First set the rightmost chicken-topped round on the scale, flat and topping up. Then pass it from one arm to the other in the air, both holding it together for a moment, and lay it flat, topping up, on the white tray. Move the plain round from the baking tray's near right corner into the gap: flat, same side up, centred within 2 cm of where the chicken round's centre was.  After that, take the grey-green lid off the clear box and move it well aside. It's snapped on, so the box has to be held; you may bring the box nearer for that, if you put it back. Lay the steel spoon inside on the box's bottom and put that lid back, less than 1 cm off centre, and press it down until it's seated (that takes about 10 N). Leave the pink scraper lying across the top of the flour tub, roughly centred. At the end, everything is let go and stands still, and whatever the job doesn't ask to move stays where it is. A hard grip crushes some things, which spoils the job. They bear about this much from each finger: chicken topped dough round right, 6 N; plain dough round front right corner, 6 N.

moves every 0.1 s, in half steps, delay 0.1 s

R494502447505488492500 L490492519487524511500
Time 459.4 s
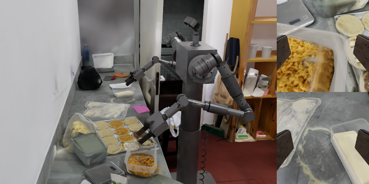C519 R479676811421561492491502600078e624654824 L499680590425565492489500599078e646651597

R486500395509474485500 L480482545476550522500
R482494378511468483500 L484484547474556524500
R480492378511468485500 L482484547474554524500
R480494376511470485500 L482484547474556524495
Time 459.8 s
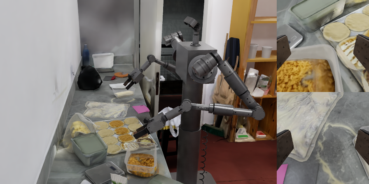C519 R477678791432572483474498597078e607665823 L495677598416553509522519596078e649641580

R480494376511470485500 L482482549474556524495
R482496376511466485500 L482482553470560526495
R482498376511462485500 L479482559468564527500
R482500378513460487500 L477486562468564527500
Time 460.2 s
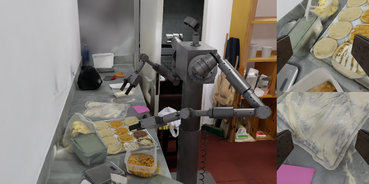C519 R474680765448582476451495587078e577673815 L491674609417542536554546571072e638626550

R482504380513458489500 L477488564468562527500
R483508382513454491500 L477492566470560526495
R485510384513452491500 L475494566470556526495
R485514386513448491500 L474498568470552526495
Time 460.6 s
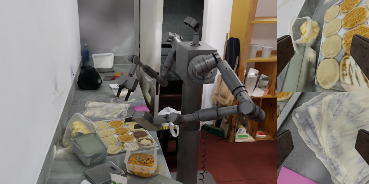C519 R471683739466589470425494566078e553672805 L487673623432539562566570528068e610612529

R485518386511444493500 L474502574472550524500
R485520388510440495500 L474506576474548524500
R485522388512438495500 L474508576474546522500
R485524386512436495500 L471514588470548524494
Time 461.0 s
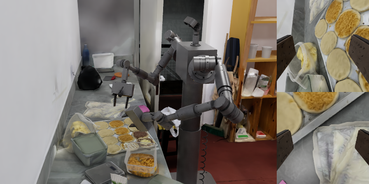C519 R469690715487594469404496526078e534665794 L482676638450545574555582487065e580605524

R485524388510434497500 L466518596468552527494
R485524388510434497500 L464516599468552527495
R485524384512436495500 L464516603468554529500
R489506433506464498500 L477504564482532519500
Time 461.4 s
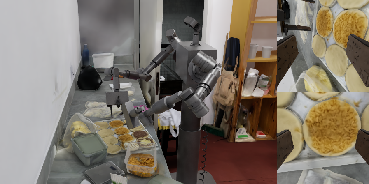C519 R467698691507597476403501476078e518652779 L476683656470557577527582450058e548597531

R495488482500492502500 L492490523498508504500
R496492498 L504498504
R496494498 L504498504
R496492500 L502498504
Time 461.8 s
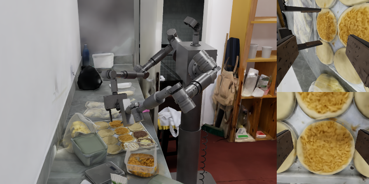C519 R467699685509597478406501466078e514645772 L474683662474559576518581444058e538594536

R496492500 L502498504
R496496500
hold
hold
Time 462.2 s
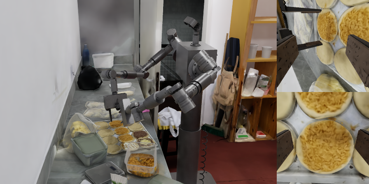C519 R466698685509597477406501466078e514644772 L474682662474559576518581444058e538595536

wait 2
R505514482506500502500 L502520496502498500495
R511526465512500505500 L504540494504498502495
R508528471510500503500 L509548493506498502495
R503526484 L509548493506498500495
R502528494 L509550493506498500495
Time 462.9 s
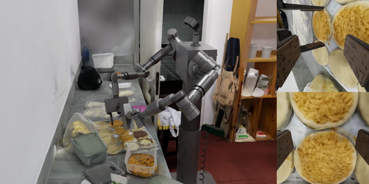C519 R468703680507598483406501466078e514641766 L475690660472556578517583447052e543604535

R502528498e517508489 L506548495506498500495
R500514500e513504489 L506530496504498498495
R502504500 L504508498502500500495
L500500500500500500495
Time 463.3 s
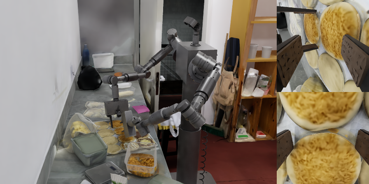C519 R467707680507598484406501467078e516642765 L476697659471553579518584450045e548614536

L500500502500500500495
L502500500500500500495
L498500498500500500495
L500500500500500500495
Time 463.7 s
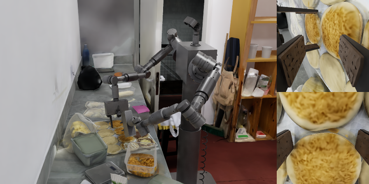C519 R467707680507598484406501467078e516642765 L476697659471553580518585450039e548614536

L502500502500500500495
L500502500500500500495
L500500500500500500495
hold
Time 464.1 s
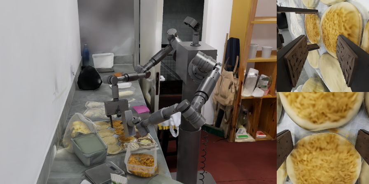C519 R467707680507598484406501467078e516642765 L476697659471553579518585450033e548614536

hold
hold
R502508496 L498500504
R503518492 L495502510
R502512494502500500495 L497502512
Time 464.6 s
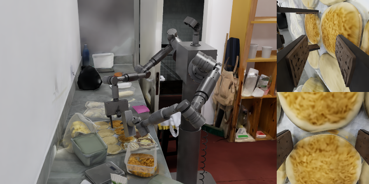C519 R468708680507598484406501467078e516642765 L476697660471553579518585450031e547614536

R500502500502500500495 L497502510
R500500504500500500495 L495500510
R498500506500500500495 L495500512
R497500508500500500495 L497502510
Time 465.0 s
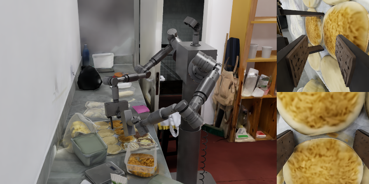C519 R467709679506598484406500467072e517642764 L475697662471553580518585450031e546615537

R497500508500500500495e512508499 L497502510
R498500506500500500495e510506497 L498500506
R502500502500500500495
R502500500500500500495
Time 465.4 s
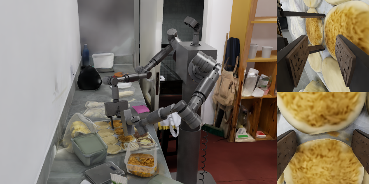C519 R467709680506598483406500466066e518642764 L474698664471553580518585450031e545615538

R500502500500500500495
hold
hold
hold
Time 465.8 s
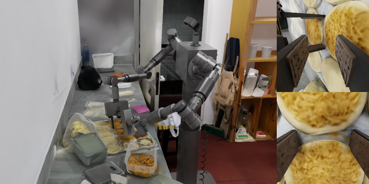C519 R467709680506598483406500466062e518643764 L474698664471553580518585450031e544615538

hold
R500498502 L497504508
R500496502496500500500 L495508516
R500490502494500498500 L492504523500500500506
R498488504 L490502529500500500506
R498482504492500497500 L487502539500502500505
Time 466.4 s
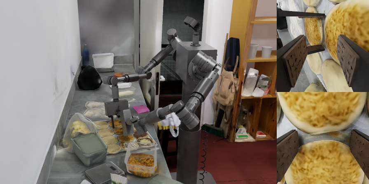C519 R468708680507598481406501466061e518644766 L473699667471553579518585450036e542617541

R500480504486500495500 L484504547
R498476506484500495500 L482502551
R498472506484500495500 L484504551
R497472508481500492500e513520515 L484500551
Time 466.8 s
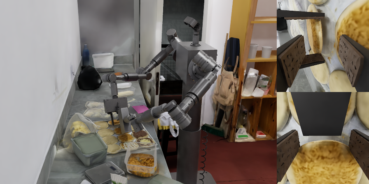C519 R467703681511595472406500466061e519647769 L470700677472554579517584449040e534618547

R497472510479502492500e517520515 L482494553
R497476510471502490500 L482492551500500502495
R497476508463500487500 L484494547500500502495
R497480510463500485500 L487498539500500500495
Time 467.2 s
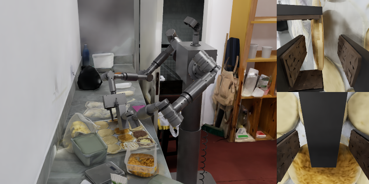C519 R467696683517587454406501466061e522651774 L466699687471554579517584449037e527620554

R497482508463502485500 L489500533500500500495
R498490504479502492500 L494500520500500500495
L499500508502500500495
L500500502500500500495
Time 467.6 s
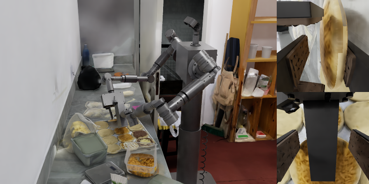C519 R466694685523575438406501466061e525655778 L464699693471553579517585449030e524620559

L500500500500500500495
L498500500500500500495
L500500500500500500495
L502502498500500500495
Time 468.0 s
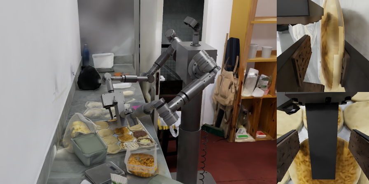C519 R466694685523575438406501466061e525655778 L464700693471553579517585450024e524620559

L500500500500500500495
L500500500500500500495
L500500500500500500495
L500500500500500500495
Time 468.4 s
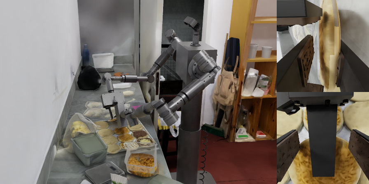C519 R466694685523575438406501466061e525655778 L464700693471553579517585450018e524620559

L500500500500500500495
L500500500500500500495
L500500500500500500495
hold
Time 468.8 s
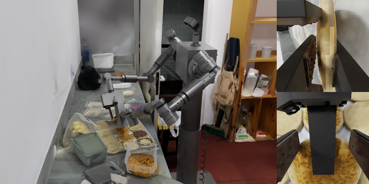C519 R466694685523575438406501466061e525655778 L464700693471553579518585450011e524620559

hold
hold
hold
R500496498500500500517
R500494496500500500517
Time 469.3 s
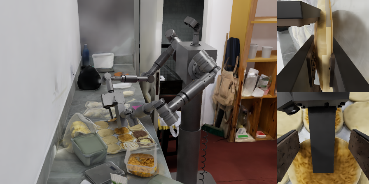C519 R466694685523575438406501466067e525655779 L464700693471553579518585450009e524621559

R497478510492500497500
R492462525486500495500
R489460531487504489500 L501470490500496500500
R489464533489506481500 L502440478500492500500
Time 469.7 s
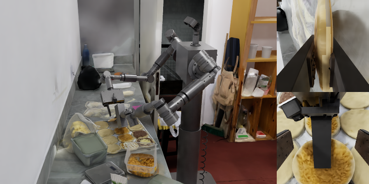C519 R465688687525570433406501467078e524655780 L464699693471553579518585450009e524619558

R489472535492512469495 L499430468500488500500
R489476537493520457495 L499434460500484500500
R489476539496522454495 L501448444498474498500
R489476539496520454495 L500464430498464496500
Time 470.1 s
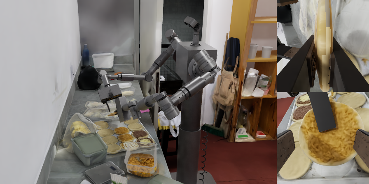C519 R463682695533558426406525477073e521654782 L465685686462553576524585452009e525608550

R489478539496520454495 L501480408498454494500
R489478541496520454495 L505492388499444492500
R489478539496520454495 L508498380497440492500
R489478539496520454495 L508500380497438490500
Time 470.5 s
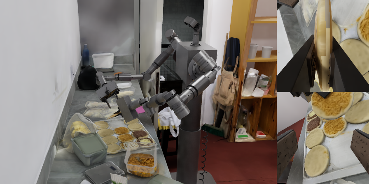C519 R461677703539542418418557490066e519653785 L465680665440556556544582464009e534604541

R489478539496520454495 L510496382499438490500
R489480539496520454495 L510494382499440492500
R489480539496520454495 L510496382499440492500
R489478539496520454495 L509496384499440490500
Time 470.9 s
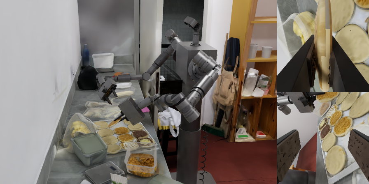C519 R458672712538526411443582499059e519654788 L466679639425562523561579489009e542606536

R489478539496522454495 L509496384499440490500
R489478541496522454495 L511494385499438492500
R489482539496520454495 L511494387499440492500
R489480539496520455495 L511494389499440490500
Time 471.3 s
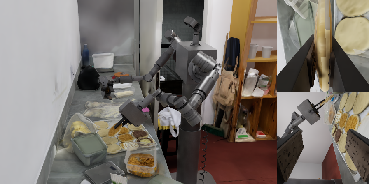C519 R455667721530511405477597504052e523657789 L468677613427567487564574518009e545611536

R489480539496520455495 L507494384499438490500
R489480539496522454495 L506496380499438490500
R494488522496512474495 L499498392503442488500
R500498506498502496495 L492502401507446489500
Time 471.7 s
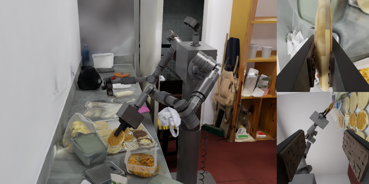C519 R453663729517500401510599502045e529660788 L470676588446572456555570547009e545614537

L483508410509454491500
L476510422511458491500
L470512423515458489500
L464514421517458491500
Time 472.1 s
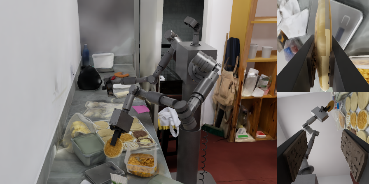C519 R453663729516499401512599501041e529660788 L466678568470579446539561569009e545616538

L479508456508476495500
L495500494
hold
hold
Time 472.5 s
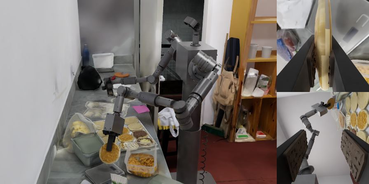C519 R453663729516499401512599501041e529660788 L462680561481583447530556577009e543616539

hold
L502518500506504498500
L504536500510506497500
L506538498508502497500
L506534498506502496500
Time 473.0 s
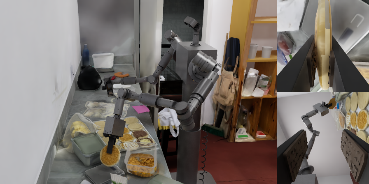C519 R453663729516499401512599501041e529660788 L463684561481585452533552579009e545617538

L504528500
L502524500
L502504502500500500518
L502486504500500500518
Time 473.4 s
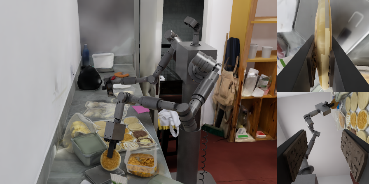C519 R453663729516499401512599501041e529660788 L463689561481587454535550579015e547619538

L505490512500500500522
L510498523500500500518
L510510525500500500521
L510520525500500500517
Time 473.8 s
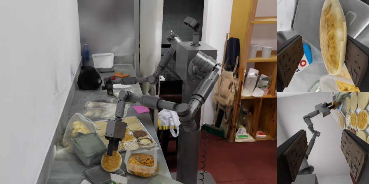C519 R453663729516499401512599501041e529660788 L464688564481587454535550579051e546620539

L509532519500500500517
L507540515500500500513
L505542510500498500507
L503540508
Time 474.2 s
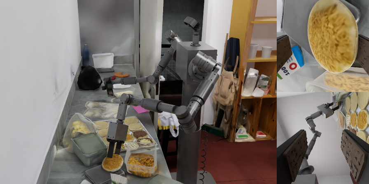C519 R453663729516499401512599501041e529660788 L466695568481586453535550579076e546623541

L505534512
L507528515
L505514508
L502504502
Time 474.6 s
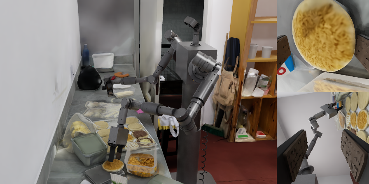C519 R453663729516499401512599501041e529660788 L467701570481586453534550579078e546627543

hold
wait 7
L499504492
L497508484
L497500486
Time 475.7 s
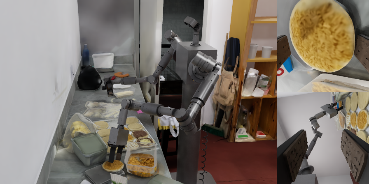C519 R453663729516499401512599501041e529660788 L467703570481587454534550580078e547627543

L497490490
L495478490
L495466490
L495460488500502500492
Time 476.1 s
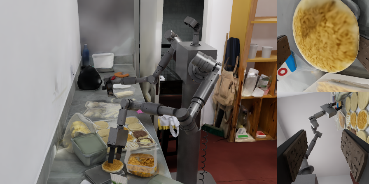C519 R453663729516499401512599501041e529660788 L466700567482587454534550580078e547626542

L495458488500502500492
L493458483500500500484
L491458481500500500486
L488464475500500500484
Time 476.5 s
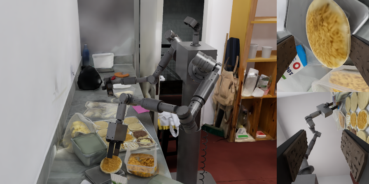C519 R453663729516499401512599501041e529660788 L465691564481587454535550579061e547622539

L486470469500500500486
L487480465500500500484
L485488465500500500487
L488506473500500500489
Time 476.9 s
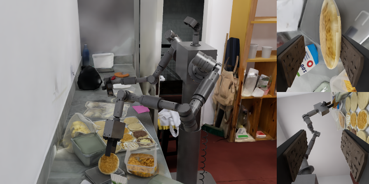C519 R453663729516499401512599501041e529660788 L462685558481587454535550579038e548619537

L493524483500500500491
L497530488500500500490
L495530488500500500492
L497518492
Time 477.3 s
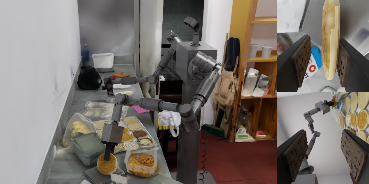C519 R453663729516499401512599501041e529660788 L460690554481587454534550580025e549619537

L500504498
hold
hold
L500500500500500500495
L500502498500500500495
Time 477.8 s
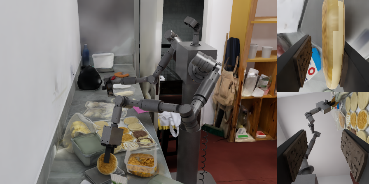C519 R453663729516499401512599501041e529660788 L460691553481587454534550580022e550620537

L500500498500500500495
L500500500500500500495
L500500500500500500495
L500500500500500500495
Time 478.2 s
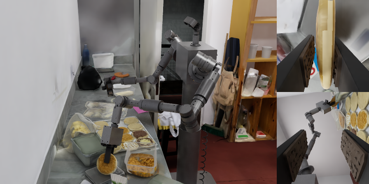C519 R453663729516499401512599501041e529660788 L460691553481587454534550580015e550620537

L500500500500500500495
hold
hold
hold
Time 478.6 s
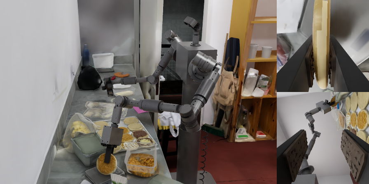C519 R453663729516499401512599501041e529660788 L460691553481587454534550580010e549620537

L502474506492500503500
L503446510485500507500
L501434516483502507500
L502432520483502509500
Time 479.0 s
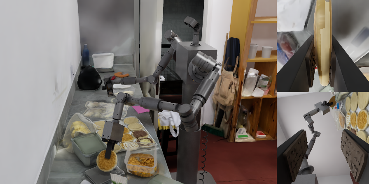C519 R453663729516499401512599501041e529660788 L461684555479583448533556576010e548619537

L501446536487506511500
L500460552489512511500
L498476578491522515500
L498488602493530517500
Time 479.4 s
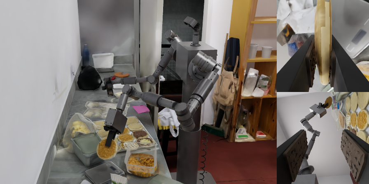C519 R453663729516499401512599501041e529660788 L461673563468575442533567567010e545619539

L501492610495532518500
L499490614495534518500
L501492614495534518500
L501492616495534518500
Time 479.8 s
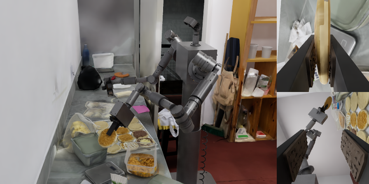C519 R453663729516499401512599501041e529660788 L460671587445566449538575555010e542624544

L499490616495534518500
L499490616494534520500
L501490616494532520500
L501492616495532518500
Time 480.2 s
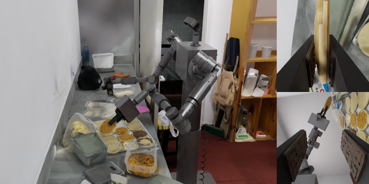C519 R453663729516499401512599501041e529660788 L460669612425554463539582541010e537629551

L501490616495534518500
L501490616492534519500
L501490616492534519500
L501490616495534518500
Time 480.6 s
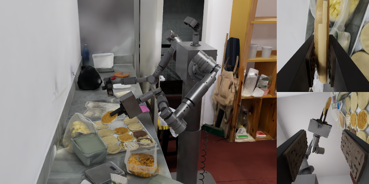C519 R453663729516499401512599501041e529660788 L460667637411541482536589527010e532633560

L502490619495534518500
L502490619494534520500
L503490617494534520500
L501490614493534517500
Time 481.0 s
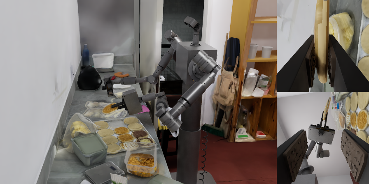C519 R453663729516499401512599501041e530660788 L460665663404528505528595514010e527635569

R503500484 L503488617495534518500
R504500470 L503488617494534520500
R507500464 L503490617494532520500
R507500464 L503490617495532518500
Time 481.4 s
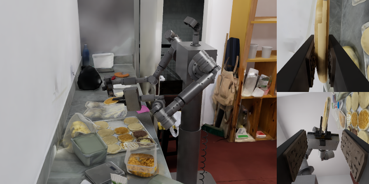C519 R454663725517499401512599501041e530660786 L461663688405515528517599504010e522635577

R504500480 L501494566497520510500
R500500496 L499496516
hold
hold
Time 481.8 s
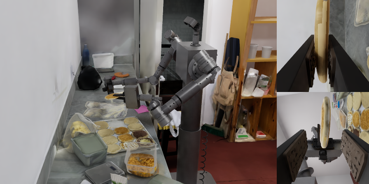C519 R455663721518499402512599501041e532660784 L461661700409510540511599501010e518634582

hold
R502502480500500500495
R503504460500500500495
R503502458500500500495
R505502460500500500495
R507500462500500500495
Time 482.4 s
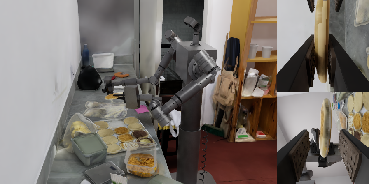C519 R455664715517499401511599501034e532660781 L461661700409510540511599501010e518634582

R507500464500500500495
R507500464500500500495
R507500464500500500495
R504500480500498500495
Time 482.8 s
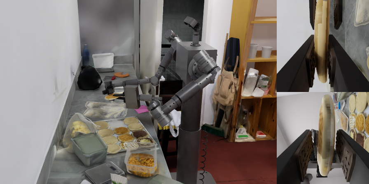C519 R457664707517499401511599501027e534659778 L461661700409510540511599501010e518634582

R500500494500500500495e499504510
R500500498500500500495e503506512
R502500500500500500495
R500500500500500500495
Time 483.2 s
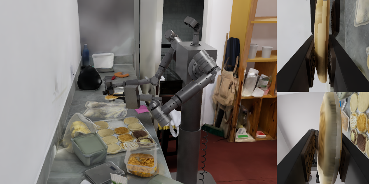C519 R457663705517499402511599501020e534660778 L461661700409510540511599501010e518634582

R500502500500500500495
R500500500500500500495
R500500500500500500495
R500500500500500500495
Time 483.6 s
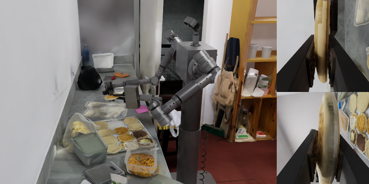C519 R457664705517499401511599501014e534660778 L461661700409510540511599501010e518634582

hold
hold
hold
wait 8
L502500500500500500514
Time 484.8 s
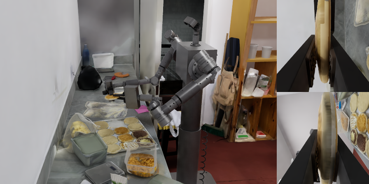C519 R457663705517499401511599501010e534660778 L461662700409510540511599501010e518634582

L502500498500500500514
L500500498500500500520
L500500500500500500516
R496500530 L523498492500500500509
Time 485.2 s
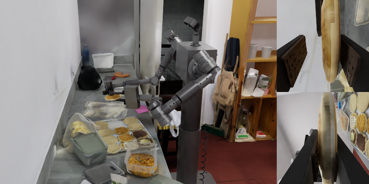C519 R457664705517499401511599501010e534660779 L461661700409509540511599501038e519634582

R491500559 L542496481500500500505
R490504579504510494500 L546502482494500498506
R491506586509516491500 L543506483490502497505
R496512600511526487500e549532534 L541516493479504490505
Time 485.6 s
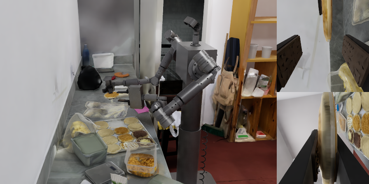C519 R455664717512501401514599503010e536662783 L469661697409511540511599498049e521635580

R497514614516534481500e563534535 L536528499467506485500
R498516618518534479500 L534532507463510483505
R498516618518534481500 L529536510457510480500
R498514618518534481500 L529538510455510480505
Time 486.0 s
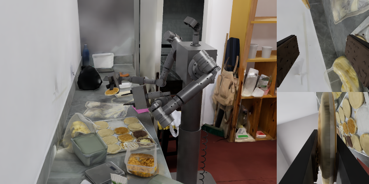C519 R454666742490513401529595510010e547668789 L477668697413532539521593471057e519634580

R498516620518536481500 L531536513455512480500
R496516618518536481500 L531536511455510480500
R498516618516536481500e537512541 L531534513457510480500
R501514616516536481500e537512541 L533534515457510480507
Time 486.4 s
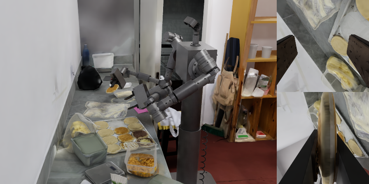C519 R454670767468528410546588511010e556671795 L483676699423557530530573439061e513630590

R501516616518538481500 L531536513455510480507
R501514616516540481500 L533536513455512480505
R503514615515540483500 L533534513457512482500
R505514615515542483500 L533534513455510482505
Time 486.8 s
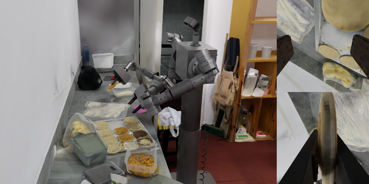C519 R454673792449545427561579505010e562672801 L490685701435575512533543416070e509628606

R505512613513544483500 L531534513455510480500
R505512613513546483500 L533534513455510480500
R507512613515546483500 L533536511455510480500
R509514611515548485500 L521520510477506488500
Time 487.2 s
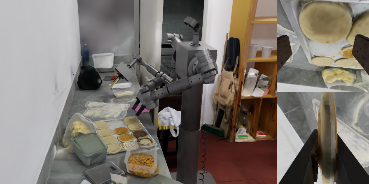C519 R455675817435559453571570491010e567673803 L497693703447584489530506405075e509626623

R509512609513550485500 L505502506
R511512607513550485500e511500507
R511512607515552487500e508500505
R511512607515554485500
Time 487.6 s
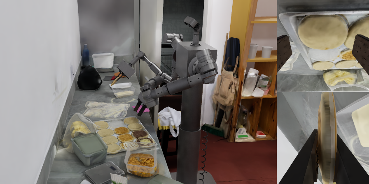C519 R457678841430571487571564470010e569673804 L499694704450585485528499404075e510626629

R513510607515554485500
R514508605515554487500
R514508603513554489500
R512508603515552487500
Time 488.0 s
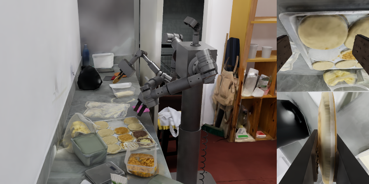C519 R460681864441577523560561448010e565673803 L499694704450585485528499404075e510626629

R512510603515554487500
R514508605515554487500
R514508603513552487500
R509504561509530493500
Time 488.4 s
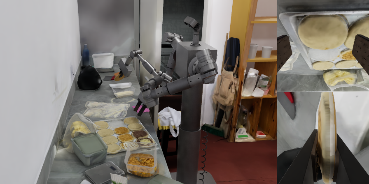C519 R463683887465578551542562434010e555672804 L499694704450585485528499404075e510626629

R499498512502506498500
hold
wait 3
R497518508496500496500
R495536516491500493500
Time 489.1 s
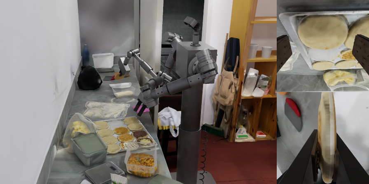C519 R463684892470578556537563432010e550671806 L499694704450585485528499404075e510626629

R495538516490498495500
R493532513492498497500
R495528508
R500526502
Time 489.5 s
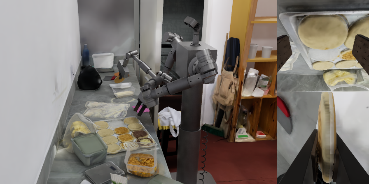C519 R462692895473582550540557428010e548670809 L499694704450585485528499404075e510626629

R502502496500500498516
R507482491500500498516
R512488481500500500520
R514500473500500500516
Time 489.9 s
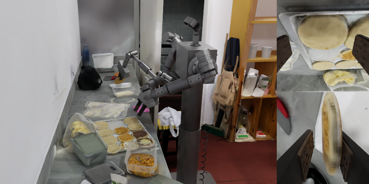C519 R462691894473582551540557429032e549670808 L499694704450585485528499404075e510626629

R514514471498500500519
R516526473498500500515
R512530481500500500516 L500506498
R507530487500500500513 L498512498500500502500
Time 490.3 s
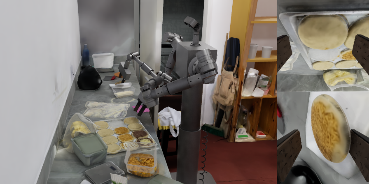C519 R466695888473583550541556428061e553671804 L499695704449585485528499404075e510626629

R512526479 L498514498
R516520471 L498514500498500502500
R514490475 L498514500
R512464481 L498514498500500504500
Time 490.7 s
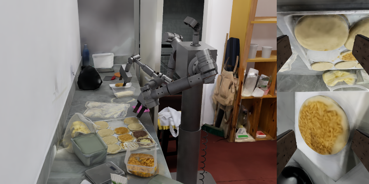C519 R468699883473583550540556428069e557672800 L498697703448584483529499404075e511627629

R509444487 L498514498
R505434488 L498514500
R503426492502500500495 L498506500
R505422492502500500495
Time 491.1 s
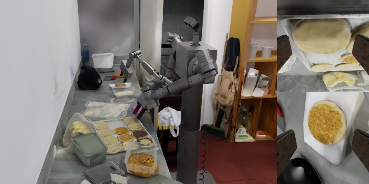C519 R470687880473583550540557428068e555671800 L497700703447583483529500404075e511628629

R502454494500500502495
R498488500500500502495
hold
hold
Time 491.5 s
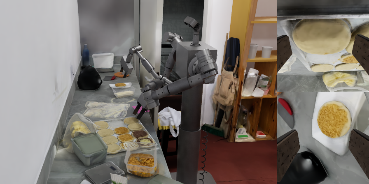C519 R470678880472582550540558429062e552671801 L497700703447583483529499404075e511628629

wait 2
R488500447502476500494
R478500396506452500494
R476502380508446501493
R476502380506444498494
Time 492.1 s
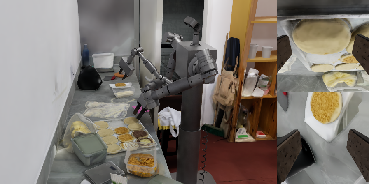C519 R467678865462581545555559441055e559672797 L497700703447583483529499404075e511628629

R476502378506444498493
R476500378506446500494
R477502382506448500493e549504520
R479502386506450500494e539506533
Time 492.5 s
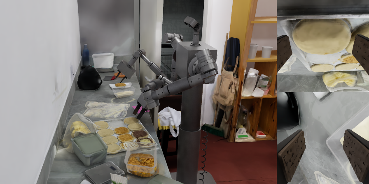C519 R462678838446579528574561472045e571672793 L497700703447583483529499404075e511628629

R481504390506452498494
R479504388504454498495
R479506384504456498493
R479506382502458498494
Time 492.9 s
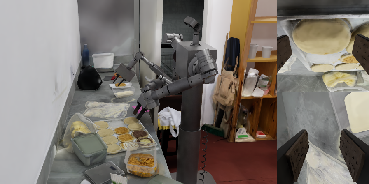C519 R457679814440579510580561503036e575673797 L497700703447583483529499404075e511628629

R479508382502462498494e485504515
R479508382502464500495e481504514
R480510380500464498493
R480512378498466498494
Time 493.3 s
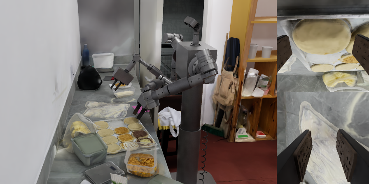C519 R453681788440580494576560527028e572673798 L497700703447583483529499404075e511628629

R480514376498470498493
R482516376498472496495
R482516372498474496494
R480516372498476496495
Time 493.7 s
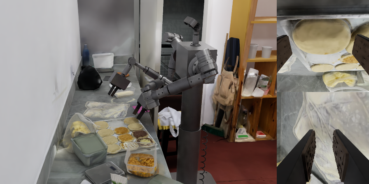C519 R449685762445581480569558543019e565673794 L497700703447583483529499404075e511628629

R482516374496476496494e453492480
R482516378496478498495e453490482
R482516380496480498495
R484516378496480496500
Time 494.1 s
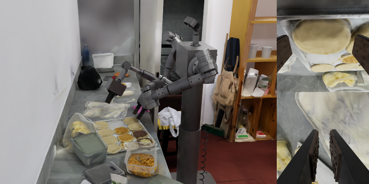C519 R445689735452582469563557553011e555670788 L497700703447583483529499404075e511628629

R484516378496480496500
R484516378496480496500
R485520392496482496495e445476480
R487522409496486496495e451478486
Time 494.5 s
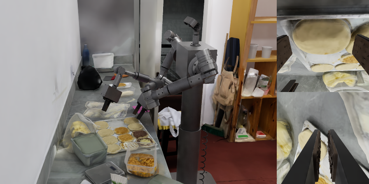C519 R442694709461583460556556561004e546666781 L497700703447583483529499404075e511628629

R492538447498492498500
R497554482
R500548496
R500534500
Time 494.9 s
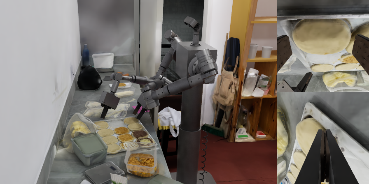C519 R440702700464583457554556562000e541664780 L497700703447583483529499404075e512628629

R502522502e499506516 L498516498
R506516502e499506518 L494530496
R504508502 L494526496498500504500
L496516498497500508500
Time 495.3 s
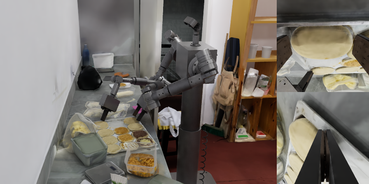C519 R440705699462581456553558562000e542665782 L497704703446583483529499404075e512629629

L492514497497500510500
L488518497497500510500
L471510492498500506500
L455502486498500504500
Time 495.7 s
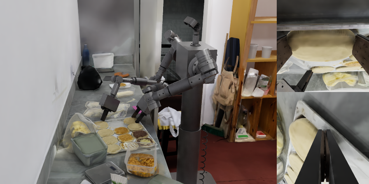C519 R440705699462581456553558562000e542665782 L495707702441579482528499404075e513630630

Re491500511 L449500484500500504500
Re491500513 L447500482500500504500
L447500482498500506500
L449500482
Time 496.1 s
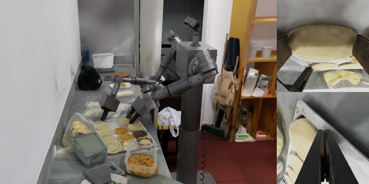C519 R440705699462581456553558562000e541665783 L484707699438576482528500404075e511628626

L449500482498500504500
L449500482498500506500
L461500487
L469500489
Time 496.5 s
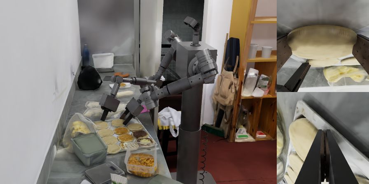C519 R440705699462581456553558562000e541665784 L473707696435574481528500404075e510627624

L484500495
L496500498
hold
hold
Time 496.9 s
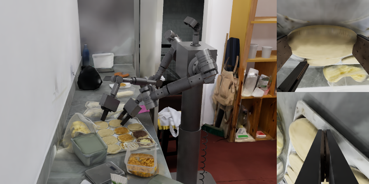C519 R440705699462581456553558562000e541665784 L470707695435574481528500404075e509626623

L520480504500498504500
L541462509497498508500
L537446485508490505500
L529434458520480500500
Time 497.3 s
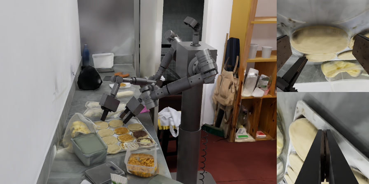C519 R440705699462581456553558562000e541665784 L476701695434572479530500405075e509626622

R500480500 L521426434524474496494
R498458500 L520422421529472494494
R496450500 L522436407524476498495
R496444498 L521450395518480497500
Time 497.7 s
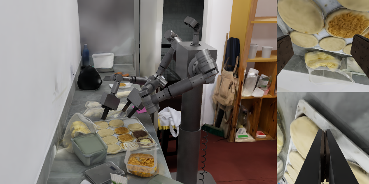C519 R441702699464583457554556563000e539665783 L481685681439577482547517414070e509626605

R499448508504500500506 L520468379512486499500
R501452516506500498506 L521482367508492503500
R503458532512500495507 L523488363506494502500
R506464547517502493506 L521488359506494500500
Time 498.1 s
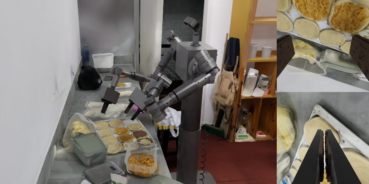C519 R441691702465585460555553565002e535662782 L486679655440578483555524420068e516626578

R508466551519502491506 L521486359506494502500
R510466553521502492505 L523486361506492502500
R512466555521502492505 L526488354506492500500
R510466555519502491500 L525488345506490500500
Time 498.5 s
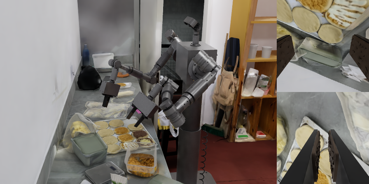C519 R444684714471592474559539571011e528659782 L490675626440578486557530424068e535615547

R508466555519502491505 L526490348510488499500
R508466553521502492500 L530492356512486497500
R510464553521502492506 L531494362514482495500
R510464555519502491505 L531496368517482493500
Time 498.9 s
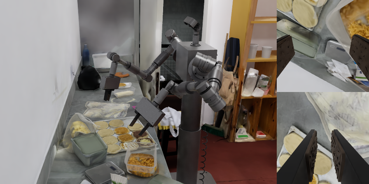C519 R446677726477597489562523575018e520654783 L496673597441580489564538433068e566583525

R510466555519502491505 L533498370519480491500
R510466555521502492500 L534502378523478490500
R510466555521502492506 L537504385523476486500
R510466555521502492505 L535504392525476484500
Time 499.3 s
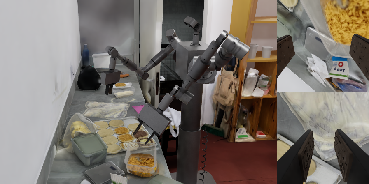C519 R449670738485599505565507576027e514650784 L502672572447585496576545453068e582539533

R504480530510500495500 L528502402531472484500
R498494506 L521502411535470487500
L519504419539466485500
L516504427543462483500
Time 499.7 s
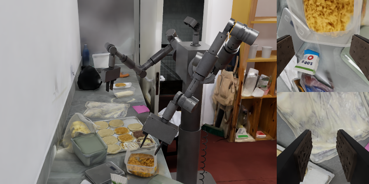C519 R450667744488599512565499576029e510647785 L510675551459591508590541483068e591530539

Re507502491 L522508426548458482500
Re507502491 L528514422550456478500
L529516420550456478500
L530516422552458478500
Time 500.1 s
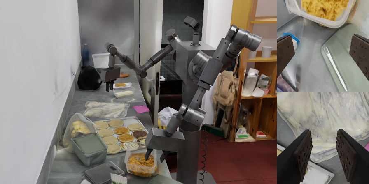C519 R450667744488599512565499576029e511647784 L515677533468590529593525526068e590537535

L528530428544464481500
L523542434533472485500
L517558443519486489500
L510572451504496496500
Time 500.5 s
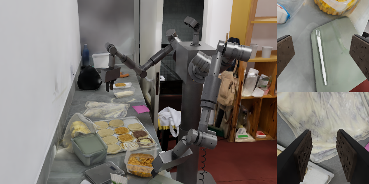C519 R450667744488599512565499576029e511647784 L520684517469583547585502552068e580550528

L504544476
L502512496
hold
hold
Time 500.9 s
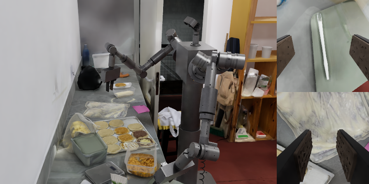C519 R450667744488599512565499576029e511647784 L522692513470583548585500553068e574558526

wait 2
L504522498500492500494
L510542497500482500494
L512546497502484498488
L510542497500486498488
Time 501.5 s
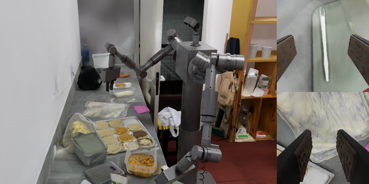C519 R450667744488599512565499576029e511647784 L522696512466582545580500560060e573560525

L504534500500492500488
L504526500500498500488
L502524500500500500488
L500524500500500500488
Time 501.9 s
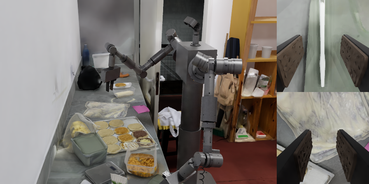C519 R450667744488599512565499576029e511647784 L523703512464582544577500564042e572564524

L500514500500500500488
L500504502500500500488
L500500500500500500488
L500500500500500500488
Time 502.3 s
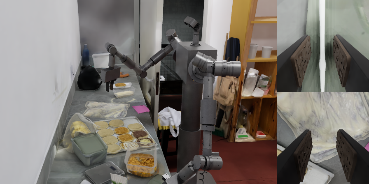C519 R450667744488599512565499576029e511647784 L523706512464582544577500564023e571567524

L500500500500500500489
L502500500500500500491
L500500500500500500493
L500500500500500500495
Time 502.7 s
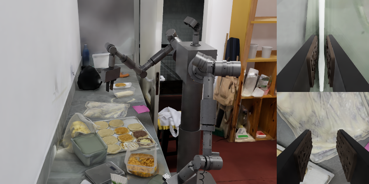C519 R450667744488599512565499576029e511647784 L523706512464582544577500564009e571567524

L500500500500500500495
L500500500500500500495
L500500500500500500495
L500500500500500500504
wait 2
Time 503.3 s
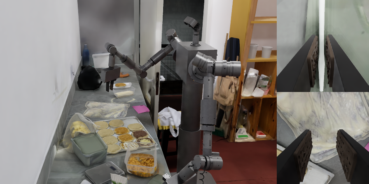C519 R450667744488599512565499576029e511647784 L523706512464582544577500564008e571566524

hold
L500460500
L500420500
L498406496
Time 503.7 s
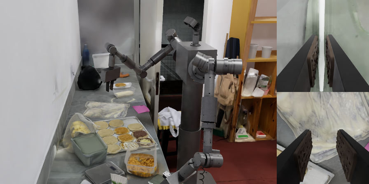C519 R450667744488599512565499576029e511647784 L524701512464582544577500564008e573562525

L500408498
L497414512
L492422527
L487450565500498500500
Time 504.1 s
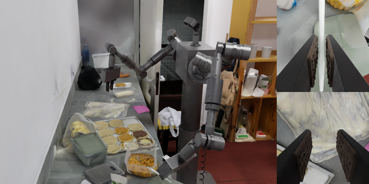C519 R450667744488599512565499576029e511647784 L523682515464582544577500564008e580548529

L480476599500496500500
L476488618500496500500
L474494628502494500500
L473494630
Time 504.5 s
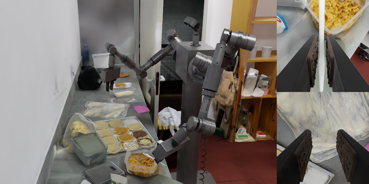C519 R450667744488599512565499576029e511647784 L518677537462582543575500566008e586538534

L475492630500496500500
L474494622500496498500
L475494614502496498500
L477496614502496500500
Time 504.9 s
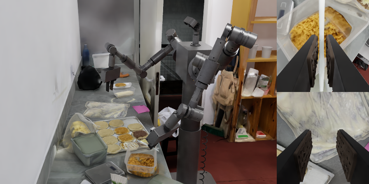C519 R450667744488599512565499576029e511647784 L512675564462582542573499569008e587534536

L474498616
L472498622500498500500
L470498624500496500500
L467498630
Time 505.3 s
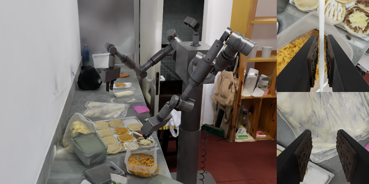C519 R450667744488599512565499576029e511647784 L507675589460582541571499571008e584540533

L465498634500498500500
L467498638
L464498642502498500500
L462500645
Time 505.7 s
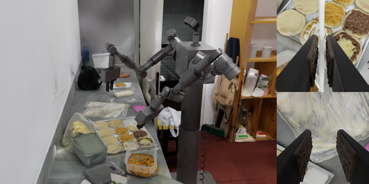C519 R450667744488599512565499576029e511647784 L499675617459583539568499573008e572560527

L462500649
L461498655502500502500
L459500657
L459500657502500500500
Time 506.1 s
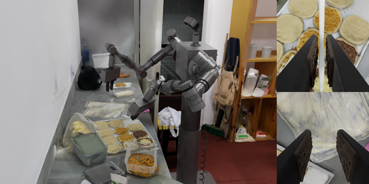C519 R450667744488599512565499576029e511647784 L490676648458582538567499574008e545592533

L459500653e371582630
L462500647500500500500e391560634
L463500639
L465500640
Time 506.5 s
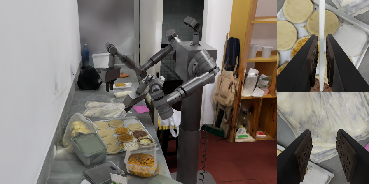C519 R450667744488599512565499576029e511647784 L481676679457582538566499575008e519610559

L463500637500500502500
L465502636e457534639
L467502636500500500500e471532638
L465504634
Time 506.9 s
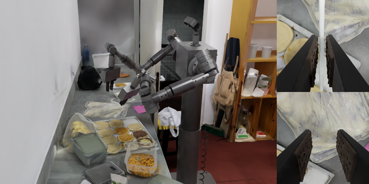C519 R450667744488599512565499576029e511647784 L472678707457582537565500576008e507616588

L467500638500500500500
L482498579
L500498524e504510524
Le506514502
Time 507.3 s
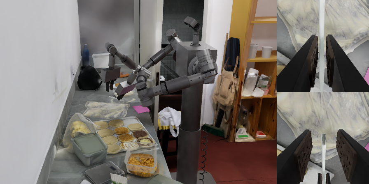C519 R450667744488599512565499576029e511647784 L467677728457582537565500576008e504616609

hold
hold
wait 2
R500524494
R501550488
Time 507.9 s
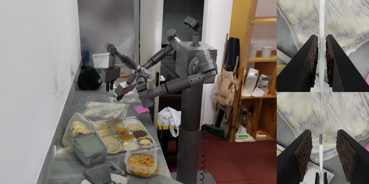C519 R450667744488599512565499576029e511647784 L466678728457582537565500576008e504618609

R503554490500500500495
R505546492500500500495
R504540494500500500493
R504536496500500500493
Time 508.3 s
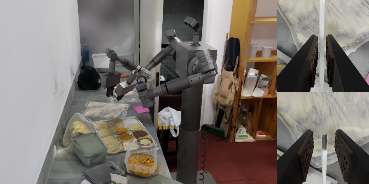C519 R450678742488599511565499576024e515651785 L466678728457582537565500576008e504618609

R502520498500500500493
R502504500500500500493
R500500500500500500493
R500500500500502500494
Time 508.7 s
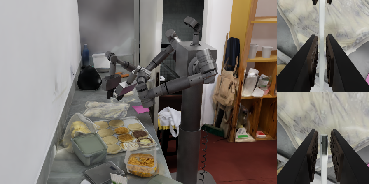C519 R451681742488599512565499576013e517653785 L466678728457582537565500576008e504618609

R500500500500500500495
R500500500500500500495
R500500500500500500495
R500500500500500500495
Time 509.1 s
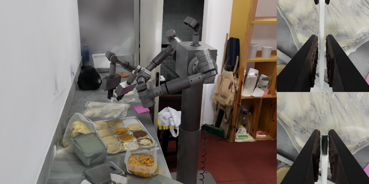C519 R451681742488599512565499576009e517653785 L466678728457582537565500576008e504618609

R500500500500500500507
hold
hold
hold
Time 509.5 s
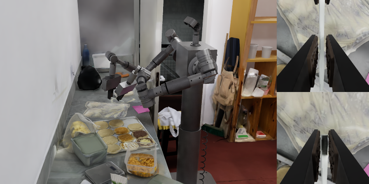C519 R451681742488599512565499576009e517653785 L466678728457582537565500576008e504618609

hold
L500500500500500500517
L500500500500500500518
L522484482500500502516
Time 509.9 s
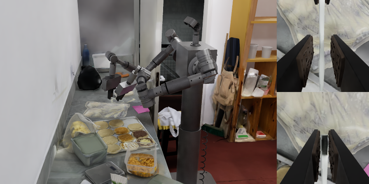C519 R451681742488599512565499576009e517653785 L466678728457582537565500576022e504618608

L543472463500500502510
L535474445493506511507
L518480431486514525506
L505486414479522540500
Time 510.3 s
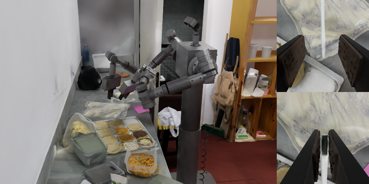C519 R451681742488599512565499576009e517653785 L474673720453580536568507573040e504617601

L494488399474528550500e515496415
L490492395474530552500e524498406
L494494395474530552500
R515496513502478506500 L494492395472528554500
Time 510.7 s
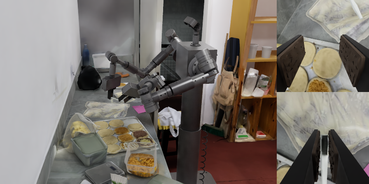C519 R451681742488599512565499576009e518654786 L473670699432565535571546553041e508614583

R530492527501454512500 L492490395472528554500
R535496533501450512500 L493494393474530548505e560476380
R535496533499450512500 L491496391474530544505e574470374
R535494533499450512500 L489500387477526538500
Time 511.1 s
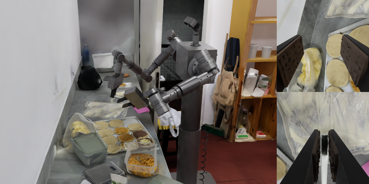C519 R457680746477597506537504593009e523659796 L472667677420543542555580525045e517607561

R535494533501450512500e539528565 L489500385477526534500
R535494533501450512500e543526566 L485500382477526530500
R535494533499450512500 L483504382480524526500
R535494533499450512500 L481504382480524520500e592428433
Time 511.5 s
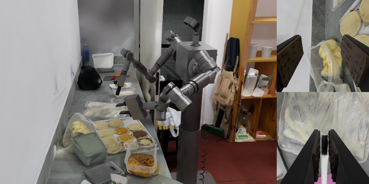C519 R464678753468595494497505600009e531665811 L470666654421529553536593502046e535593539

R535494533501450512500 L482506380481524516500e584428449
R535494533501450512500 L480508376483522511505
R537496533501450512500 L478510374481522507505
R537496535501450512500 L474510373482522503500
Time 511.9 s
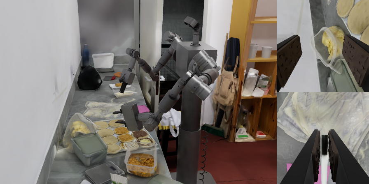C519 R472676759464591480458503591009e539667828 L466668629429529564526595485050e550578529

R537494533499450512500 L472510375484520497500
R522498522500474506500 L470512375482520495500
R505502508 L470510377485520493500
L470508379485520493500
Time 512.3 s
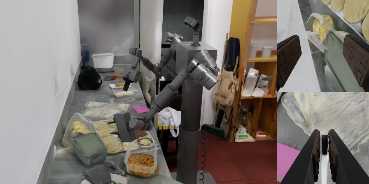C519 R477675765465589470436500576009e548665842 L461672602440540570527592471050e553568529

L472512377485520493500
L472512377487520491505
L472514377485520491505
L483508434490512495500
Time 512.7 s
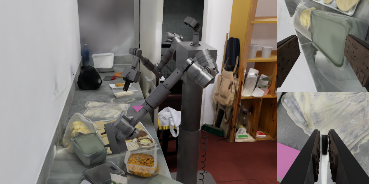C519 R477675765465589470436500577009e548665842 L455674574454551573527586457054e549567531

L497502490
hold
hold
hold
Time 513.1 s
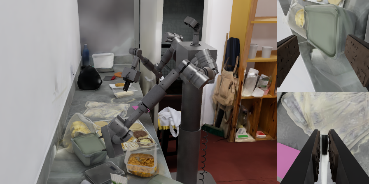C519 R477675765465589470436500577009e548665842 L454675569457554573527584453055e545569533

hold
L493526511502498500489
L488552521502498502489
L492562525502500500485
L492562525502500500488
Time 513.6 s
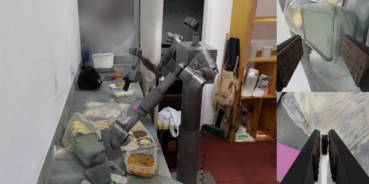C519 R477675765465589470436500577009e548665842 L452681572456552573526585455042e542573534

L488544527502500500493
L487528531502500500495
L486514529
L484508527e479500514
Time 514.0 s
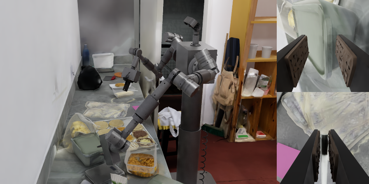C519 R477675765465589470436500577009e548665842 L449690578456552574526586456032e537579536

L493506513500500500485e483498511
L500502500498500500485
L502500498500500500478
L502500498500500500482
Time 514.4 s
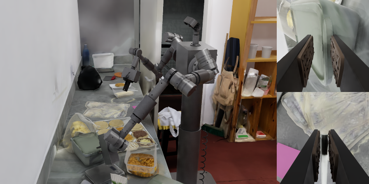C519 R477675765465589470436500577009e548665842 L448691581456552573526586456015e534580538

L500500500500502500491
L500500502500502500491
L500502502500500500491
hold
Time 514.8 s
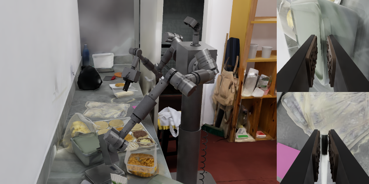C519 R477675765465589470436500577009e548665842 L448690580456552574526586455010e534580538

hold
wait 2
L500480498508500505491
L502458496515500509491
L507456489513500507491
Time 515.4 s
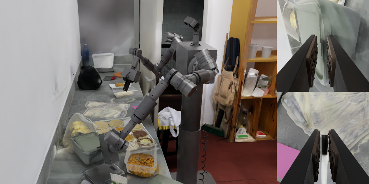C519 R477675765465589470436500577009e548665842 L448688581455548576524588459010e535580538

L511460483510500505492
L518466473506500504492
L525470464
L533468465502498500492
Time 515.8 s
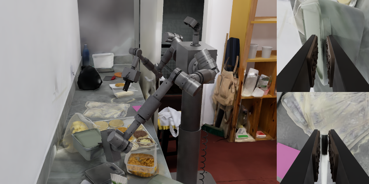C519 R477675765465589470436500577009e548665842 L451680576454541579520591464009e539578535

L538466471504496502492
L547464484509496507493
L555460492513496509493
L568460502517494511493
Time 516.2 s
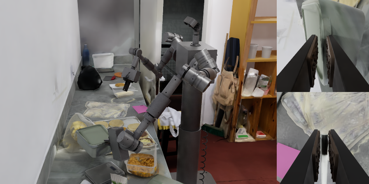C519 R477675765465589470436500577009e548665842 L460672571451535580518594469009e548573531

L575456510521492514493
L579460520521492512493
L578460528519494510493
L568472548514498505493
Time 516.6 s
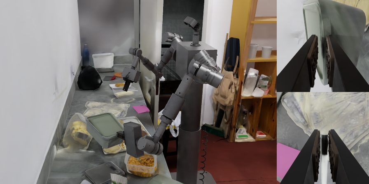C519 R477675765465589470436500577009e548665842 L477663575445518581509598484008e557569527

L561482563508502505493
L558486581504504502493
L553490591502506500493
L550492596502506500493
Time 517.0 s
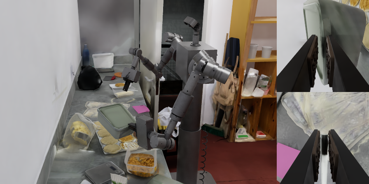C519 R477675765465589470436500577009e548665842 L490659591446512583506599489008e563566526

L548494600502504500493
L532500603502500500493
L515504608502494500493
L505510613500490500493e486544497
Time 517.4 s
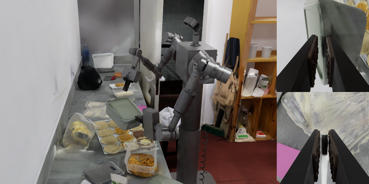C519 R477675765465589470436500577009e548665842 L498658612446511583505599490008e563567526

L501512616500488498493e480560496
L503516617502486496493
L500516618502486498493
L500514620502486498493
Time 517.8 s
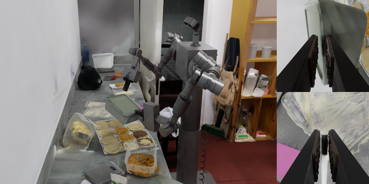C519 R477675765465589470436500577009e548665842 L497661637438511578505599490008e557580527

L502514621504486496493
L500514620504486496493
L498514620502488498493e472644550
L489516613502492498493e475632560
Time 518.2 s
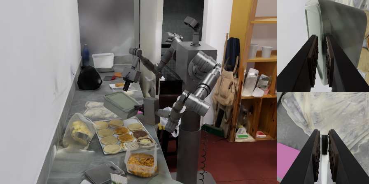C519 R477675765465589470436500577009e548665842 L496664663430511570506599490008e547605534

L479518611502494496493
L467518608
L459518605500500498493
L456518603
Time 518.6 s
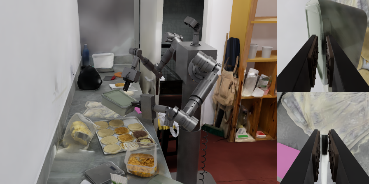C519 R477675765465589470436500577009e548665842 L491669686427512568508599491008e539627549

L458518603500500498493e465558587
L460518603e471552588
L460518603
L458518603500502498493
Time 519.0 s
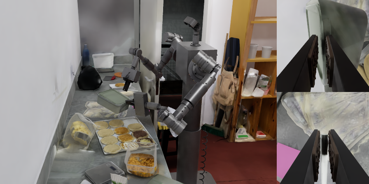C519 R477675765465589470436500577009e548665842 L481674707427514567510599490008e531639568

L460518603
L460516599498500498493
L460516597e486522593
L472518578498500498493e496520576
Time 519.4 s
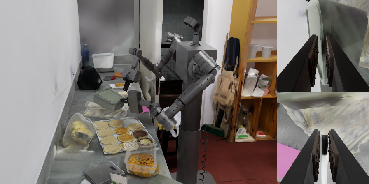C519 R477675765465589470436500577009e548665842 L471678728428516567511599489008e524643588

L481524559
R491514493 L487530537496502496493
R483526487 L494536520495502494493
R481530482 L497536508494500496493
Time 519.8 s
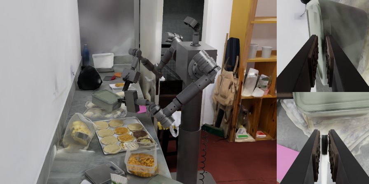C519 R476677764465589470436500577009e548665841 L467684739428519567514598487008e523646599

R479530482 L500536502496500496493
R479530482 L500520500
R481530482
R489516491
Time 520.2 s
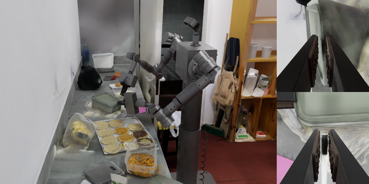C519 R471684760465589470436500577009e548666840 L466688739429521567515598485008e523646601

R498504498
hold
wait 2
R494500502500498500500
R488500503500496500500
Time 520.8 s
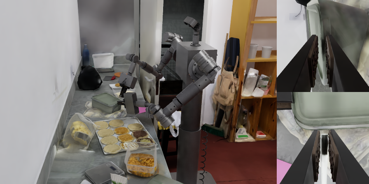C519 R471685759465589470436500576009e548666839 L466688739429521567515598485008e523646601

R486502505500496500500
R486502505500496500500
R492502503
hold
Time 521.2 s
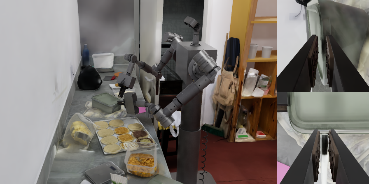C519 R468686760466589469433500575009e547666840 L466688739429521567515598485008e523646601

hold
hold
R502508500
R502516502
R502522502
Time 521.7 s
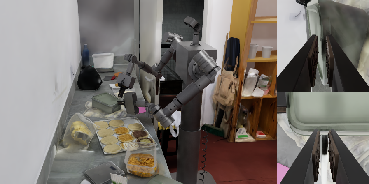C519 R468686760466588469433500574009e547666840 L466688739429521567515598485008e523646601

R502524502
R500524500
R500524500
R500514500
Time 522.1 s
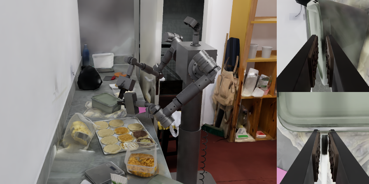C519 R467691760465588469433500574009e550666841 L466689739429522567515598485008e523646601

R500504500
L500488502
R498502500 L500480502502500502493
R498502498 L500476500504500504493
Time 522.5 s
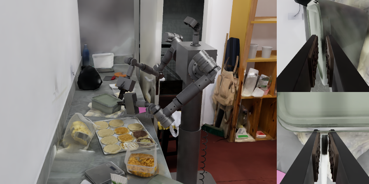C519 R467692760465588468433500574009e551666841 L466689739429523566516597484008e523646601

R498500498 L500474500504500504494
L500474500504500504494
L498476500504498504494
L498484500
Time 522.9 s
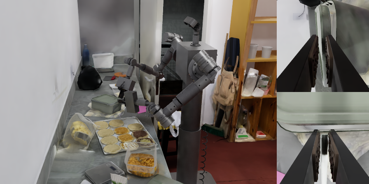C519 R467692760465588468433500574009e550666841 L467684739428519567513598486007e523646600

L498494500
hold
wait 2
L509476489506500504494
L520454478511500511494
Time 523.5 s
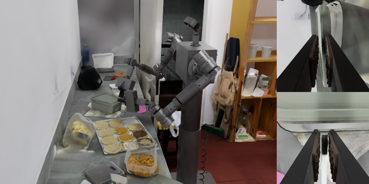C519 R467692760465588468433500574009e550666841 L467681739428517567512599488007e524646599

R506466504 L526462446507498509494
R513432511 L531474420504496504494
R515420513 L532486398
R513422513 L535494388500494500494
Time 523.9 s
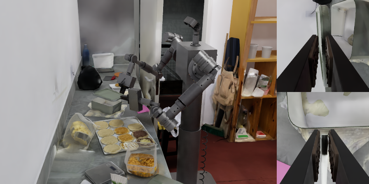C519 R469684761466589469433500574009e547665840 L474673727426509567507600494007e527646587

R503434512500510498500 L534496382500492500494e556496398
R493444511500520496500 L536496382500494500494e563490397
R473460508501536492500 L535498384498494500494
R457476507499550490500 L535498384498494500494
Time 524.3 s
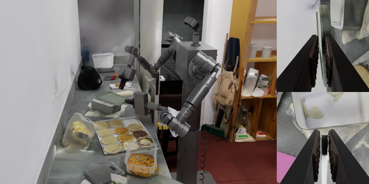C519 R468671764465590474443502582009e537663836 L482671703424509564507600494007e538643566

R442492503499562486500 L537496385500494500494
R432502502499574484500 L538496383500494500494
R429506504499576484500 L536496382498494500494
R430506502499574484500 L535494384498494500494e573438420
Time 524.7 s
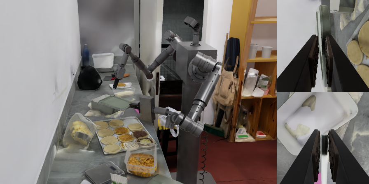C519 R456670766466594492492506599009e525661821 L490670678421508561507600495007e549633547

R430506502499576482500 L537496385498494500494e574432426
R432506502499576482500 L539498385498494500494
R432506502501574484500 L522500432
R432506500499574482500 L503502482
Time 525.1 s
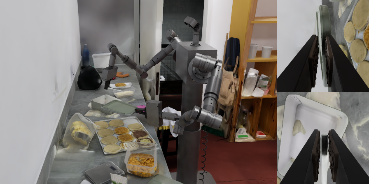C519 R441672768479597508550503587009e513654806 L497668656419509558507600495007e561619532

R460500499499542490500
R490496495500506500500
hold
hold
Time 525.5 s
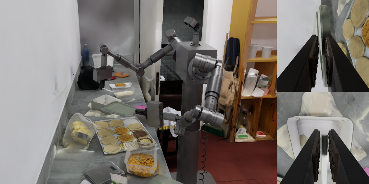C519 R434672768488598513571500571009e507647798 L498668654418509557507600494007e562617531

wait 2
R500532496
R500566494500498500500
R502578494
R502578494500496498500
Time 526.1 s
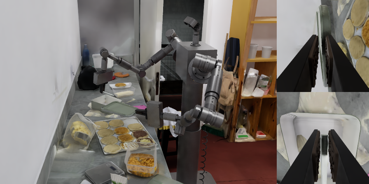C519 R434681767488598512569500572009e510650799 L498668654418509557507600494007e562617531

R500576494
R500576494
R502566494500498500500
R502554496
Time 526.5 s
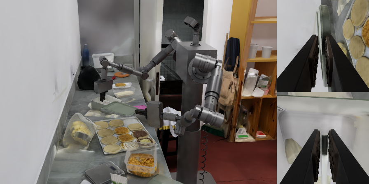C519 R434697765488599512568499573009e515655799 L498668654418509557507600494007e562617531

R502542498
R502532500
R500516500500500500515
R500504500500500500515
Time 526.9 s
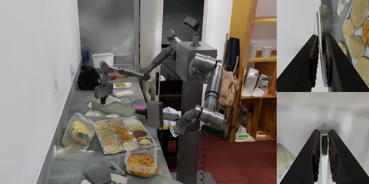C519 R435705765488599512567499574014e518657799 L498668654418509557507600494007e562617531

R500502500500500500505
hold
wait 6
R500464500
R500426500
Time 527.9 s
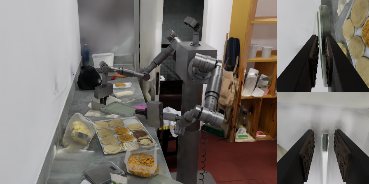C519 R435705765488599512567499574024e518656799 L498668654418509557507600494007e562617531

R498416498
R498416500
R515426509500482502500 L486502551
R533436519500464502500 L474506600500504500494
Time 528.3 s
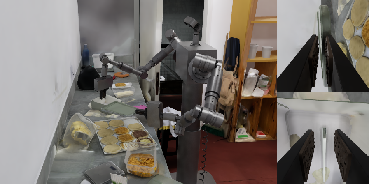C519 R435688765487599512565500576024e514653800 L497669656418509557507600494007e561620533

R554450532500442502495 L470504618504508500494
R571458542502424502495 L468500622504508502494
R576464546502422502493 L468500620502506500494
R576464546500420502493 L470502620502506500494e465570587
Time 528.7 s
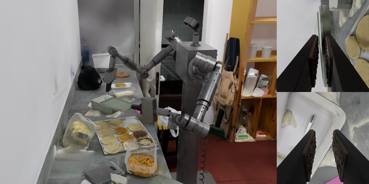C519 R447676771482598504522500597018e517656812 L490670680421508561506600494007e552636547

R576464546500420502493 L470502620504506502494e469564590
R575464546502422502494 L470502618504506500494
R542480529502458502495 L470502620502508500494
R509496507500492500495e508504505 L468504618502508502494
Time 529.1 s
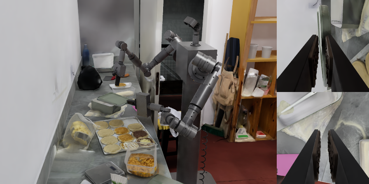C519 R462669781481598494467500594006e523658829 L483672705424507564505600495007e543648567

Re505504492 L470500618502506502494
L470500620502506502494e471524606
L486498573e489514561
L500496520
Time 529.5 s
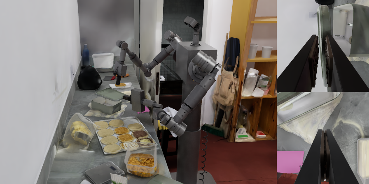C519 R463668781481598493465500594000e523658829 L477672729427505568504600496007e536653586

hold
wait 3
L479518512
L460536527
R478510474 L455538530502502502494
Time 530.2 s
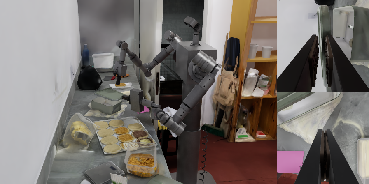C519 R463668781481598493465500594000e523658829 L474675731427505568504600496007e535653590

R456518446 L459536533
R451520438 L474536522
R451518438 L489534511496500498494
R451518438 L496530504493500493494
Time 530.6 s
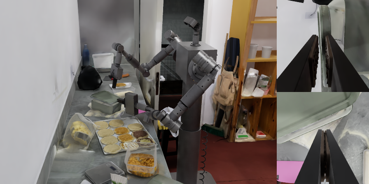C519 R454672771482598494465499594000e519657822 L466683736427505568503600496007e532653598

R451520438 L500528502493500491494
R456524446 L502522500491500489494
R464526453 L502514500489500487494
R480536472 L502510500493500489494
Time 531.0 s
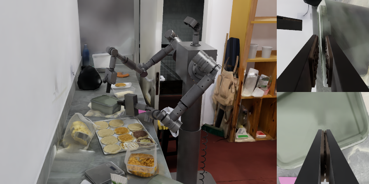C519 R445677759482598494464500593000e514654814 L466687737428514568509599490007e532653598

R493546489 L502508500494500496494
R498538498 L500506498
R500526500 L500504500498502498494
R500520500 L500504500498502498494
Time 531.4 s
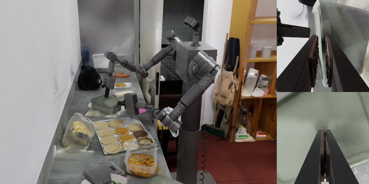C519 R442685756481598493465500594000e515656813 L467688738428518567513598487007e532653598

R500520500 L500504500498500498494
R502520500
R502520500
R500512502
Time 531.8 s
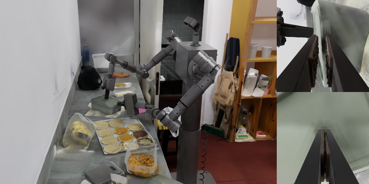C519 R442688756481598493465500594000e517657813 L466689737429520567514598486007e531653598

R498510500
R505470508
R513432515
R522422524500498502500
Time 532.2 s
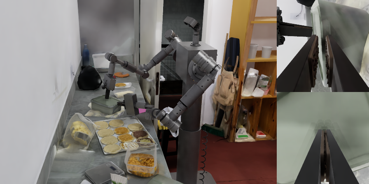C519 R444685757482598493464500593000e517657814 L466689737429520567514598486007e531653598

R525424534498498504500
R538442551495494508500 L500488500498500498494
R551456564495492514500 L500474500
R560468575495490514500 L500470500498500498494
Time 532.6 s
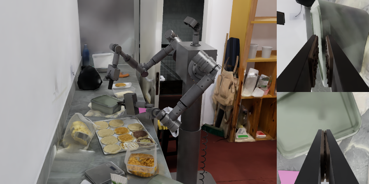C519 R450670765477597490461500592000e518656820 L467688737429522567515598485007e531652598

R564472579493488515500 L500468500
R565472584493490515500 L498468500498500498494
R567474584493490515500 L498468500498500496494
R538486549495494508500 L498466500e492492497
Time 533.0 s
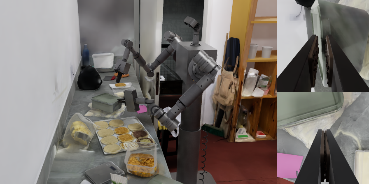C519 R464663782467593482453500588000e531660835 L467683737430525567518597482007e528650597

R511500515 L498466500498498498494e492492497
Re503504492 L498482500
L498494500
hold
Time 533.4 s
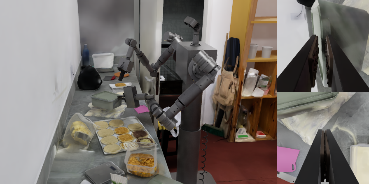C519 R467662787465592480452500588000e537662840 L467678737430527566519596481007e527648596

hold
hold
L520490457
L541482415504500502494
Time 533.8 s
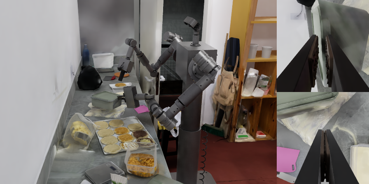C519 R467662787465592480452500588000e537662840 L468677736430526566519596482007e527648594

L544486399
L546488397502500502494
L544488399
L544488399502500502494
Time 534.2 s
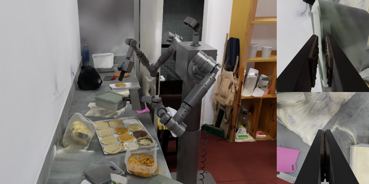C519 R467662787465592480452500588000e537662840 L478672716430523567517597484007e536647574

L546486399e578486402
L544486399502498502494e586478405
L546488399
L546488399502500502494
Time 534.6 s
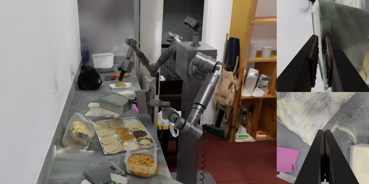C519 R467662787465592480452500588000e537662840 L488668695429521568515598486007e551642553

L542488397502502504494
L541488393
L527488390498506502494
L513492385498512500494e552366424
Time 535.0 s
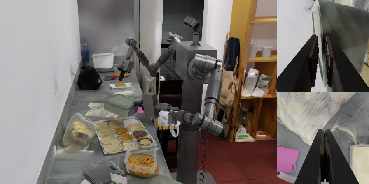C519 R467662787465592480452500588000e537662840 L497664673430518570513598488007e566625535

L506490382498514502494e529348440
L502492380496516502494
L498488379496516504494
L498486381496516506494
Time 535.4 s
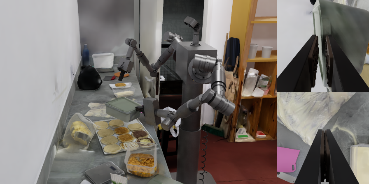C519 R467662787465592480452500588000e537662840 L498662648439517577513598488007e571594523

L500486382498518504494
L500486382498518502494
L500488382496516502494
L497486385498514502494
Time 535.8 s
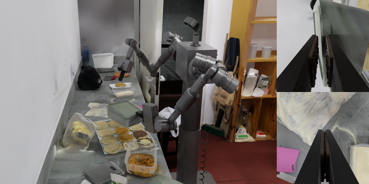C519 R467662787465592480452500588000e537662840 L499659623449517584510599486007e571571523

L485492388498510502494
L473498391
L458502400500498500494
L448506403500494500494
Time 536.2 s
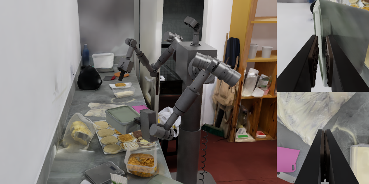C519 R467662787465592480452500588000e537662840 L495658599454518587508598484007e572566524

L447506407500494500494
L449508414500494500494
L440518427496496500494
L436524443492500497494
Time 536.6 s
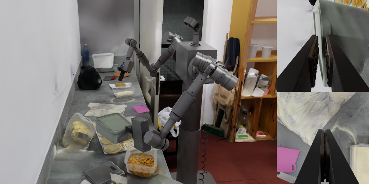C519 R467662787465592480452500588000e537662840 L483660579450519585509598483007e569570524

L429532462489504493494
L422538478485506491494
L419540485483508493494
L421542490485508493494
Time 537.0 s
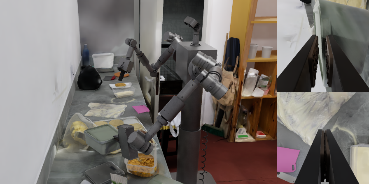C519 R467662787465592480452500588000e537662840 L468668570454531583515595473007e561578525

L436536499488506495494
L449528506492504497494e442518525
L466526517e448512524
L472522526
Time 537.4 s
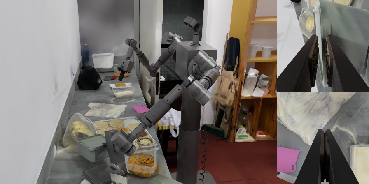C519 R467662787465592480452500588000e537662840 L456676570458539582518592465007e549585529

L478520528502502500494
L482520525504502502494
L484522525
L484524525e466510519
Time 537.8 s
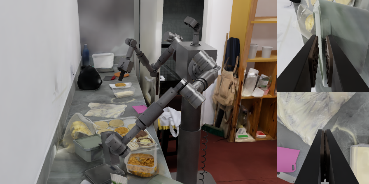C519 R467662787465592480452500588000e537662840 L451680575459537583516593466007e543589533

L489528517494500496505e466490519
L491532509485500491500
L496534506479500488514
L498534504475500488507
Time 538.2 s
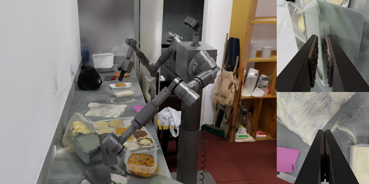C519 R467662787465592480452500588000e538662839 L449687579461545580520589460013e538588536

R528516480486528499500 L496516504486500495505e479470514
R556530458472556496500 L494498504500500502505e479484514
R566538451468560493500 L496496506502500500510
R564538453468560493500 L496496506502500500509
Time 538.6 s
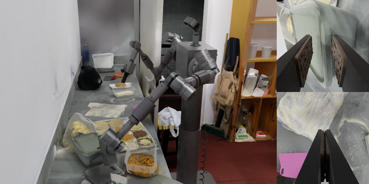C519 R475666782461590479478513597000e550668832 L449691579462552576523585453025e535584538

R564544453464560493500 L505492490502500500505
R562550455462558495500 L516490475
R560558455458558497500 L516478471498498500507e506470496
R558564453454556496500 L516464471498498500506e508458495
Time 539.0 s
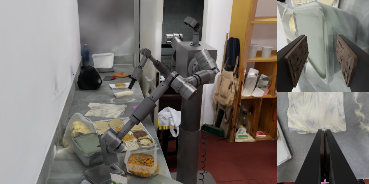C519 R487676771453584474522540589000e584671818 L451689577462552577523585454035e536582537

R558572455452554496500 L512446475500500500509
R556574454452554498500 L512436475498500500508
R558578457452554498500 L512434473498500500511
R556578456452554500500 L512432473498500500509
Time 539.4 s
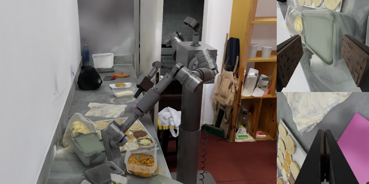C519 R498690760440573467552567553000e628654808 L454678571462553576524585453050e540573535

R534546477474530500500 L507462487
R512512497494506498500 L498488496e498488504
Le492494505
hold
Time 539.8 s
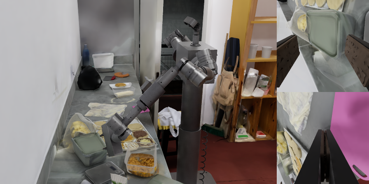C519 R504698755434568467561574530000e642639803 L455671568462554575524584452055e544567534

hold
hold
hold
hold
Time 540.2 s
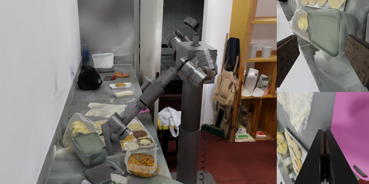C519 R504698755434568467561574530000e642640804 L455671568462554575524584452055e544567534

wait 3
R500524500
R502548500
R502546500
R500534500
R500526500
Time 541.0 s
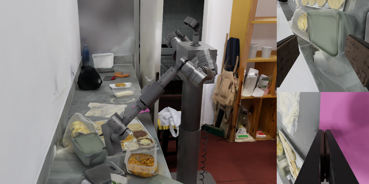C519 R505706755434568467561573530000e641641806 L455671568462554575524584452055e544567534

R500522500
R512512503
R521502508
R527502510
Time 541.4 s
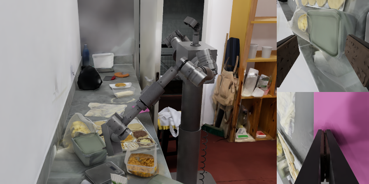C519 R505708756433567467560575529000e641641808 L455671568462554575524584452055e544567534

R527502510
R516476505
R506452502
R521458508497504510511
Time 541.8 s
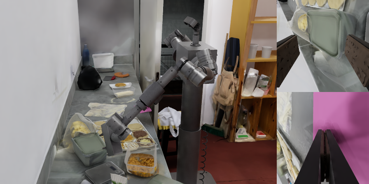C519 R510705758434567467560574530000e646635812 L455671568462554575524584452055e544567534

R541472513492508519511
R564492523488510525520
R576498526487510533517
R582502527487510533521
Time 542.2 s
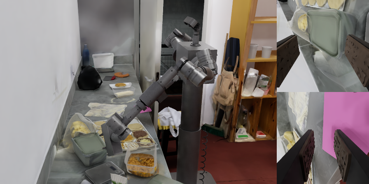C519 R519699761421552467548585521025e652623823 L455671568462554575524584452055e544567534

R578500526485512533517
R545502516492506519500
R512502503
hold
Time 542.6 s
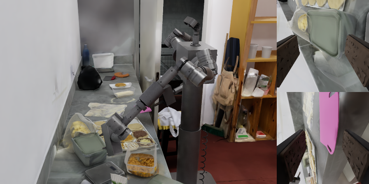C519 R532700765412536469533593512044e651617836 L455671568462554575524584452055e544567534

hold
hold
R496518496495500518495
R491536491487502535495
R489538487487500533493
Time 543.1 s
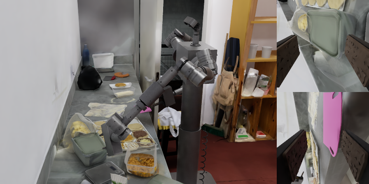C519 R531702765408525469524597509041e648622837 L455671568462554575524584452055e544567534

R487530487490500529493
R481518488494500520493
R475508488497500510493
R475502490498500506493
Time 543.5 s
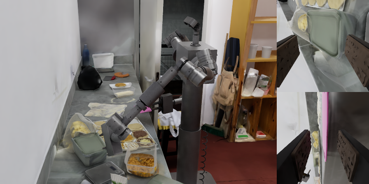C519 R527708762406507468507600503031e640637836 L455671568462554575524584452055e544567534

R475502490500500504493
R487500493500500502493
R496500498500500500493
R500500500500500500493
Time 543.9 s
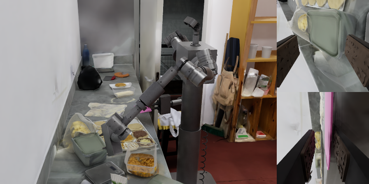C519 R523708761405504468504600502021e637641835 L455671568462554575524584452055e544567534

R500500500500500500493
R500500500500500500493
R500500500500500500494
R500500500500500500495
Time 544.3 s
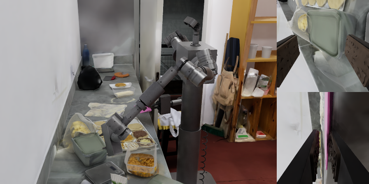C519 R523708761405504468504600502010e637641835 L455671568462554575524584452055e544567534

R500500500500500500495
R500500500500500500495
hold
hold
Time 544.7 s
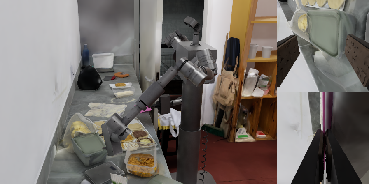C519 R523708761405504468504600502002e637641835 L455671568462554575524584452055e544567534

hold
R500500500500500500506
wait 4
R492468501500500498500
R482436503500500496500
R482426503502500496500
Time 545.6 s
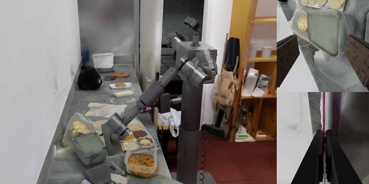C519 R522704760405505468505600501002e639639836 L455671568462554575524584452055e544567534

R482428505502500496500
R479434516500500494500
R474442526500500494500
R470462550502502494500
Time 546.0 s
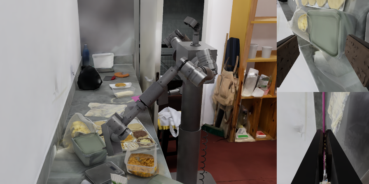C519 R517688763406509468508600502002e643630840 L455671568462554575524584452055e544567534

R467476566502502494500
R463486583502502494500
R458492595502504494500
R458492599502504494500
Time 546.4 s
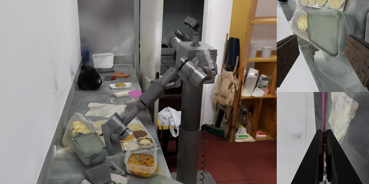C519 R509683779405513470513599504002e642624848 L455671568462554575524584452055e544567534

R458492599502502494500
R456494599503502492500
R456494599503504492500
R458492599504504494500
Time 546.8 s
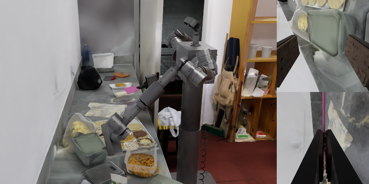C519 R499682800406519473518598504002e637618861 L455671568462554575524584452055e544567534

R458492599504502494500
R456492599503502492500
R456492599503502492500
R456492601502502494500
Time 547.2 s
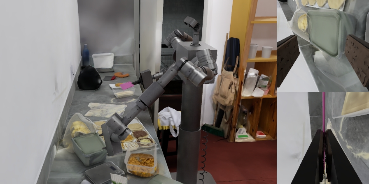C519 R490680822406524476524597505002e629610873 L455671568462554575524584452055e544567534

R456494599502504494500
R476496554
R495498514
R500500498
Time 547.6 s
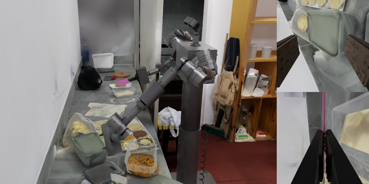C519 R483679838406528478527596506002e622603881 L455671568462554575524584452055e544567534

hold
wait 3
R496512494502498496500
R495526486502494494500
R493526485502494494500
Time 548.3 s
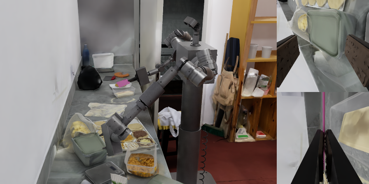C519 R483681837407530477529596507002e621604881 L455671568462554575524584452055e544567534

R493526487502496494500
R495522492
R498518496
R500514498501500492514
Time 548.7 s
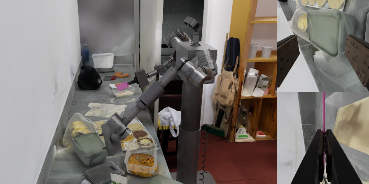C519 R482686834409533475532594509002e618606883 L455671568462554575524584452055e544567534

R500510500503500484510
R500518500508500471510
R500530502511500459508
R500532500511500459507
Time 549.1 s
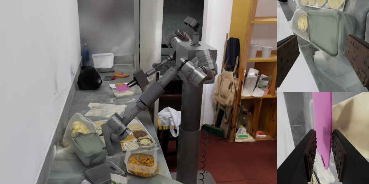C519 R482691834416550477548587513020e618607883 L455671568462554575524584452055e544567534

R498534500511500461505
R496516500506500480500
R496500498
hold
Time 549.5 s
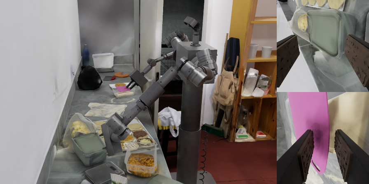C519 R482696835429567481565574518025e616613882 L455671568462554575524584452055e544567534

hold
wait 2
R516482505
R531466509
R537454511500500498511
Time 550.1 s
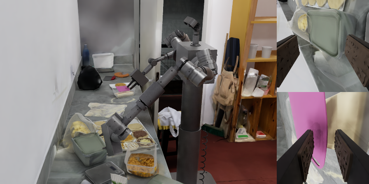C519 R485694835429567481565574517025e617609882 L455671568462554575524584452055e544567534

R535444511500500498511
R533436511502500500516
R533430511502500500514
R519460508
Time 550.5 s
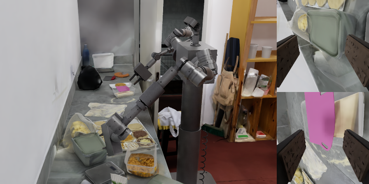C519 R491680837429567481565574518048e622593882 L455671568462554575524584452055e544567534

R508494503
hold
hold
hold
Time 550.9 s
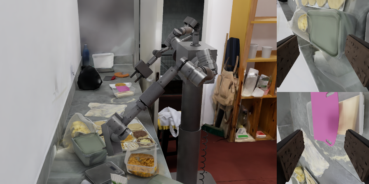C519 R493677837428567481565574518050e623585882 L455671568462554575524584452055e544567534

hold
hold
hold
hold
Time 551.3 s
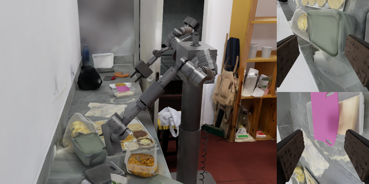C519 R493677837428567481565574518050e623585882 L455671568462554575524584452055e544567534

hold
hold
hold
hold
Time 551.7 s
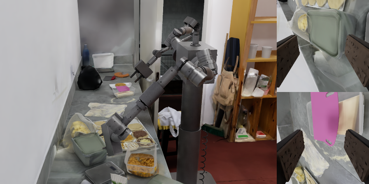C519 R493677837428567481565574518050e623585882 L455671568462554575524584452055e544567534

hold
hold
hold
hold
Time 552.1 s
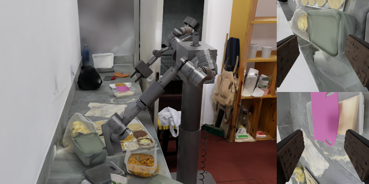C519 R493677837428567481565574518050e623585882 L455671568462554575524584452055e544567534

done
